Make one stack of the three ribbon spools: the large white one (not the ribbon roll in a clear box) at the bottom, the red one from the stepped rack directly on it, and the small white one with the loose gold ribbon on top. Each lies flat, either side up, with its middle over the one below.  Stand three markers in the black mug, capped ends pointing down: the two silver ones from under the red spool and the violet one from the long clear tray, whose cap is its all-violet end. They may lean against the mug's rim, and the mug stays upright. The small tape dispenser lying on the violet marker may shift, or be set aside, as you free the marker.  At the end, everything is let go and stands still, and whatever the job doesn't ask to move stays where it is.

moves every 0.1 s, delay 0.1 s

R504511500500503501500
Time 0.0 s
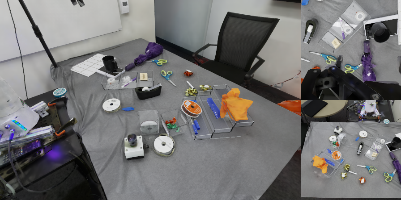C541 R416533454519597514434502575087e323471356

R509522500500506502500
R518542501500512505500
R526558502500517506500
R533573503500521508500
R536581504499523508500
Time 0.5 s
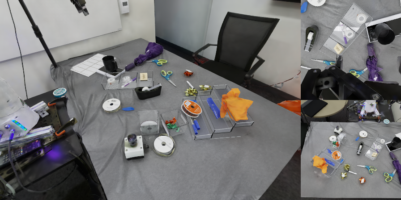C541 R421547454516598511444500583087e329470360

R537585505499524509500
R537585505499525509500
R538585506498525508500
R538584506497526507500
R539584507496525507500
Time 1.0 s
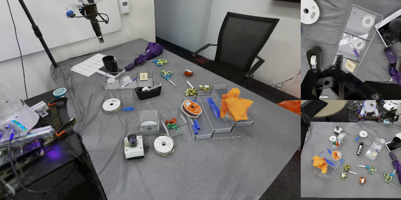C541 R433579454507600506472496596087e347469374

R540584508496525506500
R539585509496522506500
R537587509497520505500
R531582507497515503500
R525577506498511502500
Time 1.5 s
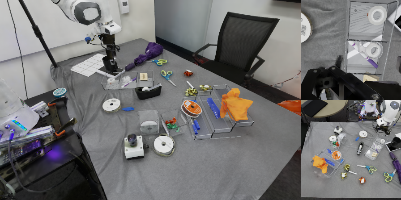C541 R443611454500600501499499600087e369477388

R518561506498506501500
R514546506499503500500
R511526505
R510511505
R509502503
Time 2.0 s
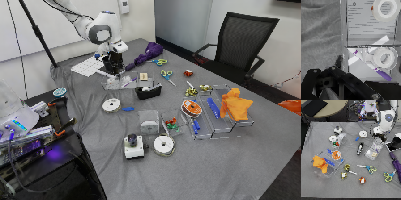C541 R445629455498600501504499600087e382485395

R508498503
R507498502
R506499501
R504500500
R502501500
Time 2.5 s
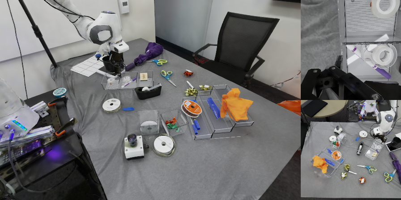C541 R447628455500600501504499600087e382486395

hold
hold
hold
hold
hold
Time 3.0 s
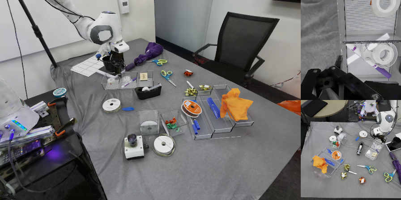C541 R447629456500600500504500600087e382486396

hold
R500499500499500500460
R500499500499500500460
R499499500500500500460
R499500499500500500460
R499500499500500500460
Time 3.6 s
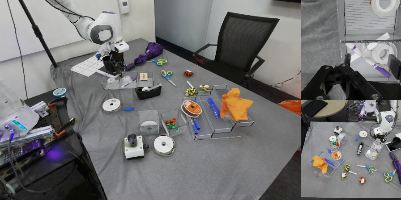C541 R448628456500600500504500600055e382486396

R499500499500500500463
R499500499500500500472
R499500499500500500482
R499500499500500500492
hold
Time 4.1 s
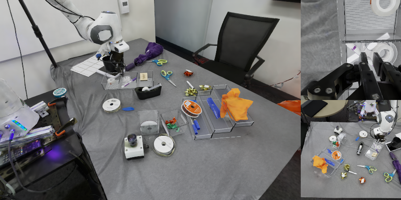C541 R448628456500600500504500600017e383486396

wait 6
R502509498
R504518497
R504518498
R505521501
R505521504
R506520505
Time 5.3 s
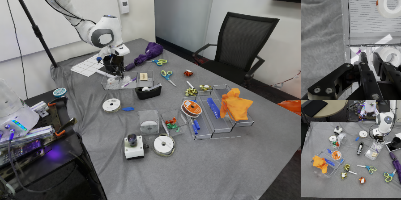C541 R447634453499600499505501600017e385488397

R506518506
R507515506
R507513507
R508512507
R508512508
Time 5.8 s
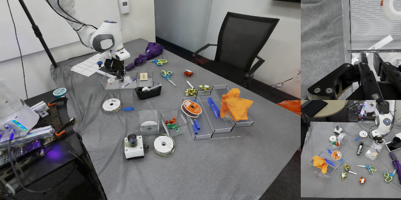C541 R447639453499600499504501600017e387491399

R507513508
R507511507
R507508507
R507505507
R507503507
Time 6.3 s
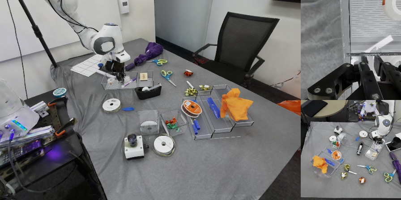C541 R447642453499600499504501600017e388492400

R507502507
R506502505
R504502503
R502501502
hold
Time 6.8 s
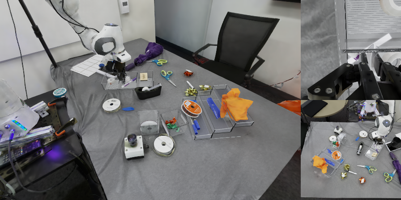C541 R448642455500600500504500600017e389493400

hold
hold
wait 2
R500500499500500500483
R500500499500500500483
R500500499500500500485
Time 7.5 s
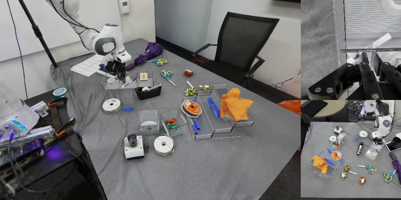C541 R449642455500600500504500600004e389493400

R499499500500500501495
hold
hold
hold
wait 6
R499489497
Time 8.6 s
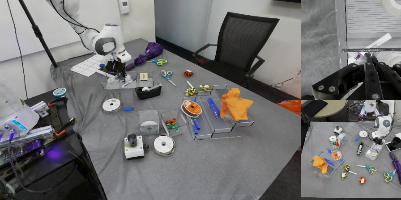C541 R449642455500600500504500600002e388493400

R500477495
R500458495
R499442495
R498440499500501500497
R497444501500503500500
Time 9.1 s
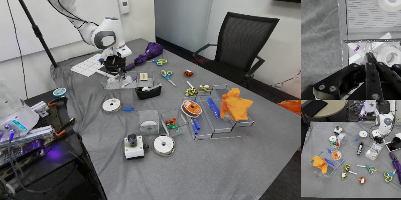C541 R450630455500600499505501600000e385489397

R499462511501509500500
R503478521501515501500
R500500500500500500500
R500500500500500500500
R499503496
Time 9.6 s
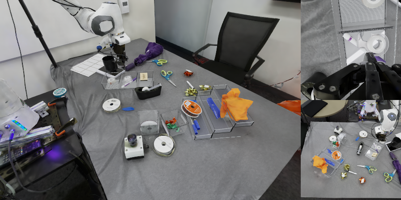C541 R451620458500600499511501599000e380484395

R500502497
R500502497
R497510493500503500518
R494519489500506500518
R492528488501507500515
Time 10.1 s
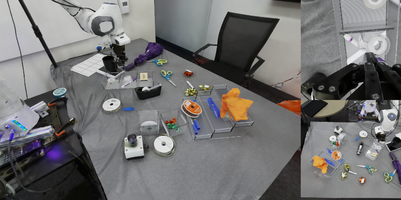C541 R450621457500600499512501599012e381485395

R493535490501508500506
R495537494502506499500
R498537498502504499500
R500527500502503498500
R501524501501502498500
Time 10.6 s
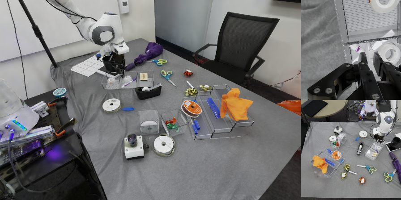C541 R448632454498600499517501599018e384487397

R502521501501502498500
R503519502
R503518502
R504516503
R505515503501501497500
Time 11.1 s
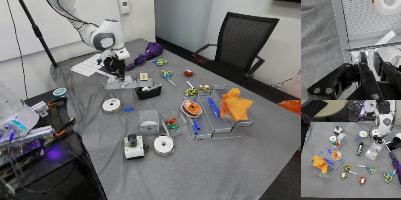C541 R447638454498600499518501598018e387490399

R505514503501501497500
R505514503
R505514502
R505511502
R505508502
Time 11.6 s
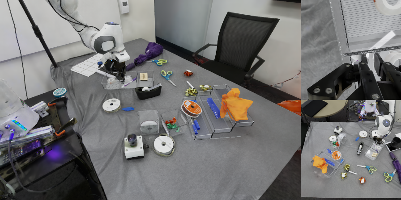C541 R447641454498600499518501598018e388492400

R505506503
R505504503
R504504502
R502503501
R501502500
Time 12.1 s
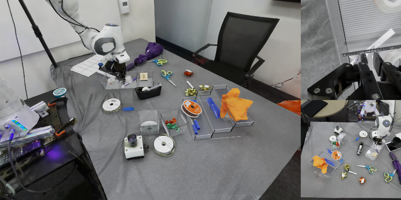C541 R448642455500600500518500598018e388493401

hold
hold
hold
hold
R500499499500500500481
R500499499500500500481
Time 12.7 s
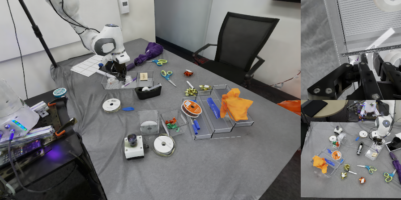C541 R449643455500600500519500598015e388493401

R500499499500500500485
R500499499500500500495
hold
hold
hold
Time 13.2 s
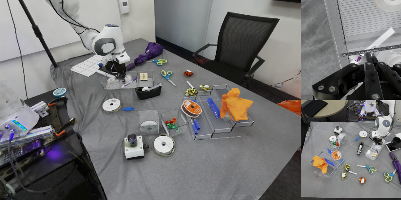C541 R449643455500600500519500598003e387492401

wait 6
R499489498
R499478496
R498460496
R495445494
R493442496
R492444499499501502497
R496459510499504503497
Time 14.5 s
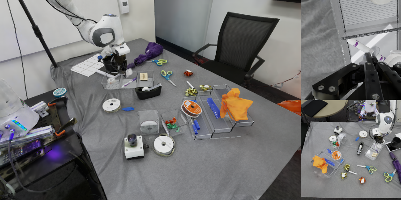C541 R452627455503600500519499598003e383487397

R500475520500507503497
R510490539500511504497
R518500555500515504497
R526506570500518504497
R532512578501519504497
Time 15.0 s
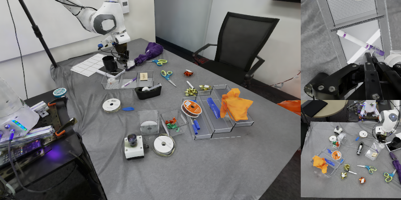C541 R457618465503600499532499595003e382488399

R531518573501518504497
R529522565500516504497
R521532549500512504497
R515540537500508504497
R507550525500505504497
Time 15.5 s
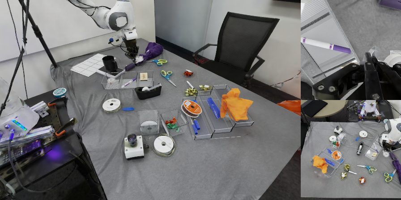C541 R467624484503600500549499587003e390502410

R502556517500503503497
R500550514501502503497
R500542513
R500533513
R500526513
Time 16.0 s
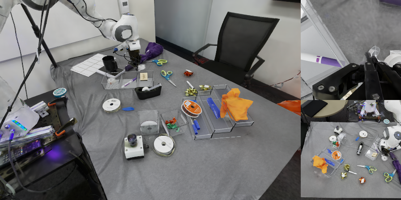C541 R468641485501600498551501586003e394512415

R499518513
R498511512
R498507512
R497504511
R497504511
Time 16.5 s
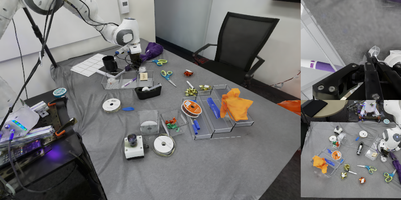C541 R468644486501600498551501586003e395516416

R497505510
R497505508
R499504505
R500503503
hold
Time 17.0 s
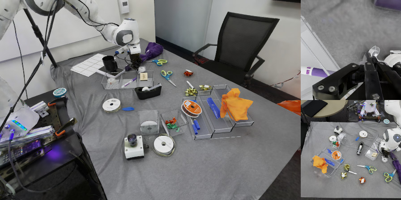C541 R467645489500600500552500585003e395517418

hold
hold
hold
hold
hold
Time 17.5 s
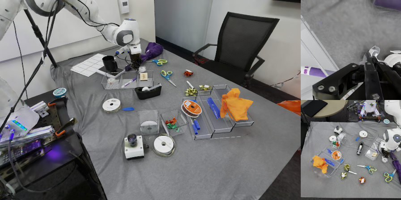C541 R468645489500600500551500586003e395517418

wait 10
R499500499500500500523
R499500499500500500523
R499499499500500500521
R499499499500500500512
hold
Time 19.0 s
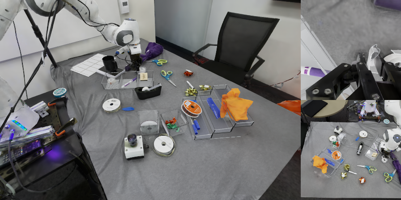C541 R467645489500600500551500586025e395517418

hold
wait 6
R500487500
R500476500
R499459498500498500500
R497447496499497501500
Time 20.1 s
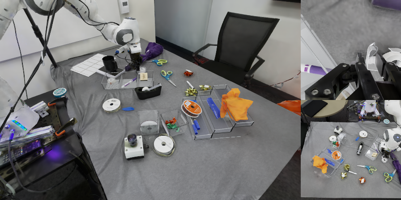C541 R468641490501600501551498586025e394514417

R492450488498490501500
R489457482498484502500
R485472474498476502500
R484484468498471501500
R484493464497467500500
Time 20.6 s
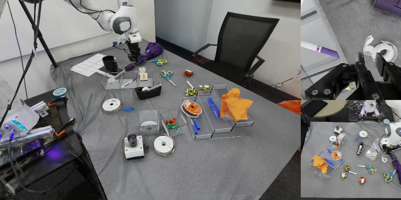C541 R466627485500600501533499595025e391504411

R484496464498465499500
R485498466499463499500
R485498467499463499500
R486497467499462499500
R486496467499462498500
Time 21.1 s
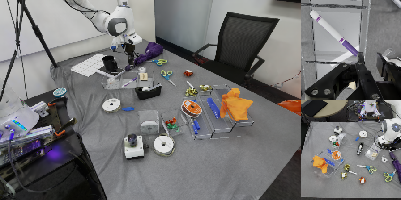C541 R461627474499600500488500599025e390497404

R487496467500462498500
R487496467500462498500
R487497468500463498500
R488498468500464498500
R489502472500468498500
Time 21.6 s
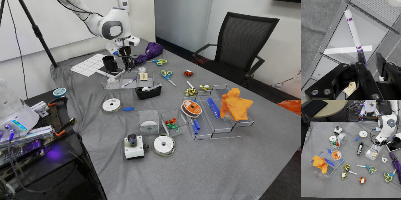C541 R456627462499600500444499583025e389491397

R491506476500471498500
R494513483499479498500
R497519489499485498500
R500514495500492498500
R503510500500495499500
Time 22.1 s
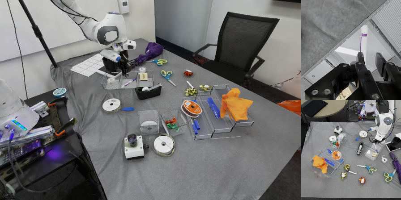C541 R452631455499600500425499566025e389489393

R506506502500497499500
R507504502
R508504502
R508504502
R507503503
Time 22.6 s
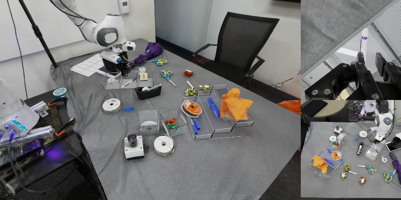C541 R452631455499600500424500565025e389490393

R506503504
R504502504
R503501503
R501500502
hold
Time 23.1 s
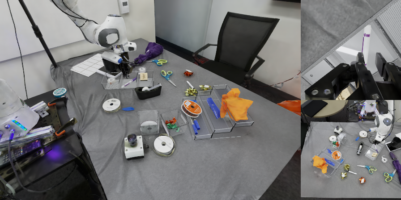C541 R454632456500600500423500564025e390491393

hold
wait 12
R499509499
R499519499
R500519499
R501524500
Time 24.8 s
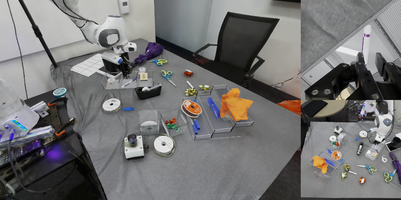C541 R453634456499600499424500564025e391492394

R504524502
R505524503
R506521503
R507519504
R508516505
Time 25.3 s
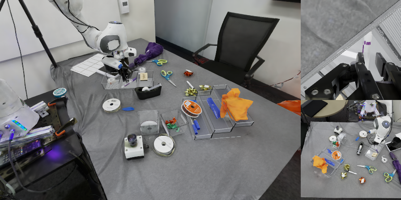C541 R452641455498600499424499565025e394495395

R508515505
R507515505
R507516505
R507514505
R507511505
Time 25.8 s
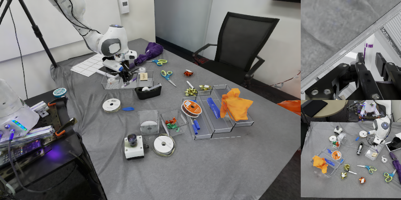C541 R452645455498600499424499565025e396497396

R507508505
R507506505
R507505505
R505504504
R503503503
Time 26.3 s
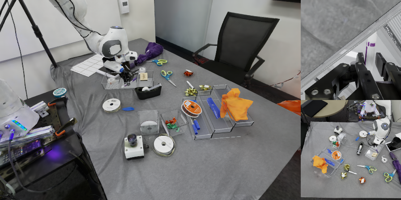C541 R454646456499600500424500564025e396498397

R502502501
hold
hold
hold
hold
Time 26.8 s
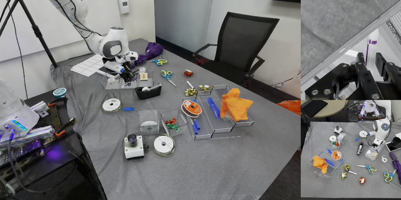C541 R454647456500600500424500564025e396499398

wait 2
R499500500500499500474
R499500500500499500474
R499500500500499500477
R499500499500499500486
R499500499500499500486
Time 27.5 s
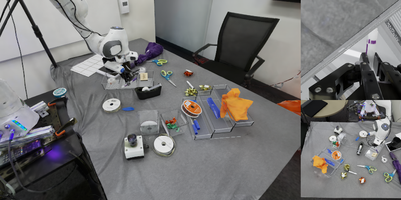C541 R454647456500600500423501564014e395498397

R499500499500500500486
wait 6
R499488499
R499476499
R498452499
R497430499
R488415503501505506490
R479408508502510511490
R466417514502517518490
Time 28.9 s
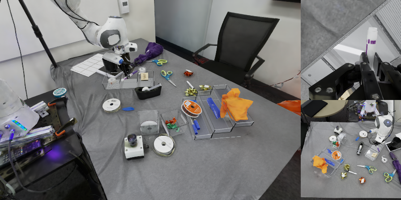C541 R454628458499600500426499568014e390491394

R457429520502522523490
R453442527501525527490
R453449532500527528490
R454454536498528529490
R455456539496528530490
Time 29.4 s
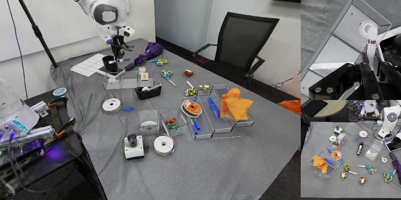C541 R439606466472596504453482586014e382484391

R455459542495527531490
R455463546494526531490
R454469551492525532490
R453473554490524532490
R454478557489523533490
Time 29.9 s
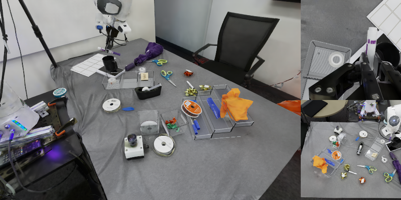C541 R422595479444582510491482598014e385487394

R455480557488521532490
R461487552489518529490
R467493546490514526490
R478502535493510520490
R486507526496506515490
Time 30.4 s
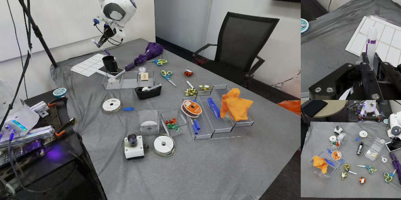C541 R408595493425564514516497599014e392496400

R492503518498504510490
R495495514500502508490
R497488512501502506490
R497484512501501505490
R496483511501501505490
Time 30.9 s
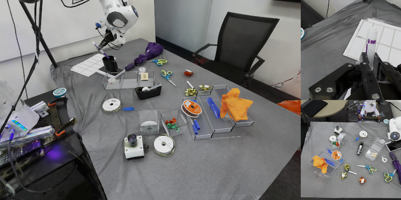C541 R407599495422561514519501598014e395501402

R496484510501501505490
R497488509501500504490
R498493506
R499498503
hold
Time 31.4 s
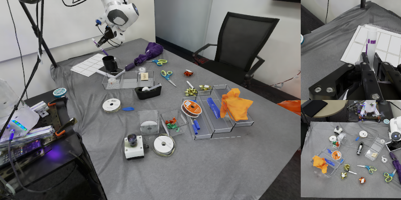C541 R406595498420558515519501598014e395501403

hold
hold
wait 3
R502509499
R504519499
R507529498
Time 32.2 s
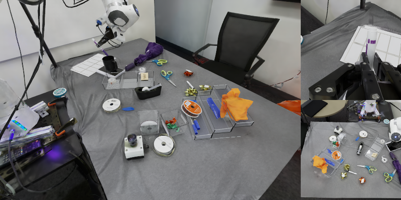C541 R406596498419557515519501598014e396503404

R510538498
R512542499
R513544499502499497490
R513541499502499496490
R512538499502498496490
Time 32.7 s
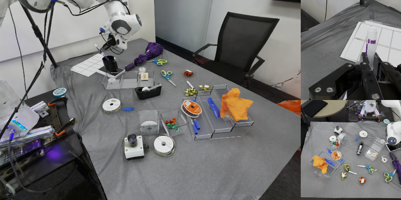C541 R408608497418554517521502598014e400509405

R510528499501498495490
R509519499501497495490
R507513499501497495490
R507509499501497494490
R506509498501497495490
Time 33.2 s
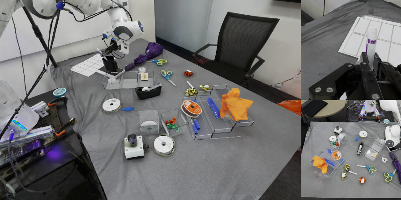C541 R409612498417554517522502598014e401512406

R506509497501497495490
R505508497500498496490
R503506498500499497490
R501503499
hold
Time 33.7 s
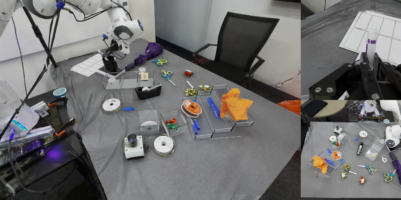C541 R410615497420557516519501598014e401513407

hold
hold
hold
R499500499500500500540
R499500499500500500540
R499500499500500500540
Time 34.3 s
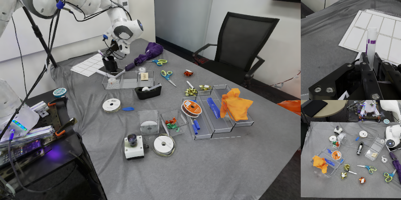C541 R411615497420558516519500598023e401513407

R499500499500500500540
R499500499500500500540
R499500499500500500540
R499500499500500500536
R500500499500500500527
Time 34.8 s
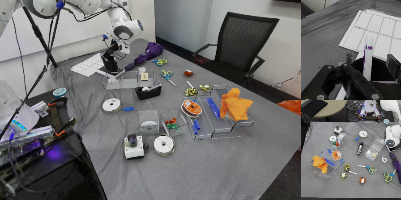C541 R410615497420557515519500598069e401512407

R500499500500500500518
R500499500500500500508
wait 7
R508490498
R516482497
R526467494500500498500
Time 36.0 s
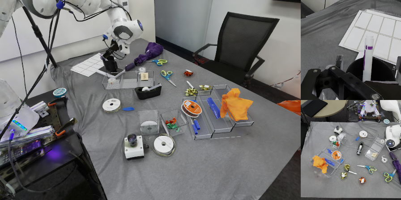C541 R411614497420558516519500598087e401511406

R532456492500499497500
R535449488499499494500
R536448486499498492500
R541458473498498490500
R546468462497498489500
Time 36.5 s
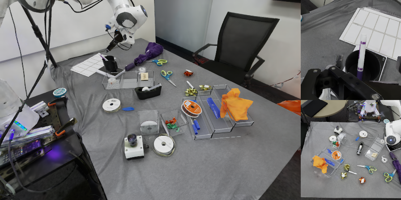C541 R425598494426566516517496598087e399506403

R554481448498498488500
R558490439499497488500
R560496433499496488500
R559499431499496487500
R558500432499496487500
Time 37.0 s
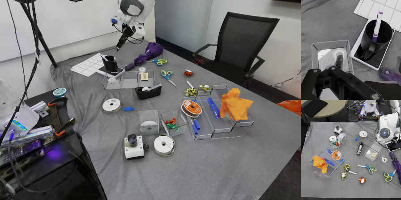C541 R448594473440579513514495599087e399500396

R558501434500496486500
R558504435500496485500
R558507436500496485500
R558510436499495485500
R558513437499495485500
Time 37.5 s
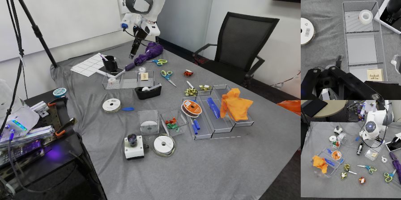C541 R472595447457590509508494599087e400498389

R558516437499495485500
R558518438499495485500
R558521438499495486500
R559524439499495486500
R560529440499495486500
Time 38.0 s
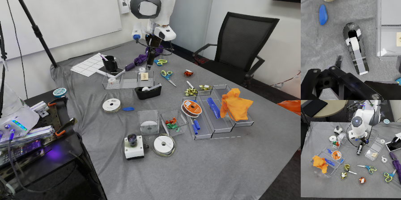C541 R495600422477597506502495600087e402499383

R562532441499495486500
R563534441498495486500
R564534442498495486500
R564535445498496486500
R563536447498496487500
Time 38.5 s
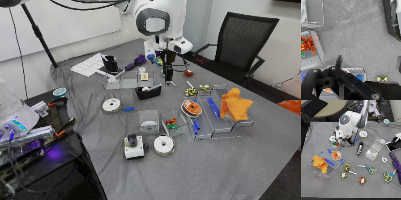C541 R517609398496600502496498600087e407504378

R553543458499496490500
R543549468499497492500
R530549483499498495500
R521546492500498497500
R514532499
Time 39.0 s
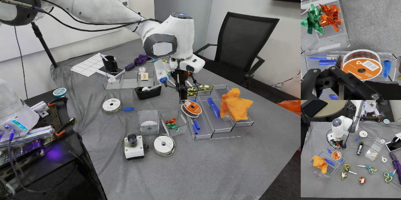C541 R530623386506600500493500600087e413513374

R511520500
R509510500
R508506500
R507506500
R506508500
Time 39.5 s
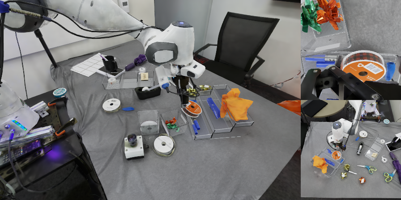C541 R531626386508600500492500600087e415517374

R504508499
R503507499
R502504500
hold
R499498501
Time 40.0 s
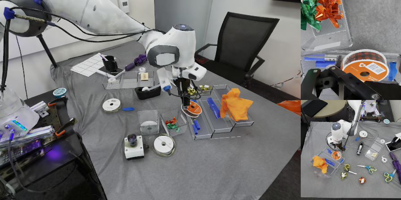C541 R533629385508600501492500600087e416519374

R498498501
R497498500
R497499500
R497499500
R498499500
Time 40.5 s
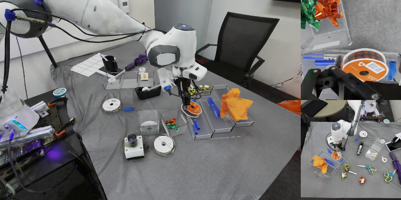C541 R533628386507600501492500600087e417520374

R498499500
R498499500
R498499500
R498499500
R498499500
R498499500
R498499500
R498499500
R498499500
R501508499
R504516499
R505517499
R507521499
R509523499
R512522499
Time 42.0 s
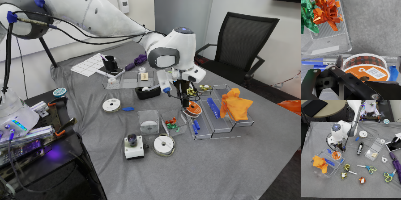C541 R531632386505600501492500600087e417521374

R513520500
R513520500
R515518500
R516517500
R518514500
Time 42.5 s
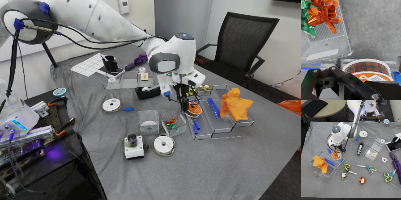C541 R532636386505600501492500600087e418525374

R520513501
R518510501
R516509501
R513508500
R511507500
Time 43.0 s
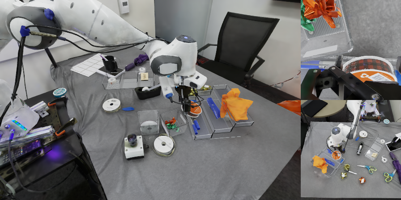C541 R534638386506600501492500600087e419528374

R509506500
R508506500
R508505500
R507503500
R505500500
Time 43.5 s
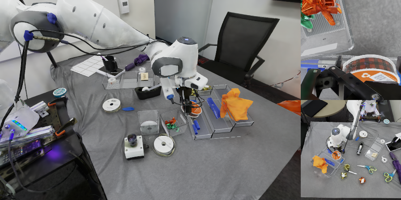C541 R536640386507600501492500600087e420531374

R503499500
R502498500
hold
hold
hold
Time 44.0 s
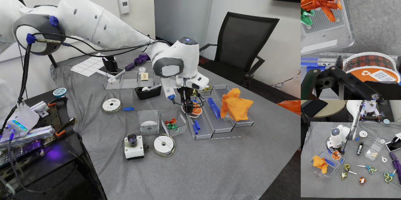C541 R537640386507600501492500600087e420532374

hold
hold
R499500500500500500460
R499500500500500500460
R499500500500500500460
R499500500500500500460
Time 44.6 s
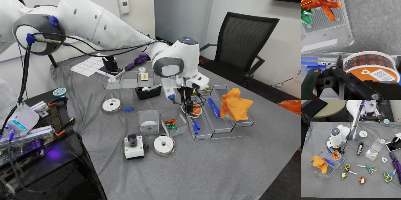C541 R537640386507600501492500600085e420532374

R499500500500500500460
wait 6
R497489500
R495478500
R494459500
R493443500
R490431500500498501490
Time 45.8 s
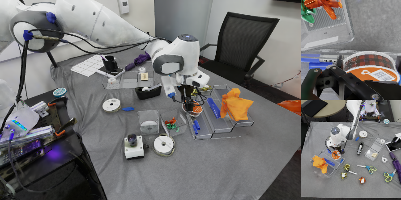C541 R538633386508600501492500600085e419527374

R486425500500497502490
R473435502501491503490
R461449503503486503490
R443469506505479504490
R429482509508473504490
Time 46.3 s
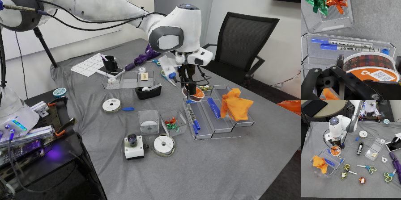C541 R532612386507600502479499598085e412512372

R420490511510468503490
R414493512511466501490
R411493512512465499490
R410492513512464498490
R411491512512464496490
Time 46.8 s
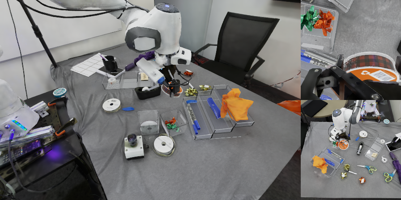C541 R507611390500599517440486579085e400494366

R413491511512464494490
R414491510512465493490
R415492509512465492490
R417492508512466490490
R418492508512466489490
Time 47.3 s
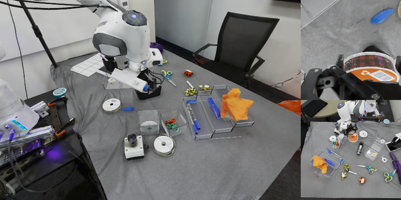C541 R478611395494594533411480540085e385481362

R419492507512467488490
R420492507511467487490
R425497506511470486490
R428502506511471487490
R439516505509476489490
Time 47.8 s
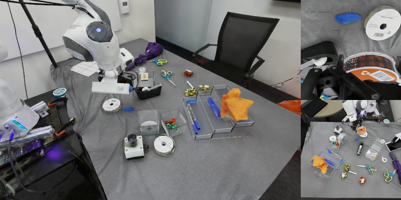C541 R451612398491589546400491498085e372474364

R450528504508481491490
R468542503505488493490
R484553501503493495490
R495551502502497497490
R501546505
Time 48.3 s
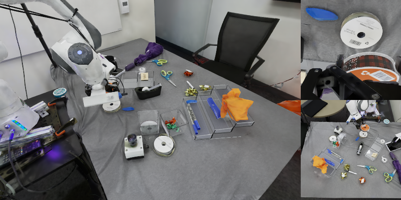C541 R437625398489587549402499480085e373475364

R505530506
R509516507
R511505507
R511500506
R509498505
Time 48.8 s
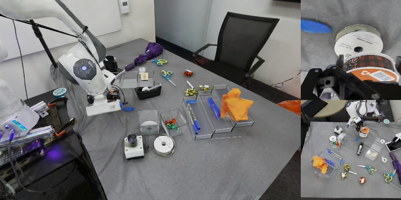C541 R436633398488586549402498479085e381479360

R508499505
R506499504
R504500503
R502501502
hold
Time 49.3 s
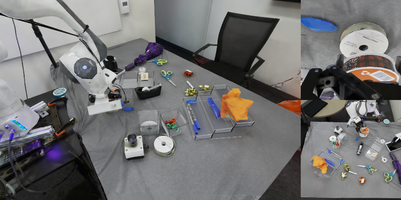C541 R438633399490586550402500480085e381479360

hold
hold
hold
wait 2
R501508496
R503517493
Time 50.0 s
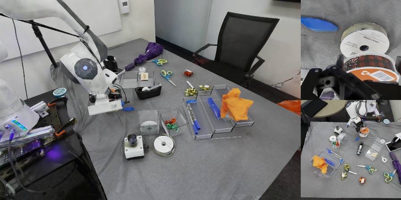C541 R438633399490586550402500480085e383480360

R503523493
R502526494
R502526496
R502524497
R502517498
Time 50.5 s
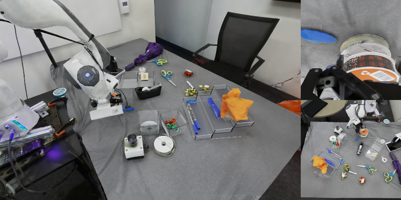C541 R438641398490586550402500480085e388484357

R502510498
R502505498
R502501497
R502500497
R501500497
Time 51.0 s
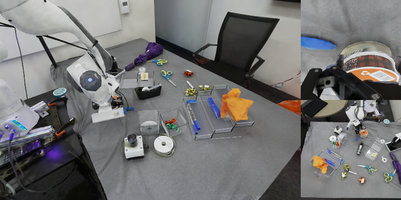C541 R439644398490586550402500480085e391486356

hold
hold
hold
hold
hold
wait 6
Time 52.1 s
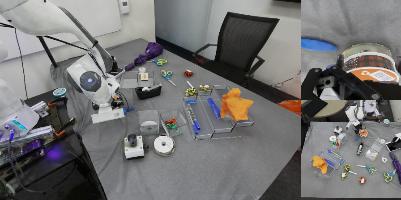C541 R439644397490586550402500480085e391486356

hold
hold
hold
R500499500499500499514
hold
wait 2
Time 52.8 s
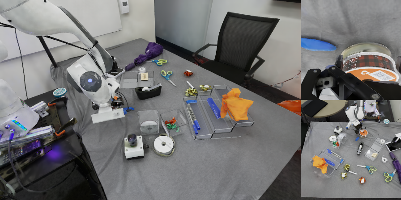C541 R439644398490586550402500480087e391486356

hold
hold
hold
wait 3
R499494496
R500489491
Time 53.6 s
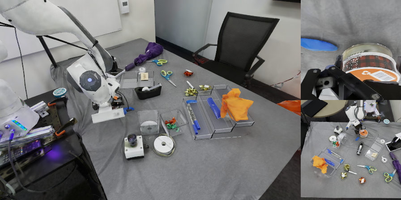C541 R439643397491586550402501480087e390485356

R500479490
R499471489
R496454491
R495440492501501503500
R497437489500500503500
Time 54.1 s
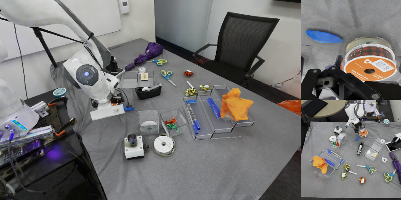C541 R442633396493586550402504480087e383480359

R500439484499499503500
R510456473497498503500
R520471464497498503500
R536487452496496504500
R551496444497495504500
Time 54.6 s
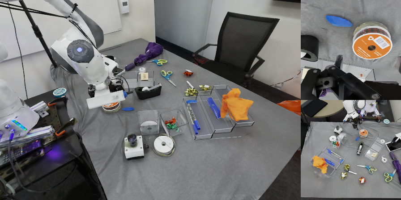C541 R448616389494588547403506476087e372474362

R563503439497495504500
R569508436497495504500
R572512435497494505500
R573514435497494505500
R574515434497494505500
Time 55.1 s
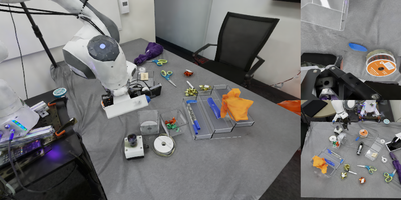C541 R471613368492591541405507468087e382481354

R574515432496494505500
R574515430496493505500
R574516429495493505500
R568517433495494505500
R563520436495495505500
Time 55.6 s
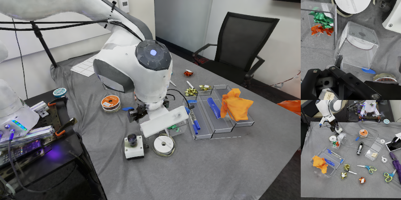C541 R497612347490593536409506459087e398496345

R549530447496496505500
R538539456496497505500
R523555467497498505500
R512566475497498505500
R504563480497498505500
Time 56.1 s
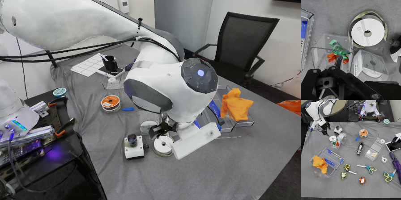C541 R511622337488593535410505457087e410514340

R501556482496499505500
R501539482496499503500
R501525481496499502500
R501516481496500502500
R499513481496500502500
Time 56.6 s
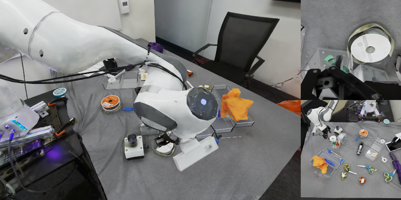C541 R511632337486592536410504456087e413524339

R498513481496500503500
R496515482496500503500
R496514485497500503500
R497510491498500503500
R498504496
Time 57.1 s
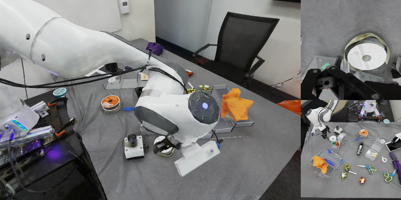C541 R511636332485593533411501455087e414526339

hold
R500496501
R500496502
R499498502
R498499502
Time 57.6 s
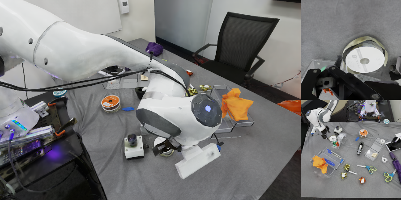C541 R511636332484593532411500455087e415528339

R498499501
R498499501
R498499501
R498499501
R498499501
R498499501
R498499501
R498499501
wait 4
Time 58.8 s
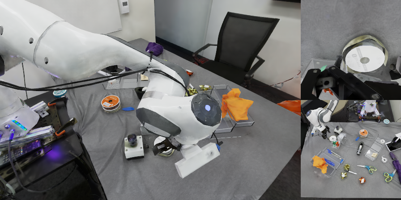C541 R511636332483593532411500455087e415527339

hold
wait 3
R501501499
R501509500
R500517501
R500524503
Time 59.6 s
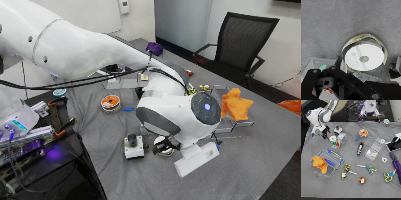C541 R510636333483593532411499455087e414527339

R500528504
R501525504
R502522505
R503519505
R504517505
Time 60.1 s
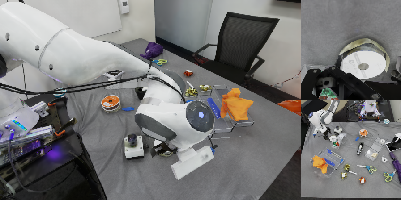C541 R508643334483593533410499456087e415529339

R504515504
R504514505
R503512506
R503511507
R502510507
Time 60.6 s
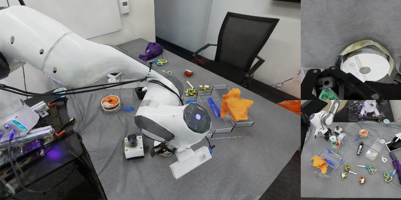C541 R508646336483593533410499456087e415529339

R502508505
R503506503
R503504502
R504503501
R504503501
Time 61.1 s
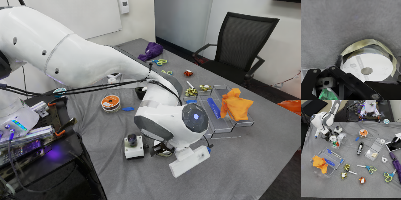C541 R508647337483593532410499455087e415529340

R504503501
R503503501
R502503501
R502503500
R501503500
R501502500
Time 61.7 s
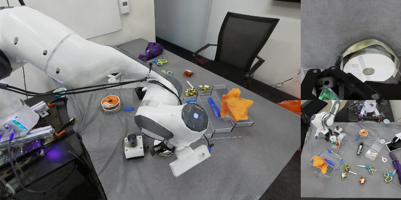C541 R508647337484593532411500455087e415529340

R501502500
hold
hold
hold
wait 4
R501499500500500500460
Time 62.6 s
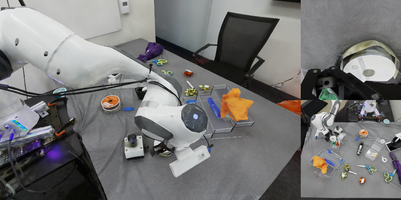C541 R508648337484593532410500455087e415530340

R501500500500500500460
R500500500500500500460
R500500500500500500460
R500500500500500500460
R500500500500500500460
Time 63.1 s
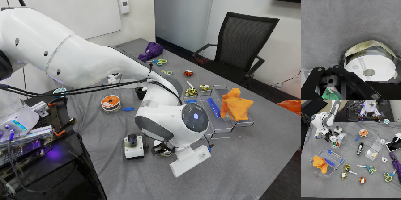C541 R509648337484593532410500455079e415530340

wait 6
R501490496
R503479492
R505465488
R503453486
R499440488
R496431491
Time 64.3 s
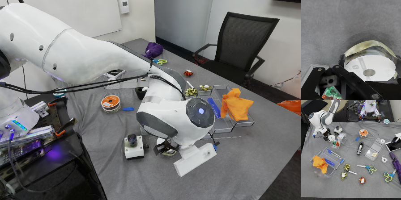C541 R512639334486594532411502455079e415527340

R488435499
R481442506
R467460520501499503490
R455474532501498503490
R439485547502497503490
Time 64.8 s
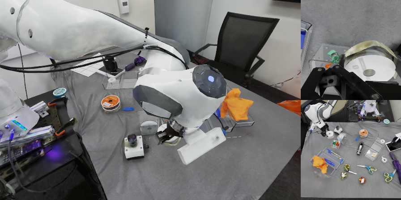C541 R511621336485594531412501453079e410515342

R428491556501496502490
R419492562501495501490
R413491564500495501490
R409490563500494500490
R408490562499494500490
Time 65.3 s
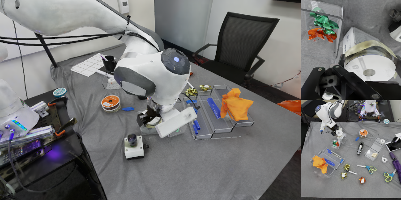C541 R491621359481593531415500448079e401498348

R408491560499494499490
R409491559499494499490
R410492557499493499490
R411492556499493499490
R415493552498493498490
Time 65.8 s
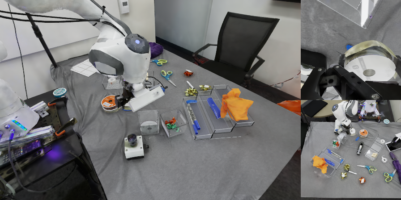C541 R465620384478593531419500441079e388484357

R419494549498494498490
R430500538498495498490
R440505528498496498490
R457514513498498498490
R469520503
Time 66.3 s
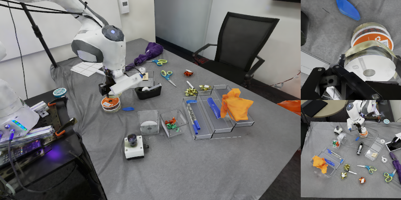C541 R445621402476593528424500435079e379477365

R479516497
R485510496
R488505497
R489503497
R489502497
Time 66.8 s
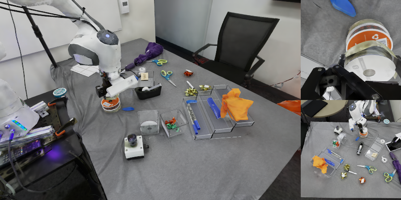C541 R443625402477593527423500436079e379477366

R489502497
R490501497
R493500497
R496497498
R498496498
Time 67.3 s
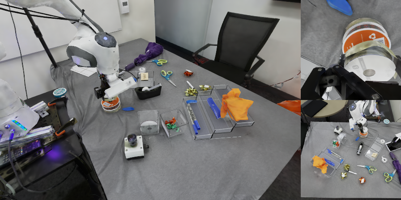C541 R440626401477593527424500436079e378477366

R499496499
R500497500
hold
hold
hold
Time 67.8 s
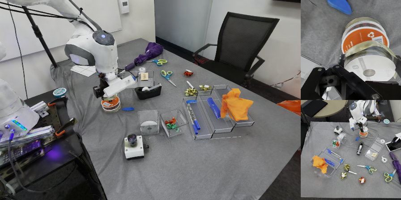C541 R440625401478594527424501435079e377477366

hold
R500510501
R500518502
R501524502
R502528503
R502529503
R503528502
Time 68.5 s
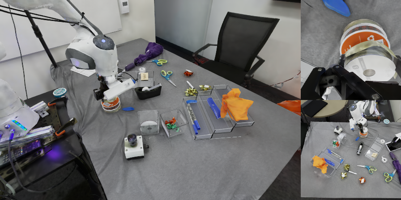C541 R439630401478594528423500436079e380478365

R504522502
R505515501
R506510501
R507507500
R507506500
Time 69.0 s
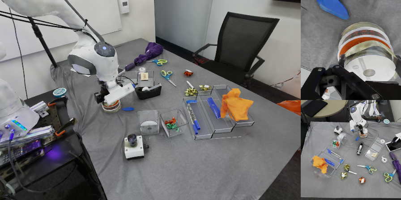C541 R438634401478593528423501437079e384480364

R507506500
R505506500
R504506500
R502504500
hold
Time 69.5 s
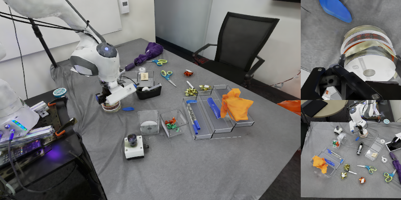C541 R440635401477593528424501435079e386481364

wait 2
R499498500
R499498500
R499498499
R499498499
R499498499
R499498499
R499498499
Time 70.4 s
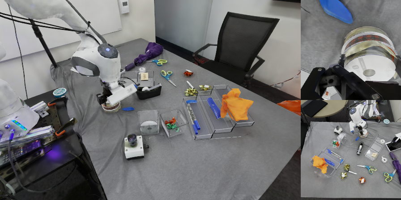C541 R440636402477593528424500435079e386482364

R499498499
R499498499
R499499499
R498499500
R498500500
R497500500
R498500500
hold
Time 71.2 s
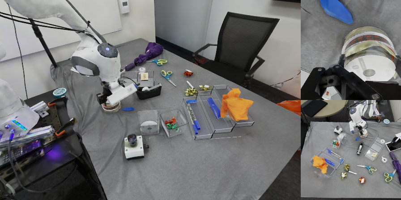C541 R440636402477594527423500436079e386482364

hold
hold
hold
R499500500501499501514
R499500500501499501508
R499500500501499501508
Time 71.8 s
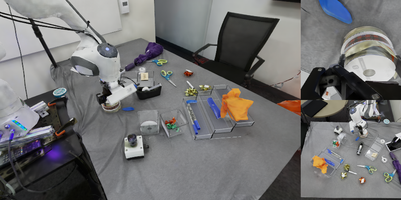C541 R440635401477594527424500436083e386482364

hold
hold
hold
hold
hold
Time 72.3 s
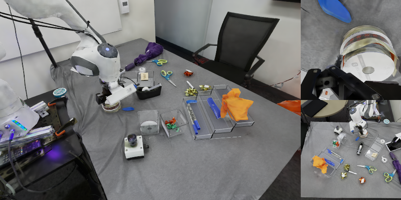C541 R439635402477593527424500435087e386482364

R502500500
R502500500
R503500500
R505490497
R507480494
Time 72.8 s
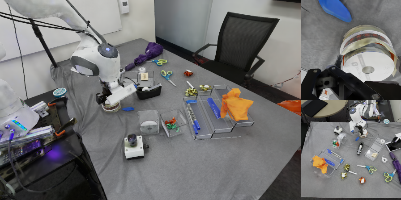C541 R440635401476593528424500435087e385481364

R507470493
R507462492
R509464495498502498500
R511469498498502498500
R526478500495506498500
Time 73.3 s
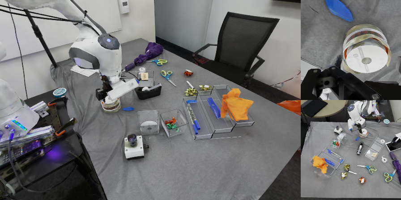C541 R444624399477593527424501434087e380478365

R540486501493510498500
R561494502491514497500
R576500504490516497500
R587506506490518497500
R593510508490519496500
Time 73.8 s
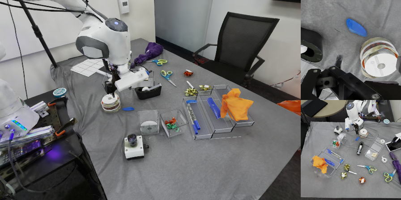C541 R464618397486597519416499445087e383480366

R596513508490520496500
R597513509490520496500
R598513509491520495500
R599512510491520494500
R599513510491520493500
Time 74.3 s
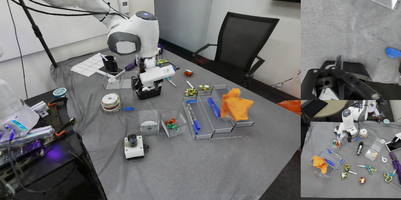C541 R497618396497600509406500465087e398493369

R600513510491520493500
R594518511492519493500
R589524511493517493500
R572537512494514493500
R558547512495511494500
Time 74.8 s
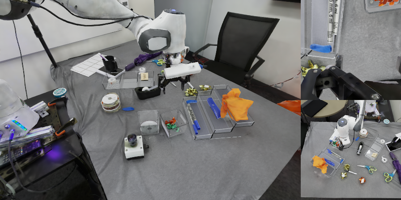C541 R527620395506600499401506485087e412511374

R539549512497507496500
R526546512498505497500
R518531512499503498500
R513518512499503498500
R511508512499502498500
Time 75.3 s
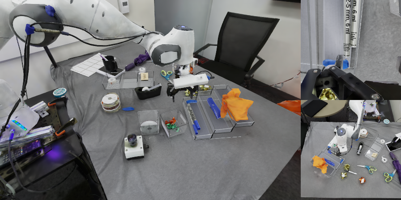C541 R534634395507600497401507490087e418527377

R508504512499502498500
R506505511
R505506511
R503507509
R503506506
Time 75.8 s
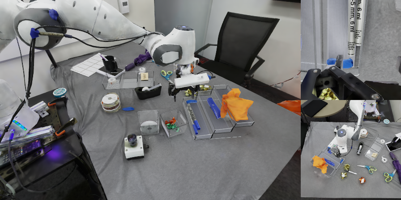C541 R536634397509600496401508491087e419529378

R502503502
R502501499
R501499498
R501498499
R500499500
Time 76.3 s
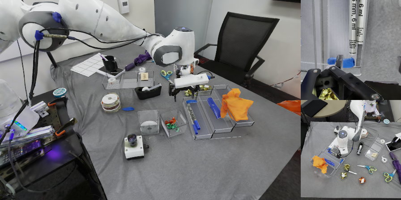C541 R537635398509599495401509491087e419531379

hold
hold
hold
R500504500501500500460
R501508500501500499460
R503511500501500499460
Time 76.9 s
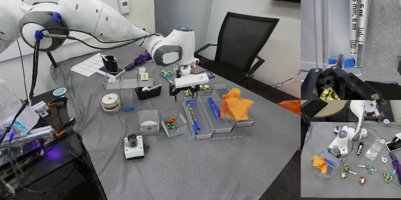C541 R537635398509599495401509491074e419532379

R504513501501500498461
R506512501501500498470
R505512501501500498480
R505511501501501498490
R504509500
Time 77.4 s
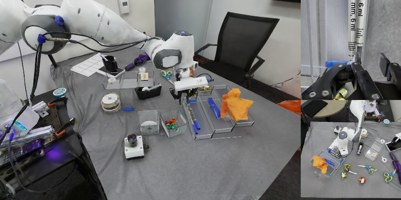C541 R536639398509599495401509491034e420533379

R502508500
R500507500
R497507500
R497506499
R497504499
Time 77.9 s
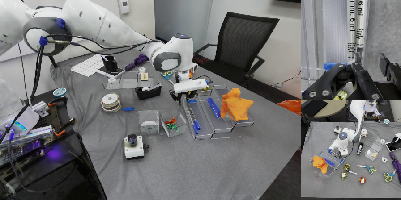C541 R536642398510599496401510492034e420534379

R497502499
R498501499
R498500499
R498500499
R497498499
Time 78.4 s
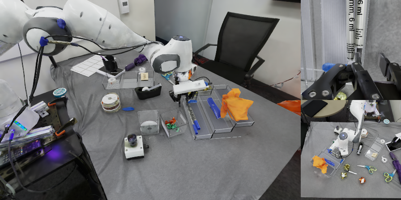C541 R536643398511599496401510492034e420534379

R497497499
R498496499
R498497500
R499498500
hold
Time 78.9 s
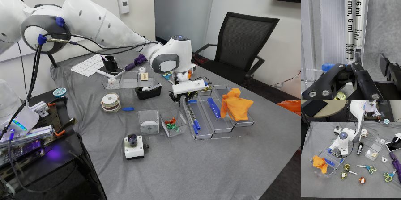C541 R536642398511599496401511492034e420533379

hold
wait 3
R501506501
R501511501
R501511501
R502510501
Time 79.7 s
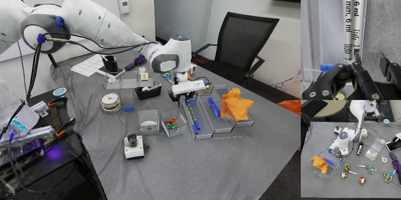C541 R535643398511599496401510492034e420533379

R507508501
R511508502
R515507502
R518505502
R515503502
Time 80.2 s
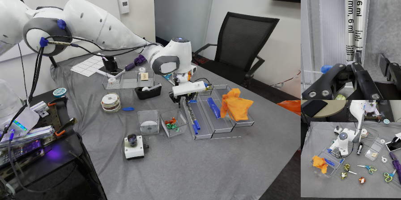C541 R537644398511599496401511493034e420535379

R512502502
R507492502
R504481502
R502473502
R500468502
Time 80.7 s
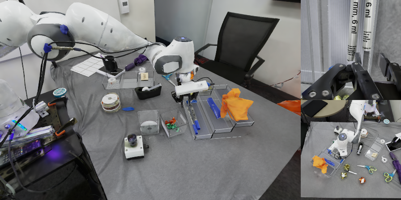C541 R540642398513599496401512493034e421538379

R507473504500501498500
R513481506500502495500
R518489507500504493500
R523494509500505490500
R519497508500503492500
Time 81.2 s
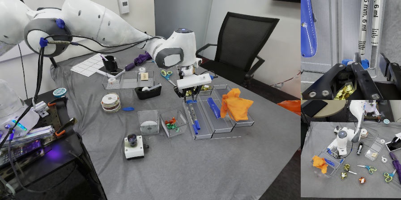C541 R544635399518598496402518497034e420535379

R514500506499502495500
R509501504499501497500
R508501502
R508501502
R507501502
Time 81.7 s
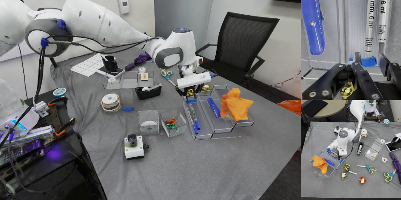C541 R546634400521598496402521499034e420536380

R506501503
R505501503
R503501502
hold
hold
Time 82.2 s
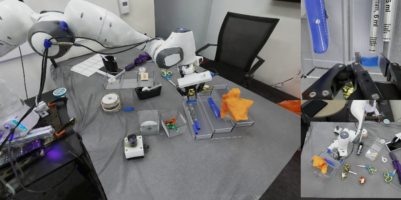C541 R548635401523597495403523498034e420538381

hold
hold
hold
hold
hold
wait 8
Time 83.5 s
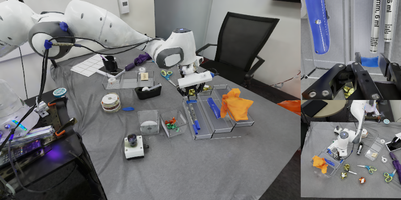C541 R548635401523597495403523498034e420539381

hold
R498503497500499501489
R498506495500499501489
R498506496500499501491
R499509498
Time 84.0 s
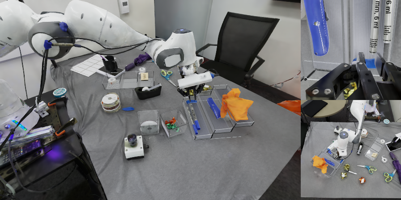C541 R548635399523597495403523499023e420539380

R500511500
R500514501
R501514501
R502514502
R503513502
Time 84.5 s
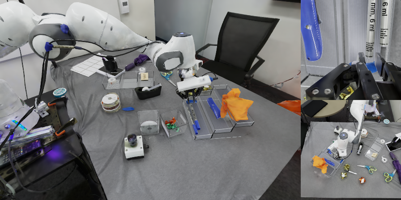C541 R546639399521598495402521499023e421540380

R504512502
R505511502
R506511503501499497500
R505512502501499497500
R505512502
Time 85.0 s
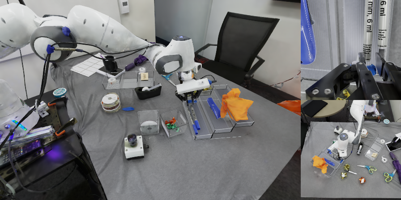C541 R546642399521598495402521499023e421541380

R504509502
R504507502
R504505502
R504504502
R504504502
R504504502
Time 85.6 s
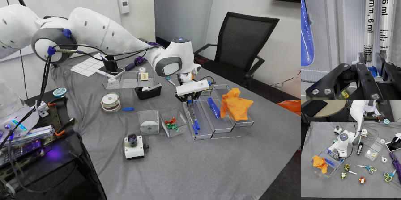C541 R546644399522597495402522499023e421542380

R503502502
R503502501
R502502501
R501502501
R501502501
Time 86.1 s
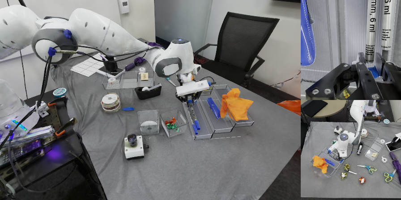C541 R547644399523597496403523499023e421543380

R500502500
R500502500
R500502500
R500502500500499500476
R500502500500499501476
R500502500499499501479
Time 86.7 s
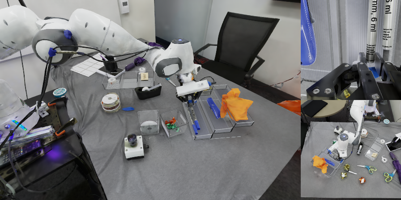C541 R547644399523597496403523499013e421543380

R500501499499499501486
R499501499499499501486
R498501499499499501486
R497501499
R497501499
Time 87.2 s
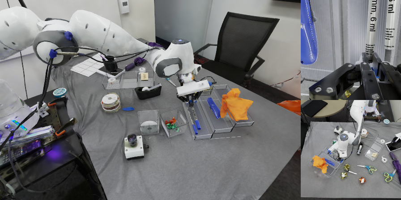C541 R548644400524597496403524498013e421544380

R497501499
R497501499
R497501499
R497501499
R497489499
R497477499
R497455499
R497432499
R491418505500498502490
R482413510500497504490
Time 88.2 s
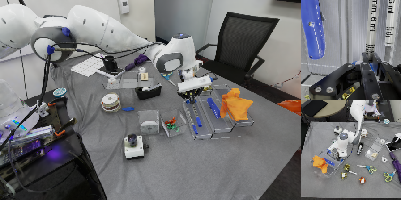C541 R549634400523597496403523497013e420538380

R465422523500492509490
R452433533499489512490
R440442544500485515490
R434446550500483516490
R431448552501482517490
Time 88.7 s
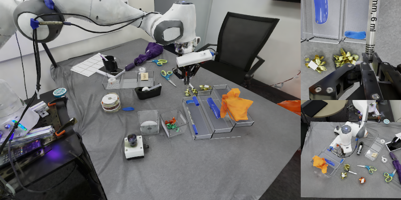C541 R535612414509600499402508483013e416523382

R431447552502481517490
R432447552503481516490
R434447553504482516490
R434449553506482516490
R435450554507482515490
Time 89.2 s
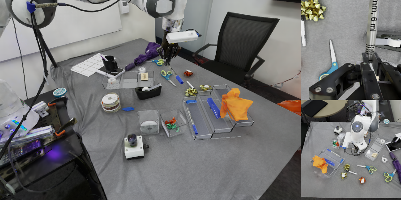C541 R511596435485599502409487460013e411514387

R435452554508482515490
R434454553508482515490
R432458552509482515490
R431461552510482515490
R428466551511483514490
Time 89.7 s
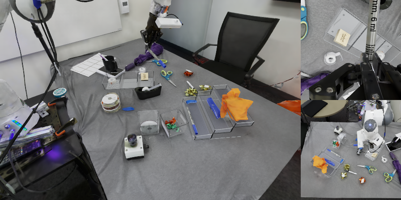C541 R486583455463593507426475437013e408511391

R426468549512483514490
R422473547512484514490
R418476544512484514490
R415481541512484514490
R413484538513485514490
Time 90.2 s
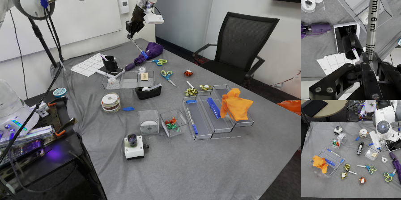C541 R459575475443581512447475419013e405508394

R411487536513485513490
R411488535514486513490
R412490535514488512490
R413491536515489511490
R416493534516490511490
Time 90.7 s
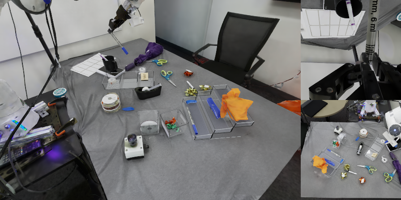C541 R428571492425565514469484406013e402504396

R418494533516491511490
R430501527513494509490
R441508522511496506490
R460517513507498503490
R474523506504500501490
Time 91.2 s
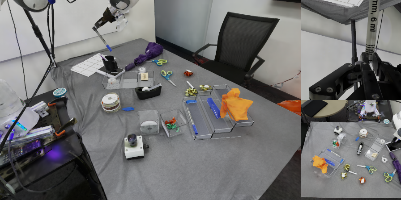C541 R404571504416551515482499402013e400503397

R485518502
R491511502
R494505501
R495502501499502499490
R495502501499502498490
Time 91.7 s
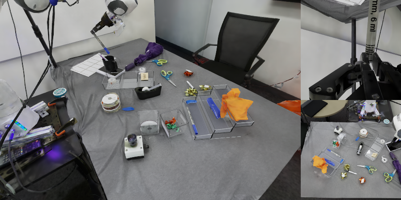C541 R401575504415550516482501402013e400503397

R495502501499502498490
R495502500499502498490
R496501499
R497499497
R499499497
R500499498
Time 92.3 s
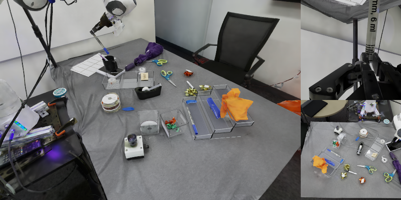C541 R400576504416551517480500402013e399501397

hold
hold
R500502501
R500502502
hold
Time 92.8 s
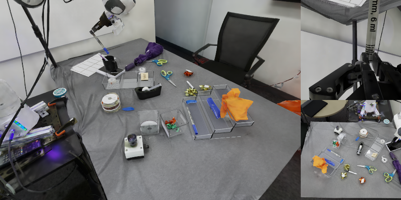C541 R400576504416552517480500402013e398500397

hold
hold
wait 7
R501498501
R501498501
hold
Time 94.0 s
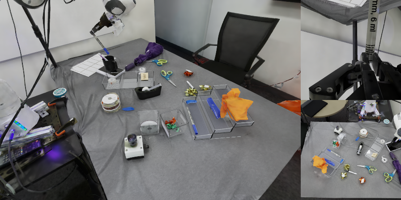C541 R400576504416552517480500402013e398501397

hold
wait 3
R501510498
R503521498
R505531497
R508540497
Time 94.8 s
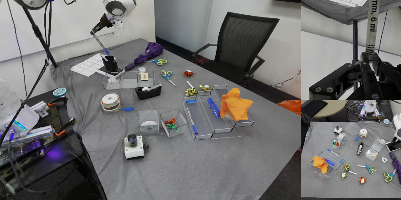C541 R400579505415550517480500402013e400503397

R510544496
R510546496
R509541496499499497490
R509537497499499497490
R508526498499498496490
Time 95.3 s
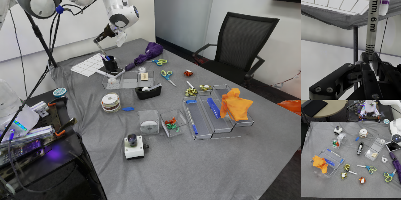C541 R402592504414548518479500402013e403508399

R507516498499498496490
R506509498499498496490
R505506497499498495490
R505506496499498495490
R505506496499498496490
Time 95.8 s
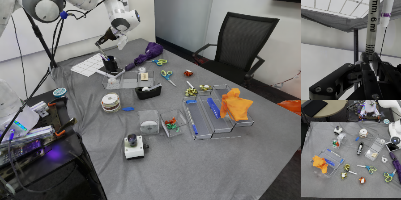C541 R402595504414549518480500402013e404511400

R504505496499499496490
R502504497
R501502498
hold
hold
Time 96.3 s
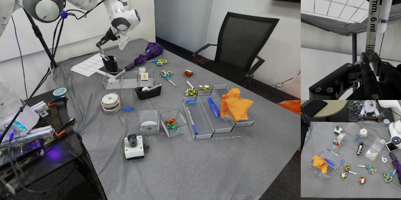C541 R403597504416551517481500402013e404511400

R499499498
R499499498
R499499498
R498500498
R498501498
R498501499
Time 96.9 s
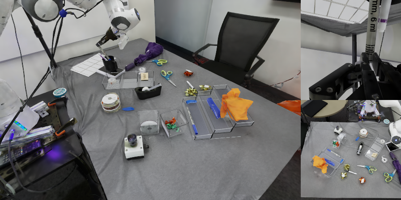C541 R404596503416552517481500402013e404510400

hold
hold
hold
hold
R501499500500500501535
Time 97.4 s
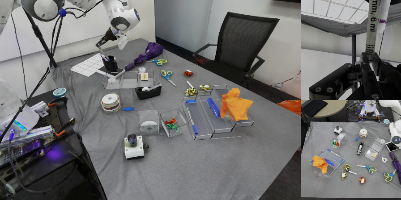C541 R403597503416552516481500402013e404510400

R500499500500500501535
R500499500500500501535
R500499500500500501526
R500499500500500501516
R500499500500500501507
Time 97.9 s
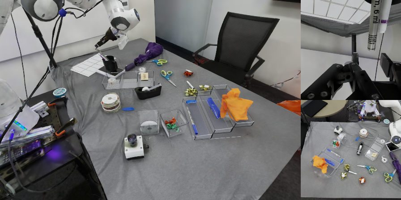C541 R403597503416552516481500402049e404510400

hold
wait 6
R509491499
R517483498
R528470496498502499500
R534461496495503497500
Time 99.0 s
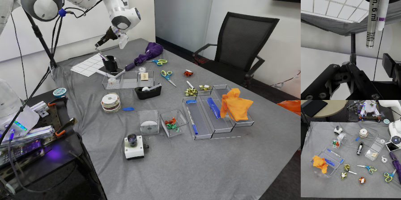C541 R406593502416551516481500402048e404509399

R537457493491506494500
R537456490488507491500
R543467479484508488500
R549479468482509486500
R559494455480511485500
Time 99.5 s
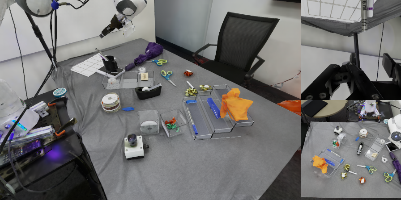C541 R421579497422560517472491404048e402506397

R565505446480513485500
R568511441480514485500
R569513439481515485500
R568513440481515485500
R568513442482516484500
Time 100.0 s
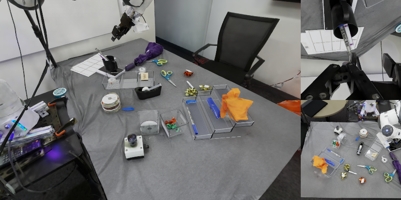C541 R447582475436576513454477414048e402502392

R569515444483517484500
R570517446484517483500
R571519447485518482500
R571521447486518482500
R570523447486519482500
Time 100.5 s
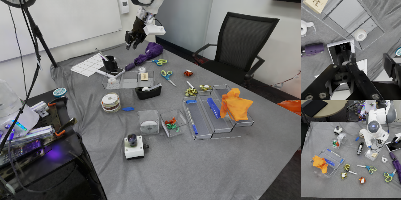C541 R472588453454588509434472431048e403501387

R570525447487519482500
R571528448488520482500
R571532449489520482500
R570536450491520482500
R571539450492520482500
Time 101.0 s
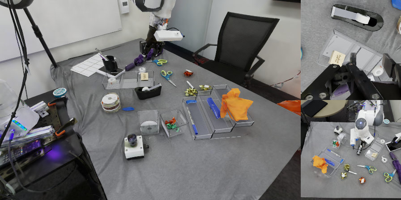C541 R497596431475597504415480452048e406504384

R571540450492520482500
R571540450493520482500
R572540451494521481500
R573539452495521481500
R567544458496519483500
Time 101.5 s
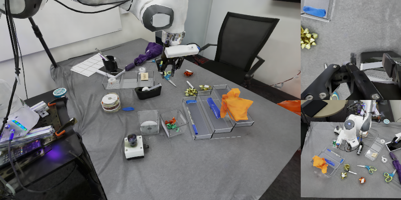C541 R520610409496600499403496476048e411511381

R561549463497516484500
R548557476498512488500
R537564485498509490500
R526557495499505493500
R519548501499503495500
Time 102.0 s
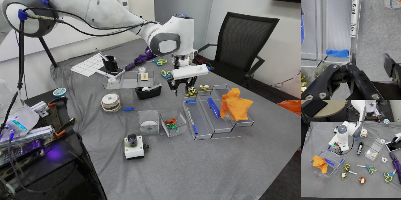C541 R533629398507600497401507490048e417523379

R515529503499502496500
R514514503499502496500
R514505503499502496500
R512502503499502496500
R510503502499502496500
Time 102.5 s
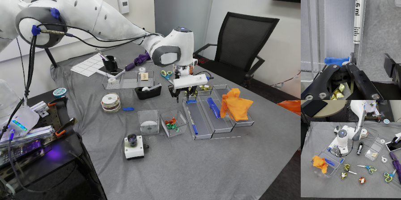C541 R535635398508600497401508491048e419529379

R508505502499502497500
R507506503
R505505504
R504503503
R502501502
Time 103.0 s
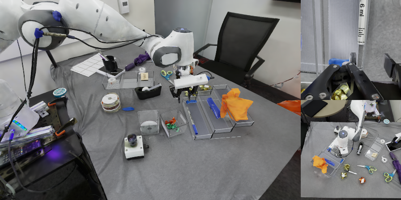C541 R537636398511599495401510492048e419531380

hold
hold
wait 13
R498503499
R497507498
R497511498
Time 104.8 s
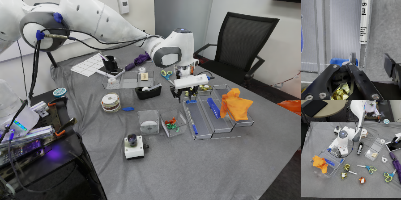C541 R537637398511599496401510492048e419532380

R498513498
R500514498
R501515498
R501515499
R501515499
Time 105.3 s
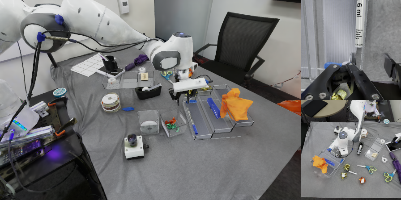C541 R536641397510599495401509493048e420533379

R501514500
R502513500
R499509500
R497506500
R495504499
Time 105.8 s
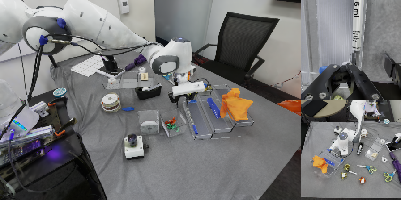C541 R535645397510599496401509492048e420534379

R496502499
R497499499
R498496499
R499495499
R499495499
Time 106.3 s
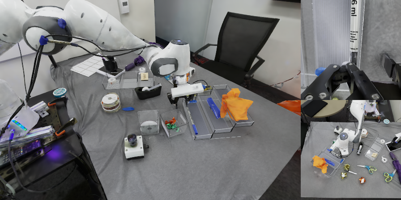C541 R534646398510599496401510492048e420534379

R499496499
R499498499
hold
hold
hold
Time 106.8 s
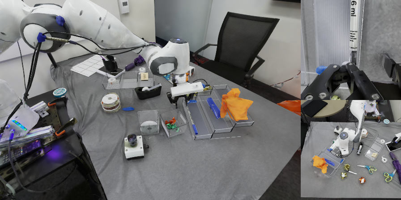C541 R534645397511599496401510492048e420532379

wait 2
R501500495
R502500490
R502500485
R502501483
R502501483
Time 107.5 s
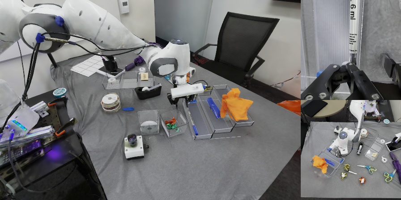C541 R534645394511599495401511494048e420532378

R502500484
R501500489
R501499494500497500500
R504499497500497500500
R509499498500497500500
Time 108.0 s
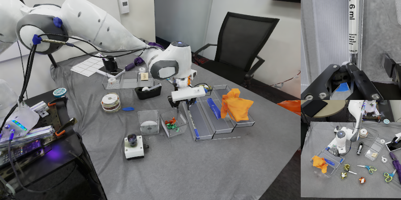C541 R535645390511599495401511495048e420532376

R513498498500497500500
R517498498500497500500
R519501498500497501500
R520504498500497502500
R517506498501497501500
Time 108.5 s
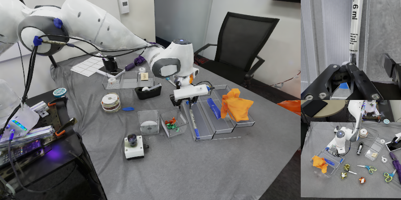C541 R538643390512599495401511494048e420534376

R513507498
R509501502
R505494506
R503484506500498502500
R500476505500498502500
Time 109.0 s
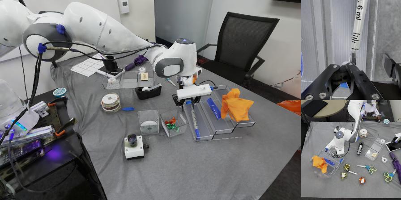C541 R541642390513599496401513494048e421537376

R500476502500499502500
R500479501500500501500
R505487496500504499500
R509494490500508497500
R511498487500510496500
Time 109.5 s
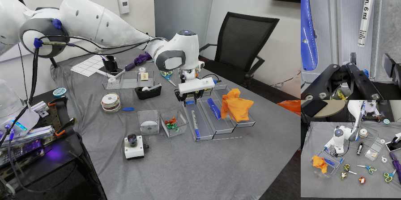C541 R543635390515599495401515497048e421535376

R514499487500510495500
R511500492500507496500
R508502497500504498500
R505503501
R504503502
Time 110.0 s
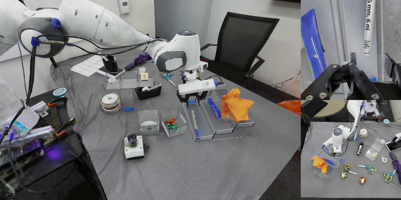C541 R546634386518598494402519505048e421535375

R504503502
R504503502
R504503502
R504503503
R504503503
R502502503
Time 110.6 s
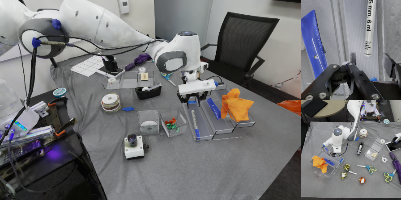C541 R547634386519598493402519505048e421536375

R501501502
hold
hold
R498499500
R498499500
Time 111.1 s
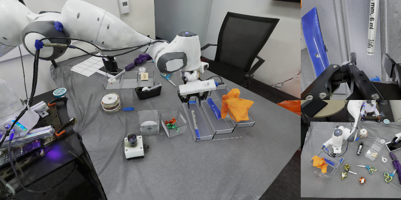C541 R548635386520598494402520506048e421537376

R497500500
R498500500
hold
hold
hold
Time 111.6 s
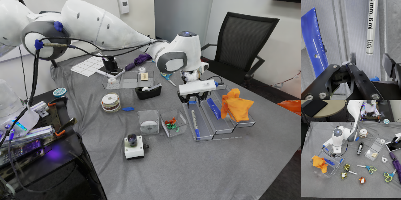C541 R547635386519598493402519506048e421537376

hold
R501502497501499500475
R503504495501499500475
R504506493500498500478
R504510493500498500488
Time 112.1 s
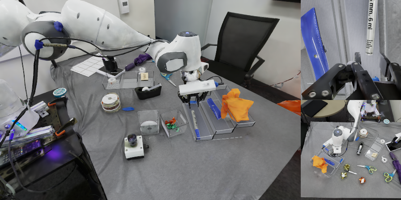C541 R547635386518598494402519506025e421538376

R504513494
R503515496
R503513497
R503513497
R503512497
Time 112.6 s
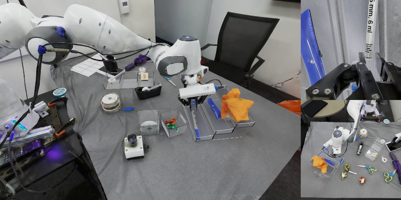C541 R547639385518598493402518505023e421541376

R503512497
R503512497
R504511497
R504511497
R504510497
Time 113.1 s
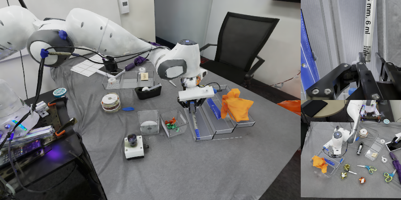C541 R546643385517598493402517505023e422543376

R504509497
R504507497
R504506497
R504505497
R504504497
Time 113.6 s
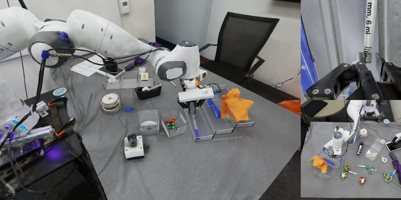C541 R546644385517598493402517505023e422544376

R504504497
R503502498
R502501500
hold
hold
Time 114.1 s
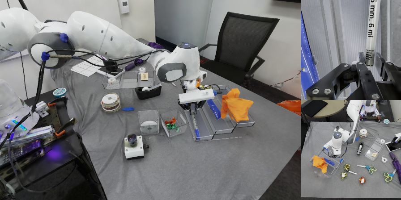C541 R547644384519598494402519504023e422544375

hold
R500501501501500500476
R500501501501500500476
R500501501501500500479
R500501501500500500486
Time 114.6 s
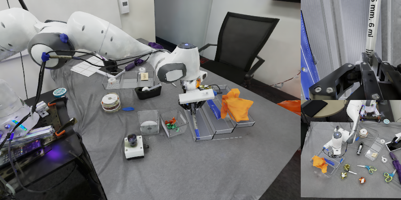C541 R547645384519598494402519505013e422544375

R499501501500500500486
R499501501500500500486
R499501501
R499501500
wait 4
R499488500
R499476500
R498453500
R498431499
R489419504499498503490
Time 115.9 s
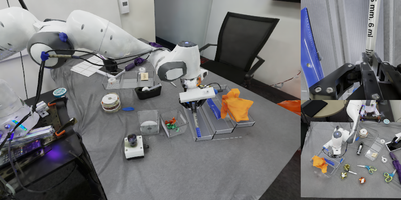C541 R549639386521598495402521505013e421540375

R477416509499496506490
R459425523499492512490
R445436534499488515490
R434444544499484518490
R428449549499482519490
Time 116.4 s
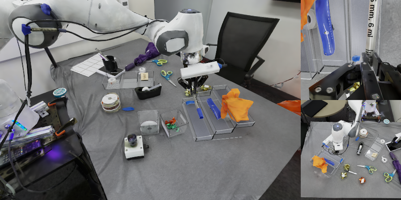C541 R541614396512599499401512494013e418524377

R425450551499481519490
R425449551500481519490
R425448550501481519490
R426448549503481519490
R426449549504481518490
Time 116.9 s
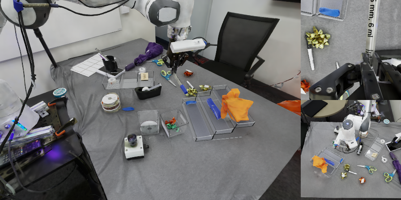C541 R518599419490599502405491469013e412513381

R427451549505481518490
R425454549506481518490
R424456549507481518490
R422460548508481518490
R421462546509481517490
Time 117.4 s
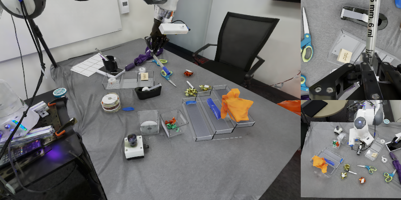C541 R493586441468595507420477445013e408507385

R418466544510481517490
R415469542510481517490
R412474538511482516490
R410477536511482516490
R408481533511483516490
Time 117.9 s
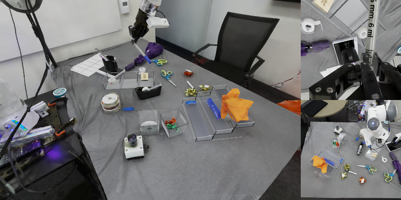C541 R466578462448585513440475424013e404502388

R406483531511483516490
R406484529512484515490
R406485528513485515490
R408486528514486514490
R410487529515487513490
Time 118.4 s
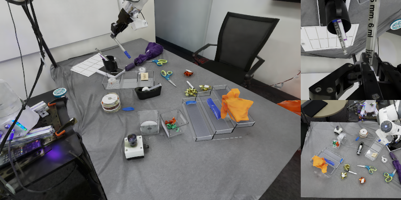C541 R434574479429569515463482409013e399497389

R413489528516488512490
R415490528516489512490
R427497522513491510490
R438504516511493508490
R459513507506496505490
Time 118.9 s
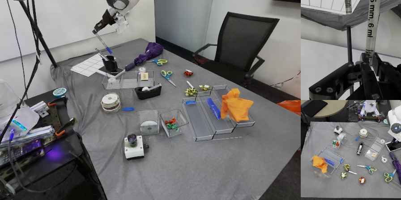C541 R405572493418554517479498402013e396495391

R473519501503498503490
R485515497
R491508496
R494502496
R495498497
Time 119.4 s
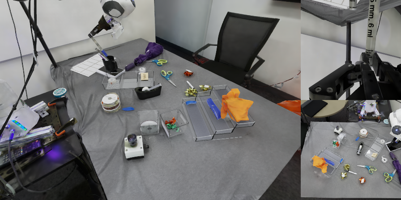C541 R400578494416551517481501402013e396495391

R496498496
R497498496
R498498496
R498498496
R498498497
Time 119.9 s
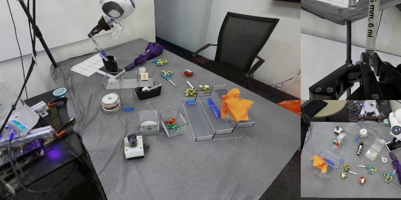C541 R399578494416551517480500402013e396495392

R498498497
R499499498
hold
hold
hold
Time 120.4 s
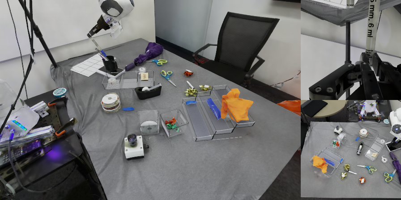C541 R399577493416552517480500402013e395494392

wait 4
R502511501
R504522501
R506533501
R508541502
R509545503
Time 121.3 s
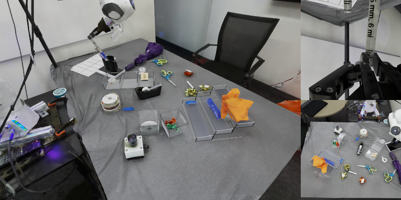C541 R399582492415550517480499402013e396496392

R510547503
R510543503
R510539503500499497490
R509528504500499497490
R508519504499499497490
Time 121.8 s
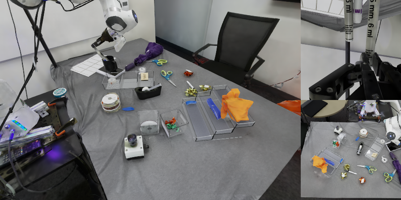C541 R400595492414549518479500402013e400501394

R507513503499499496490
R507510503499498496490
R506509503499498496490
R506509503499498496490
R505507504499499497490
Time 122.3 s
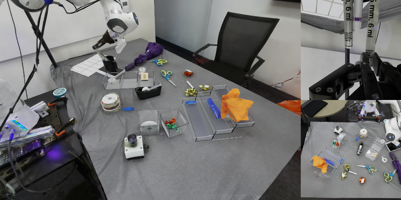C541 R401597492415550517481500402013e401503395

R504505503
R503502502
R501500501
R500499501
hold
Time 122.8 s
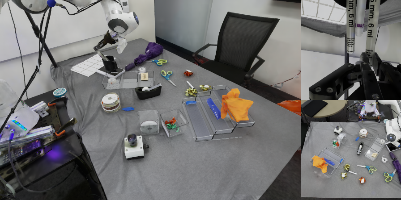C541 R402598493416552516481500402013e402504395

hold
hold
hold
R499499500500500500531
R499499500500500500531
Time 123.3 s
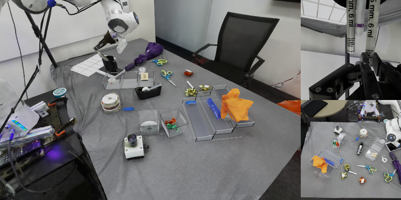C541 R402598493416552516481500402013e402504395

R500499500500500500531
R500500499500500500522
R500500499500500500513
hold
hold
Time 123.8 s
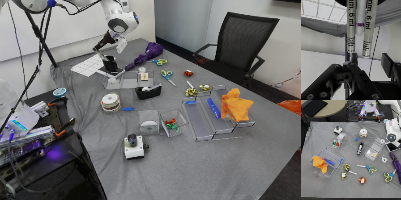C541 R402598493416551516481500402044e402504395

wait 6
R508493498
R515486496
R524473495
R528462492
R530446491
R530435491
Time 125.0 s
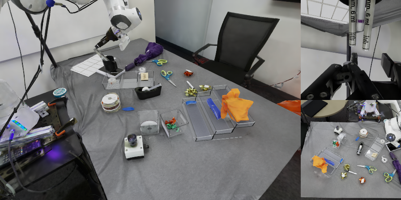C541 R410590492416552518480500402044e402504394

R528432492
R525434493
R518448494
R513460495
R506476496
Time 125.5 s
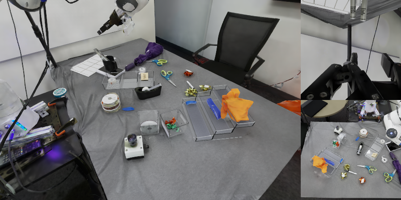C541 R420569490417553518479500402044e402502392

R501486497
R499493498
R498495498
R498495498
R498495498
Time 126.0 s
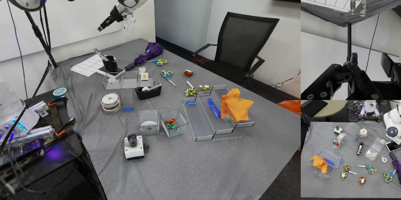C541 R420567490417553517480500402044e402502392

R499496499
R499497501
R500499502
R500500502
hold
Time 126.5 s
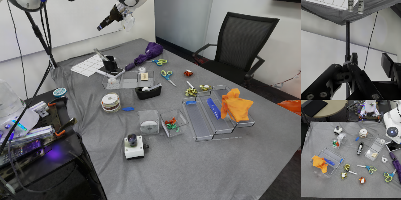C541 R420566489416552516481500402044e402502392

hold
hold
hold
hold
hold
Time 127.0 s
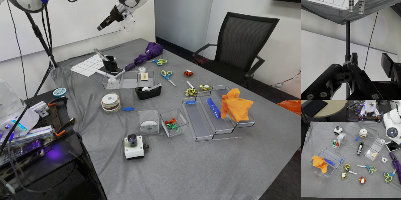C541 R420566490416551516481500402044e402503392

hold
hold
hold
hold
hold
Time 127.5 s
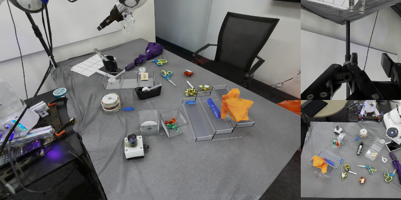C541 R420566490416551516481500402044e402503393

hold
hold
hold
hold
hold
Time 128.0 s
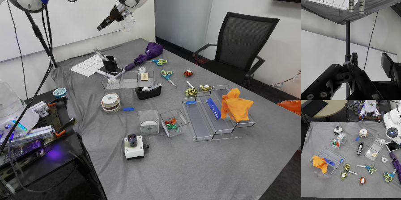C541 R420566490416551516481500402044e402503393

done
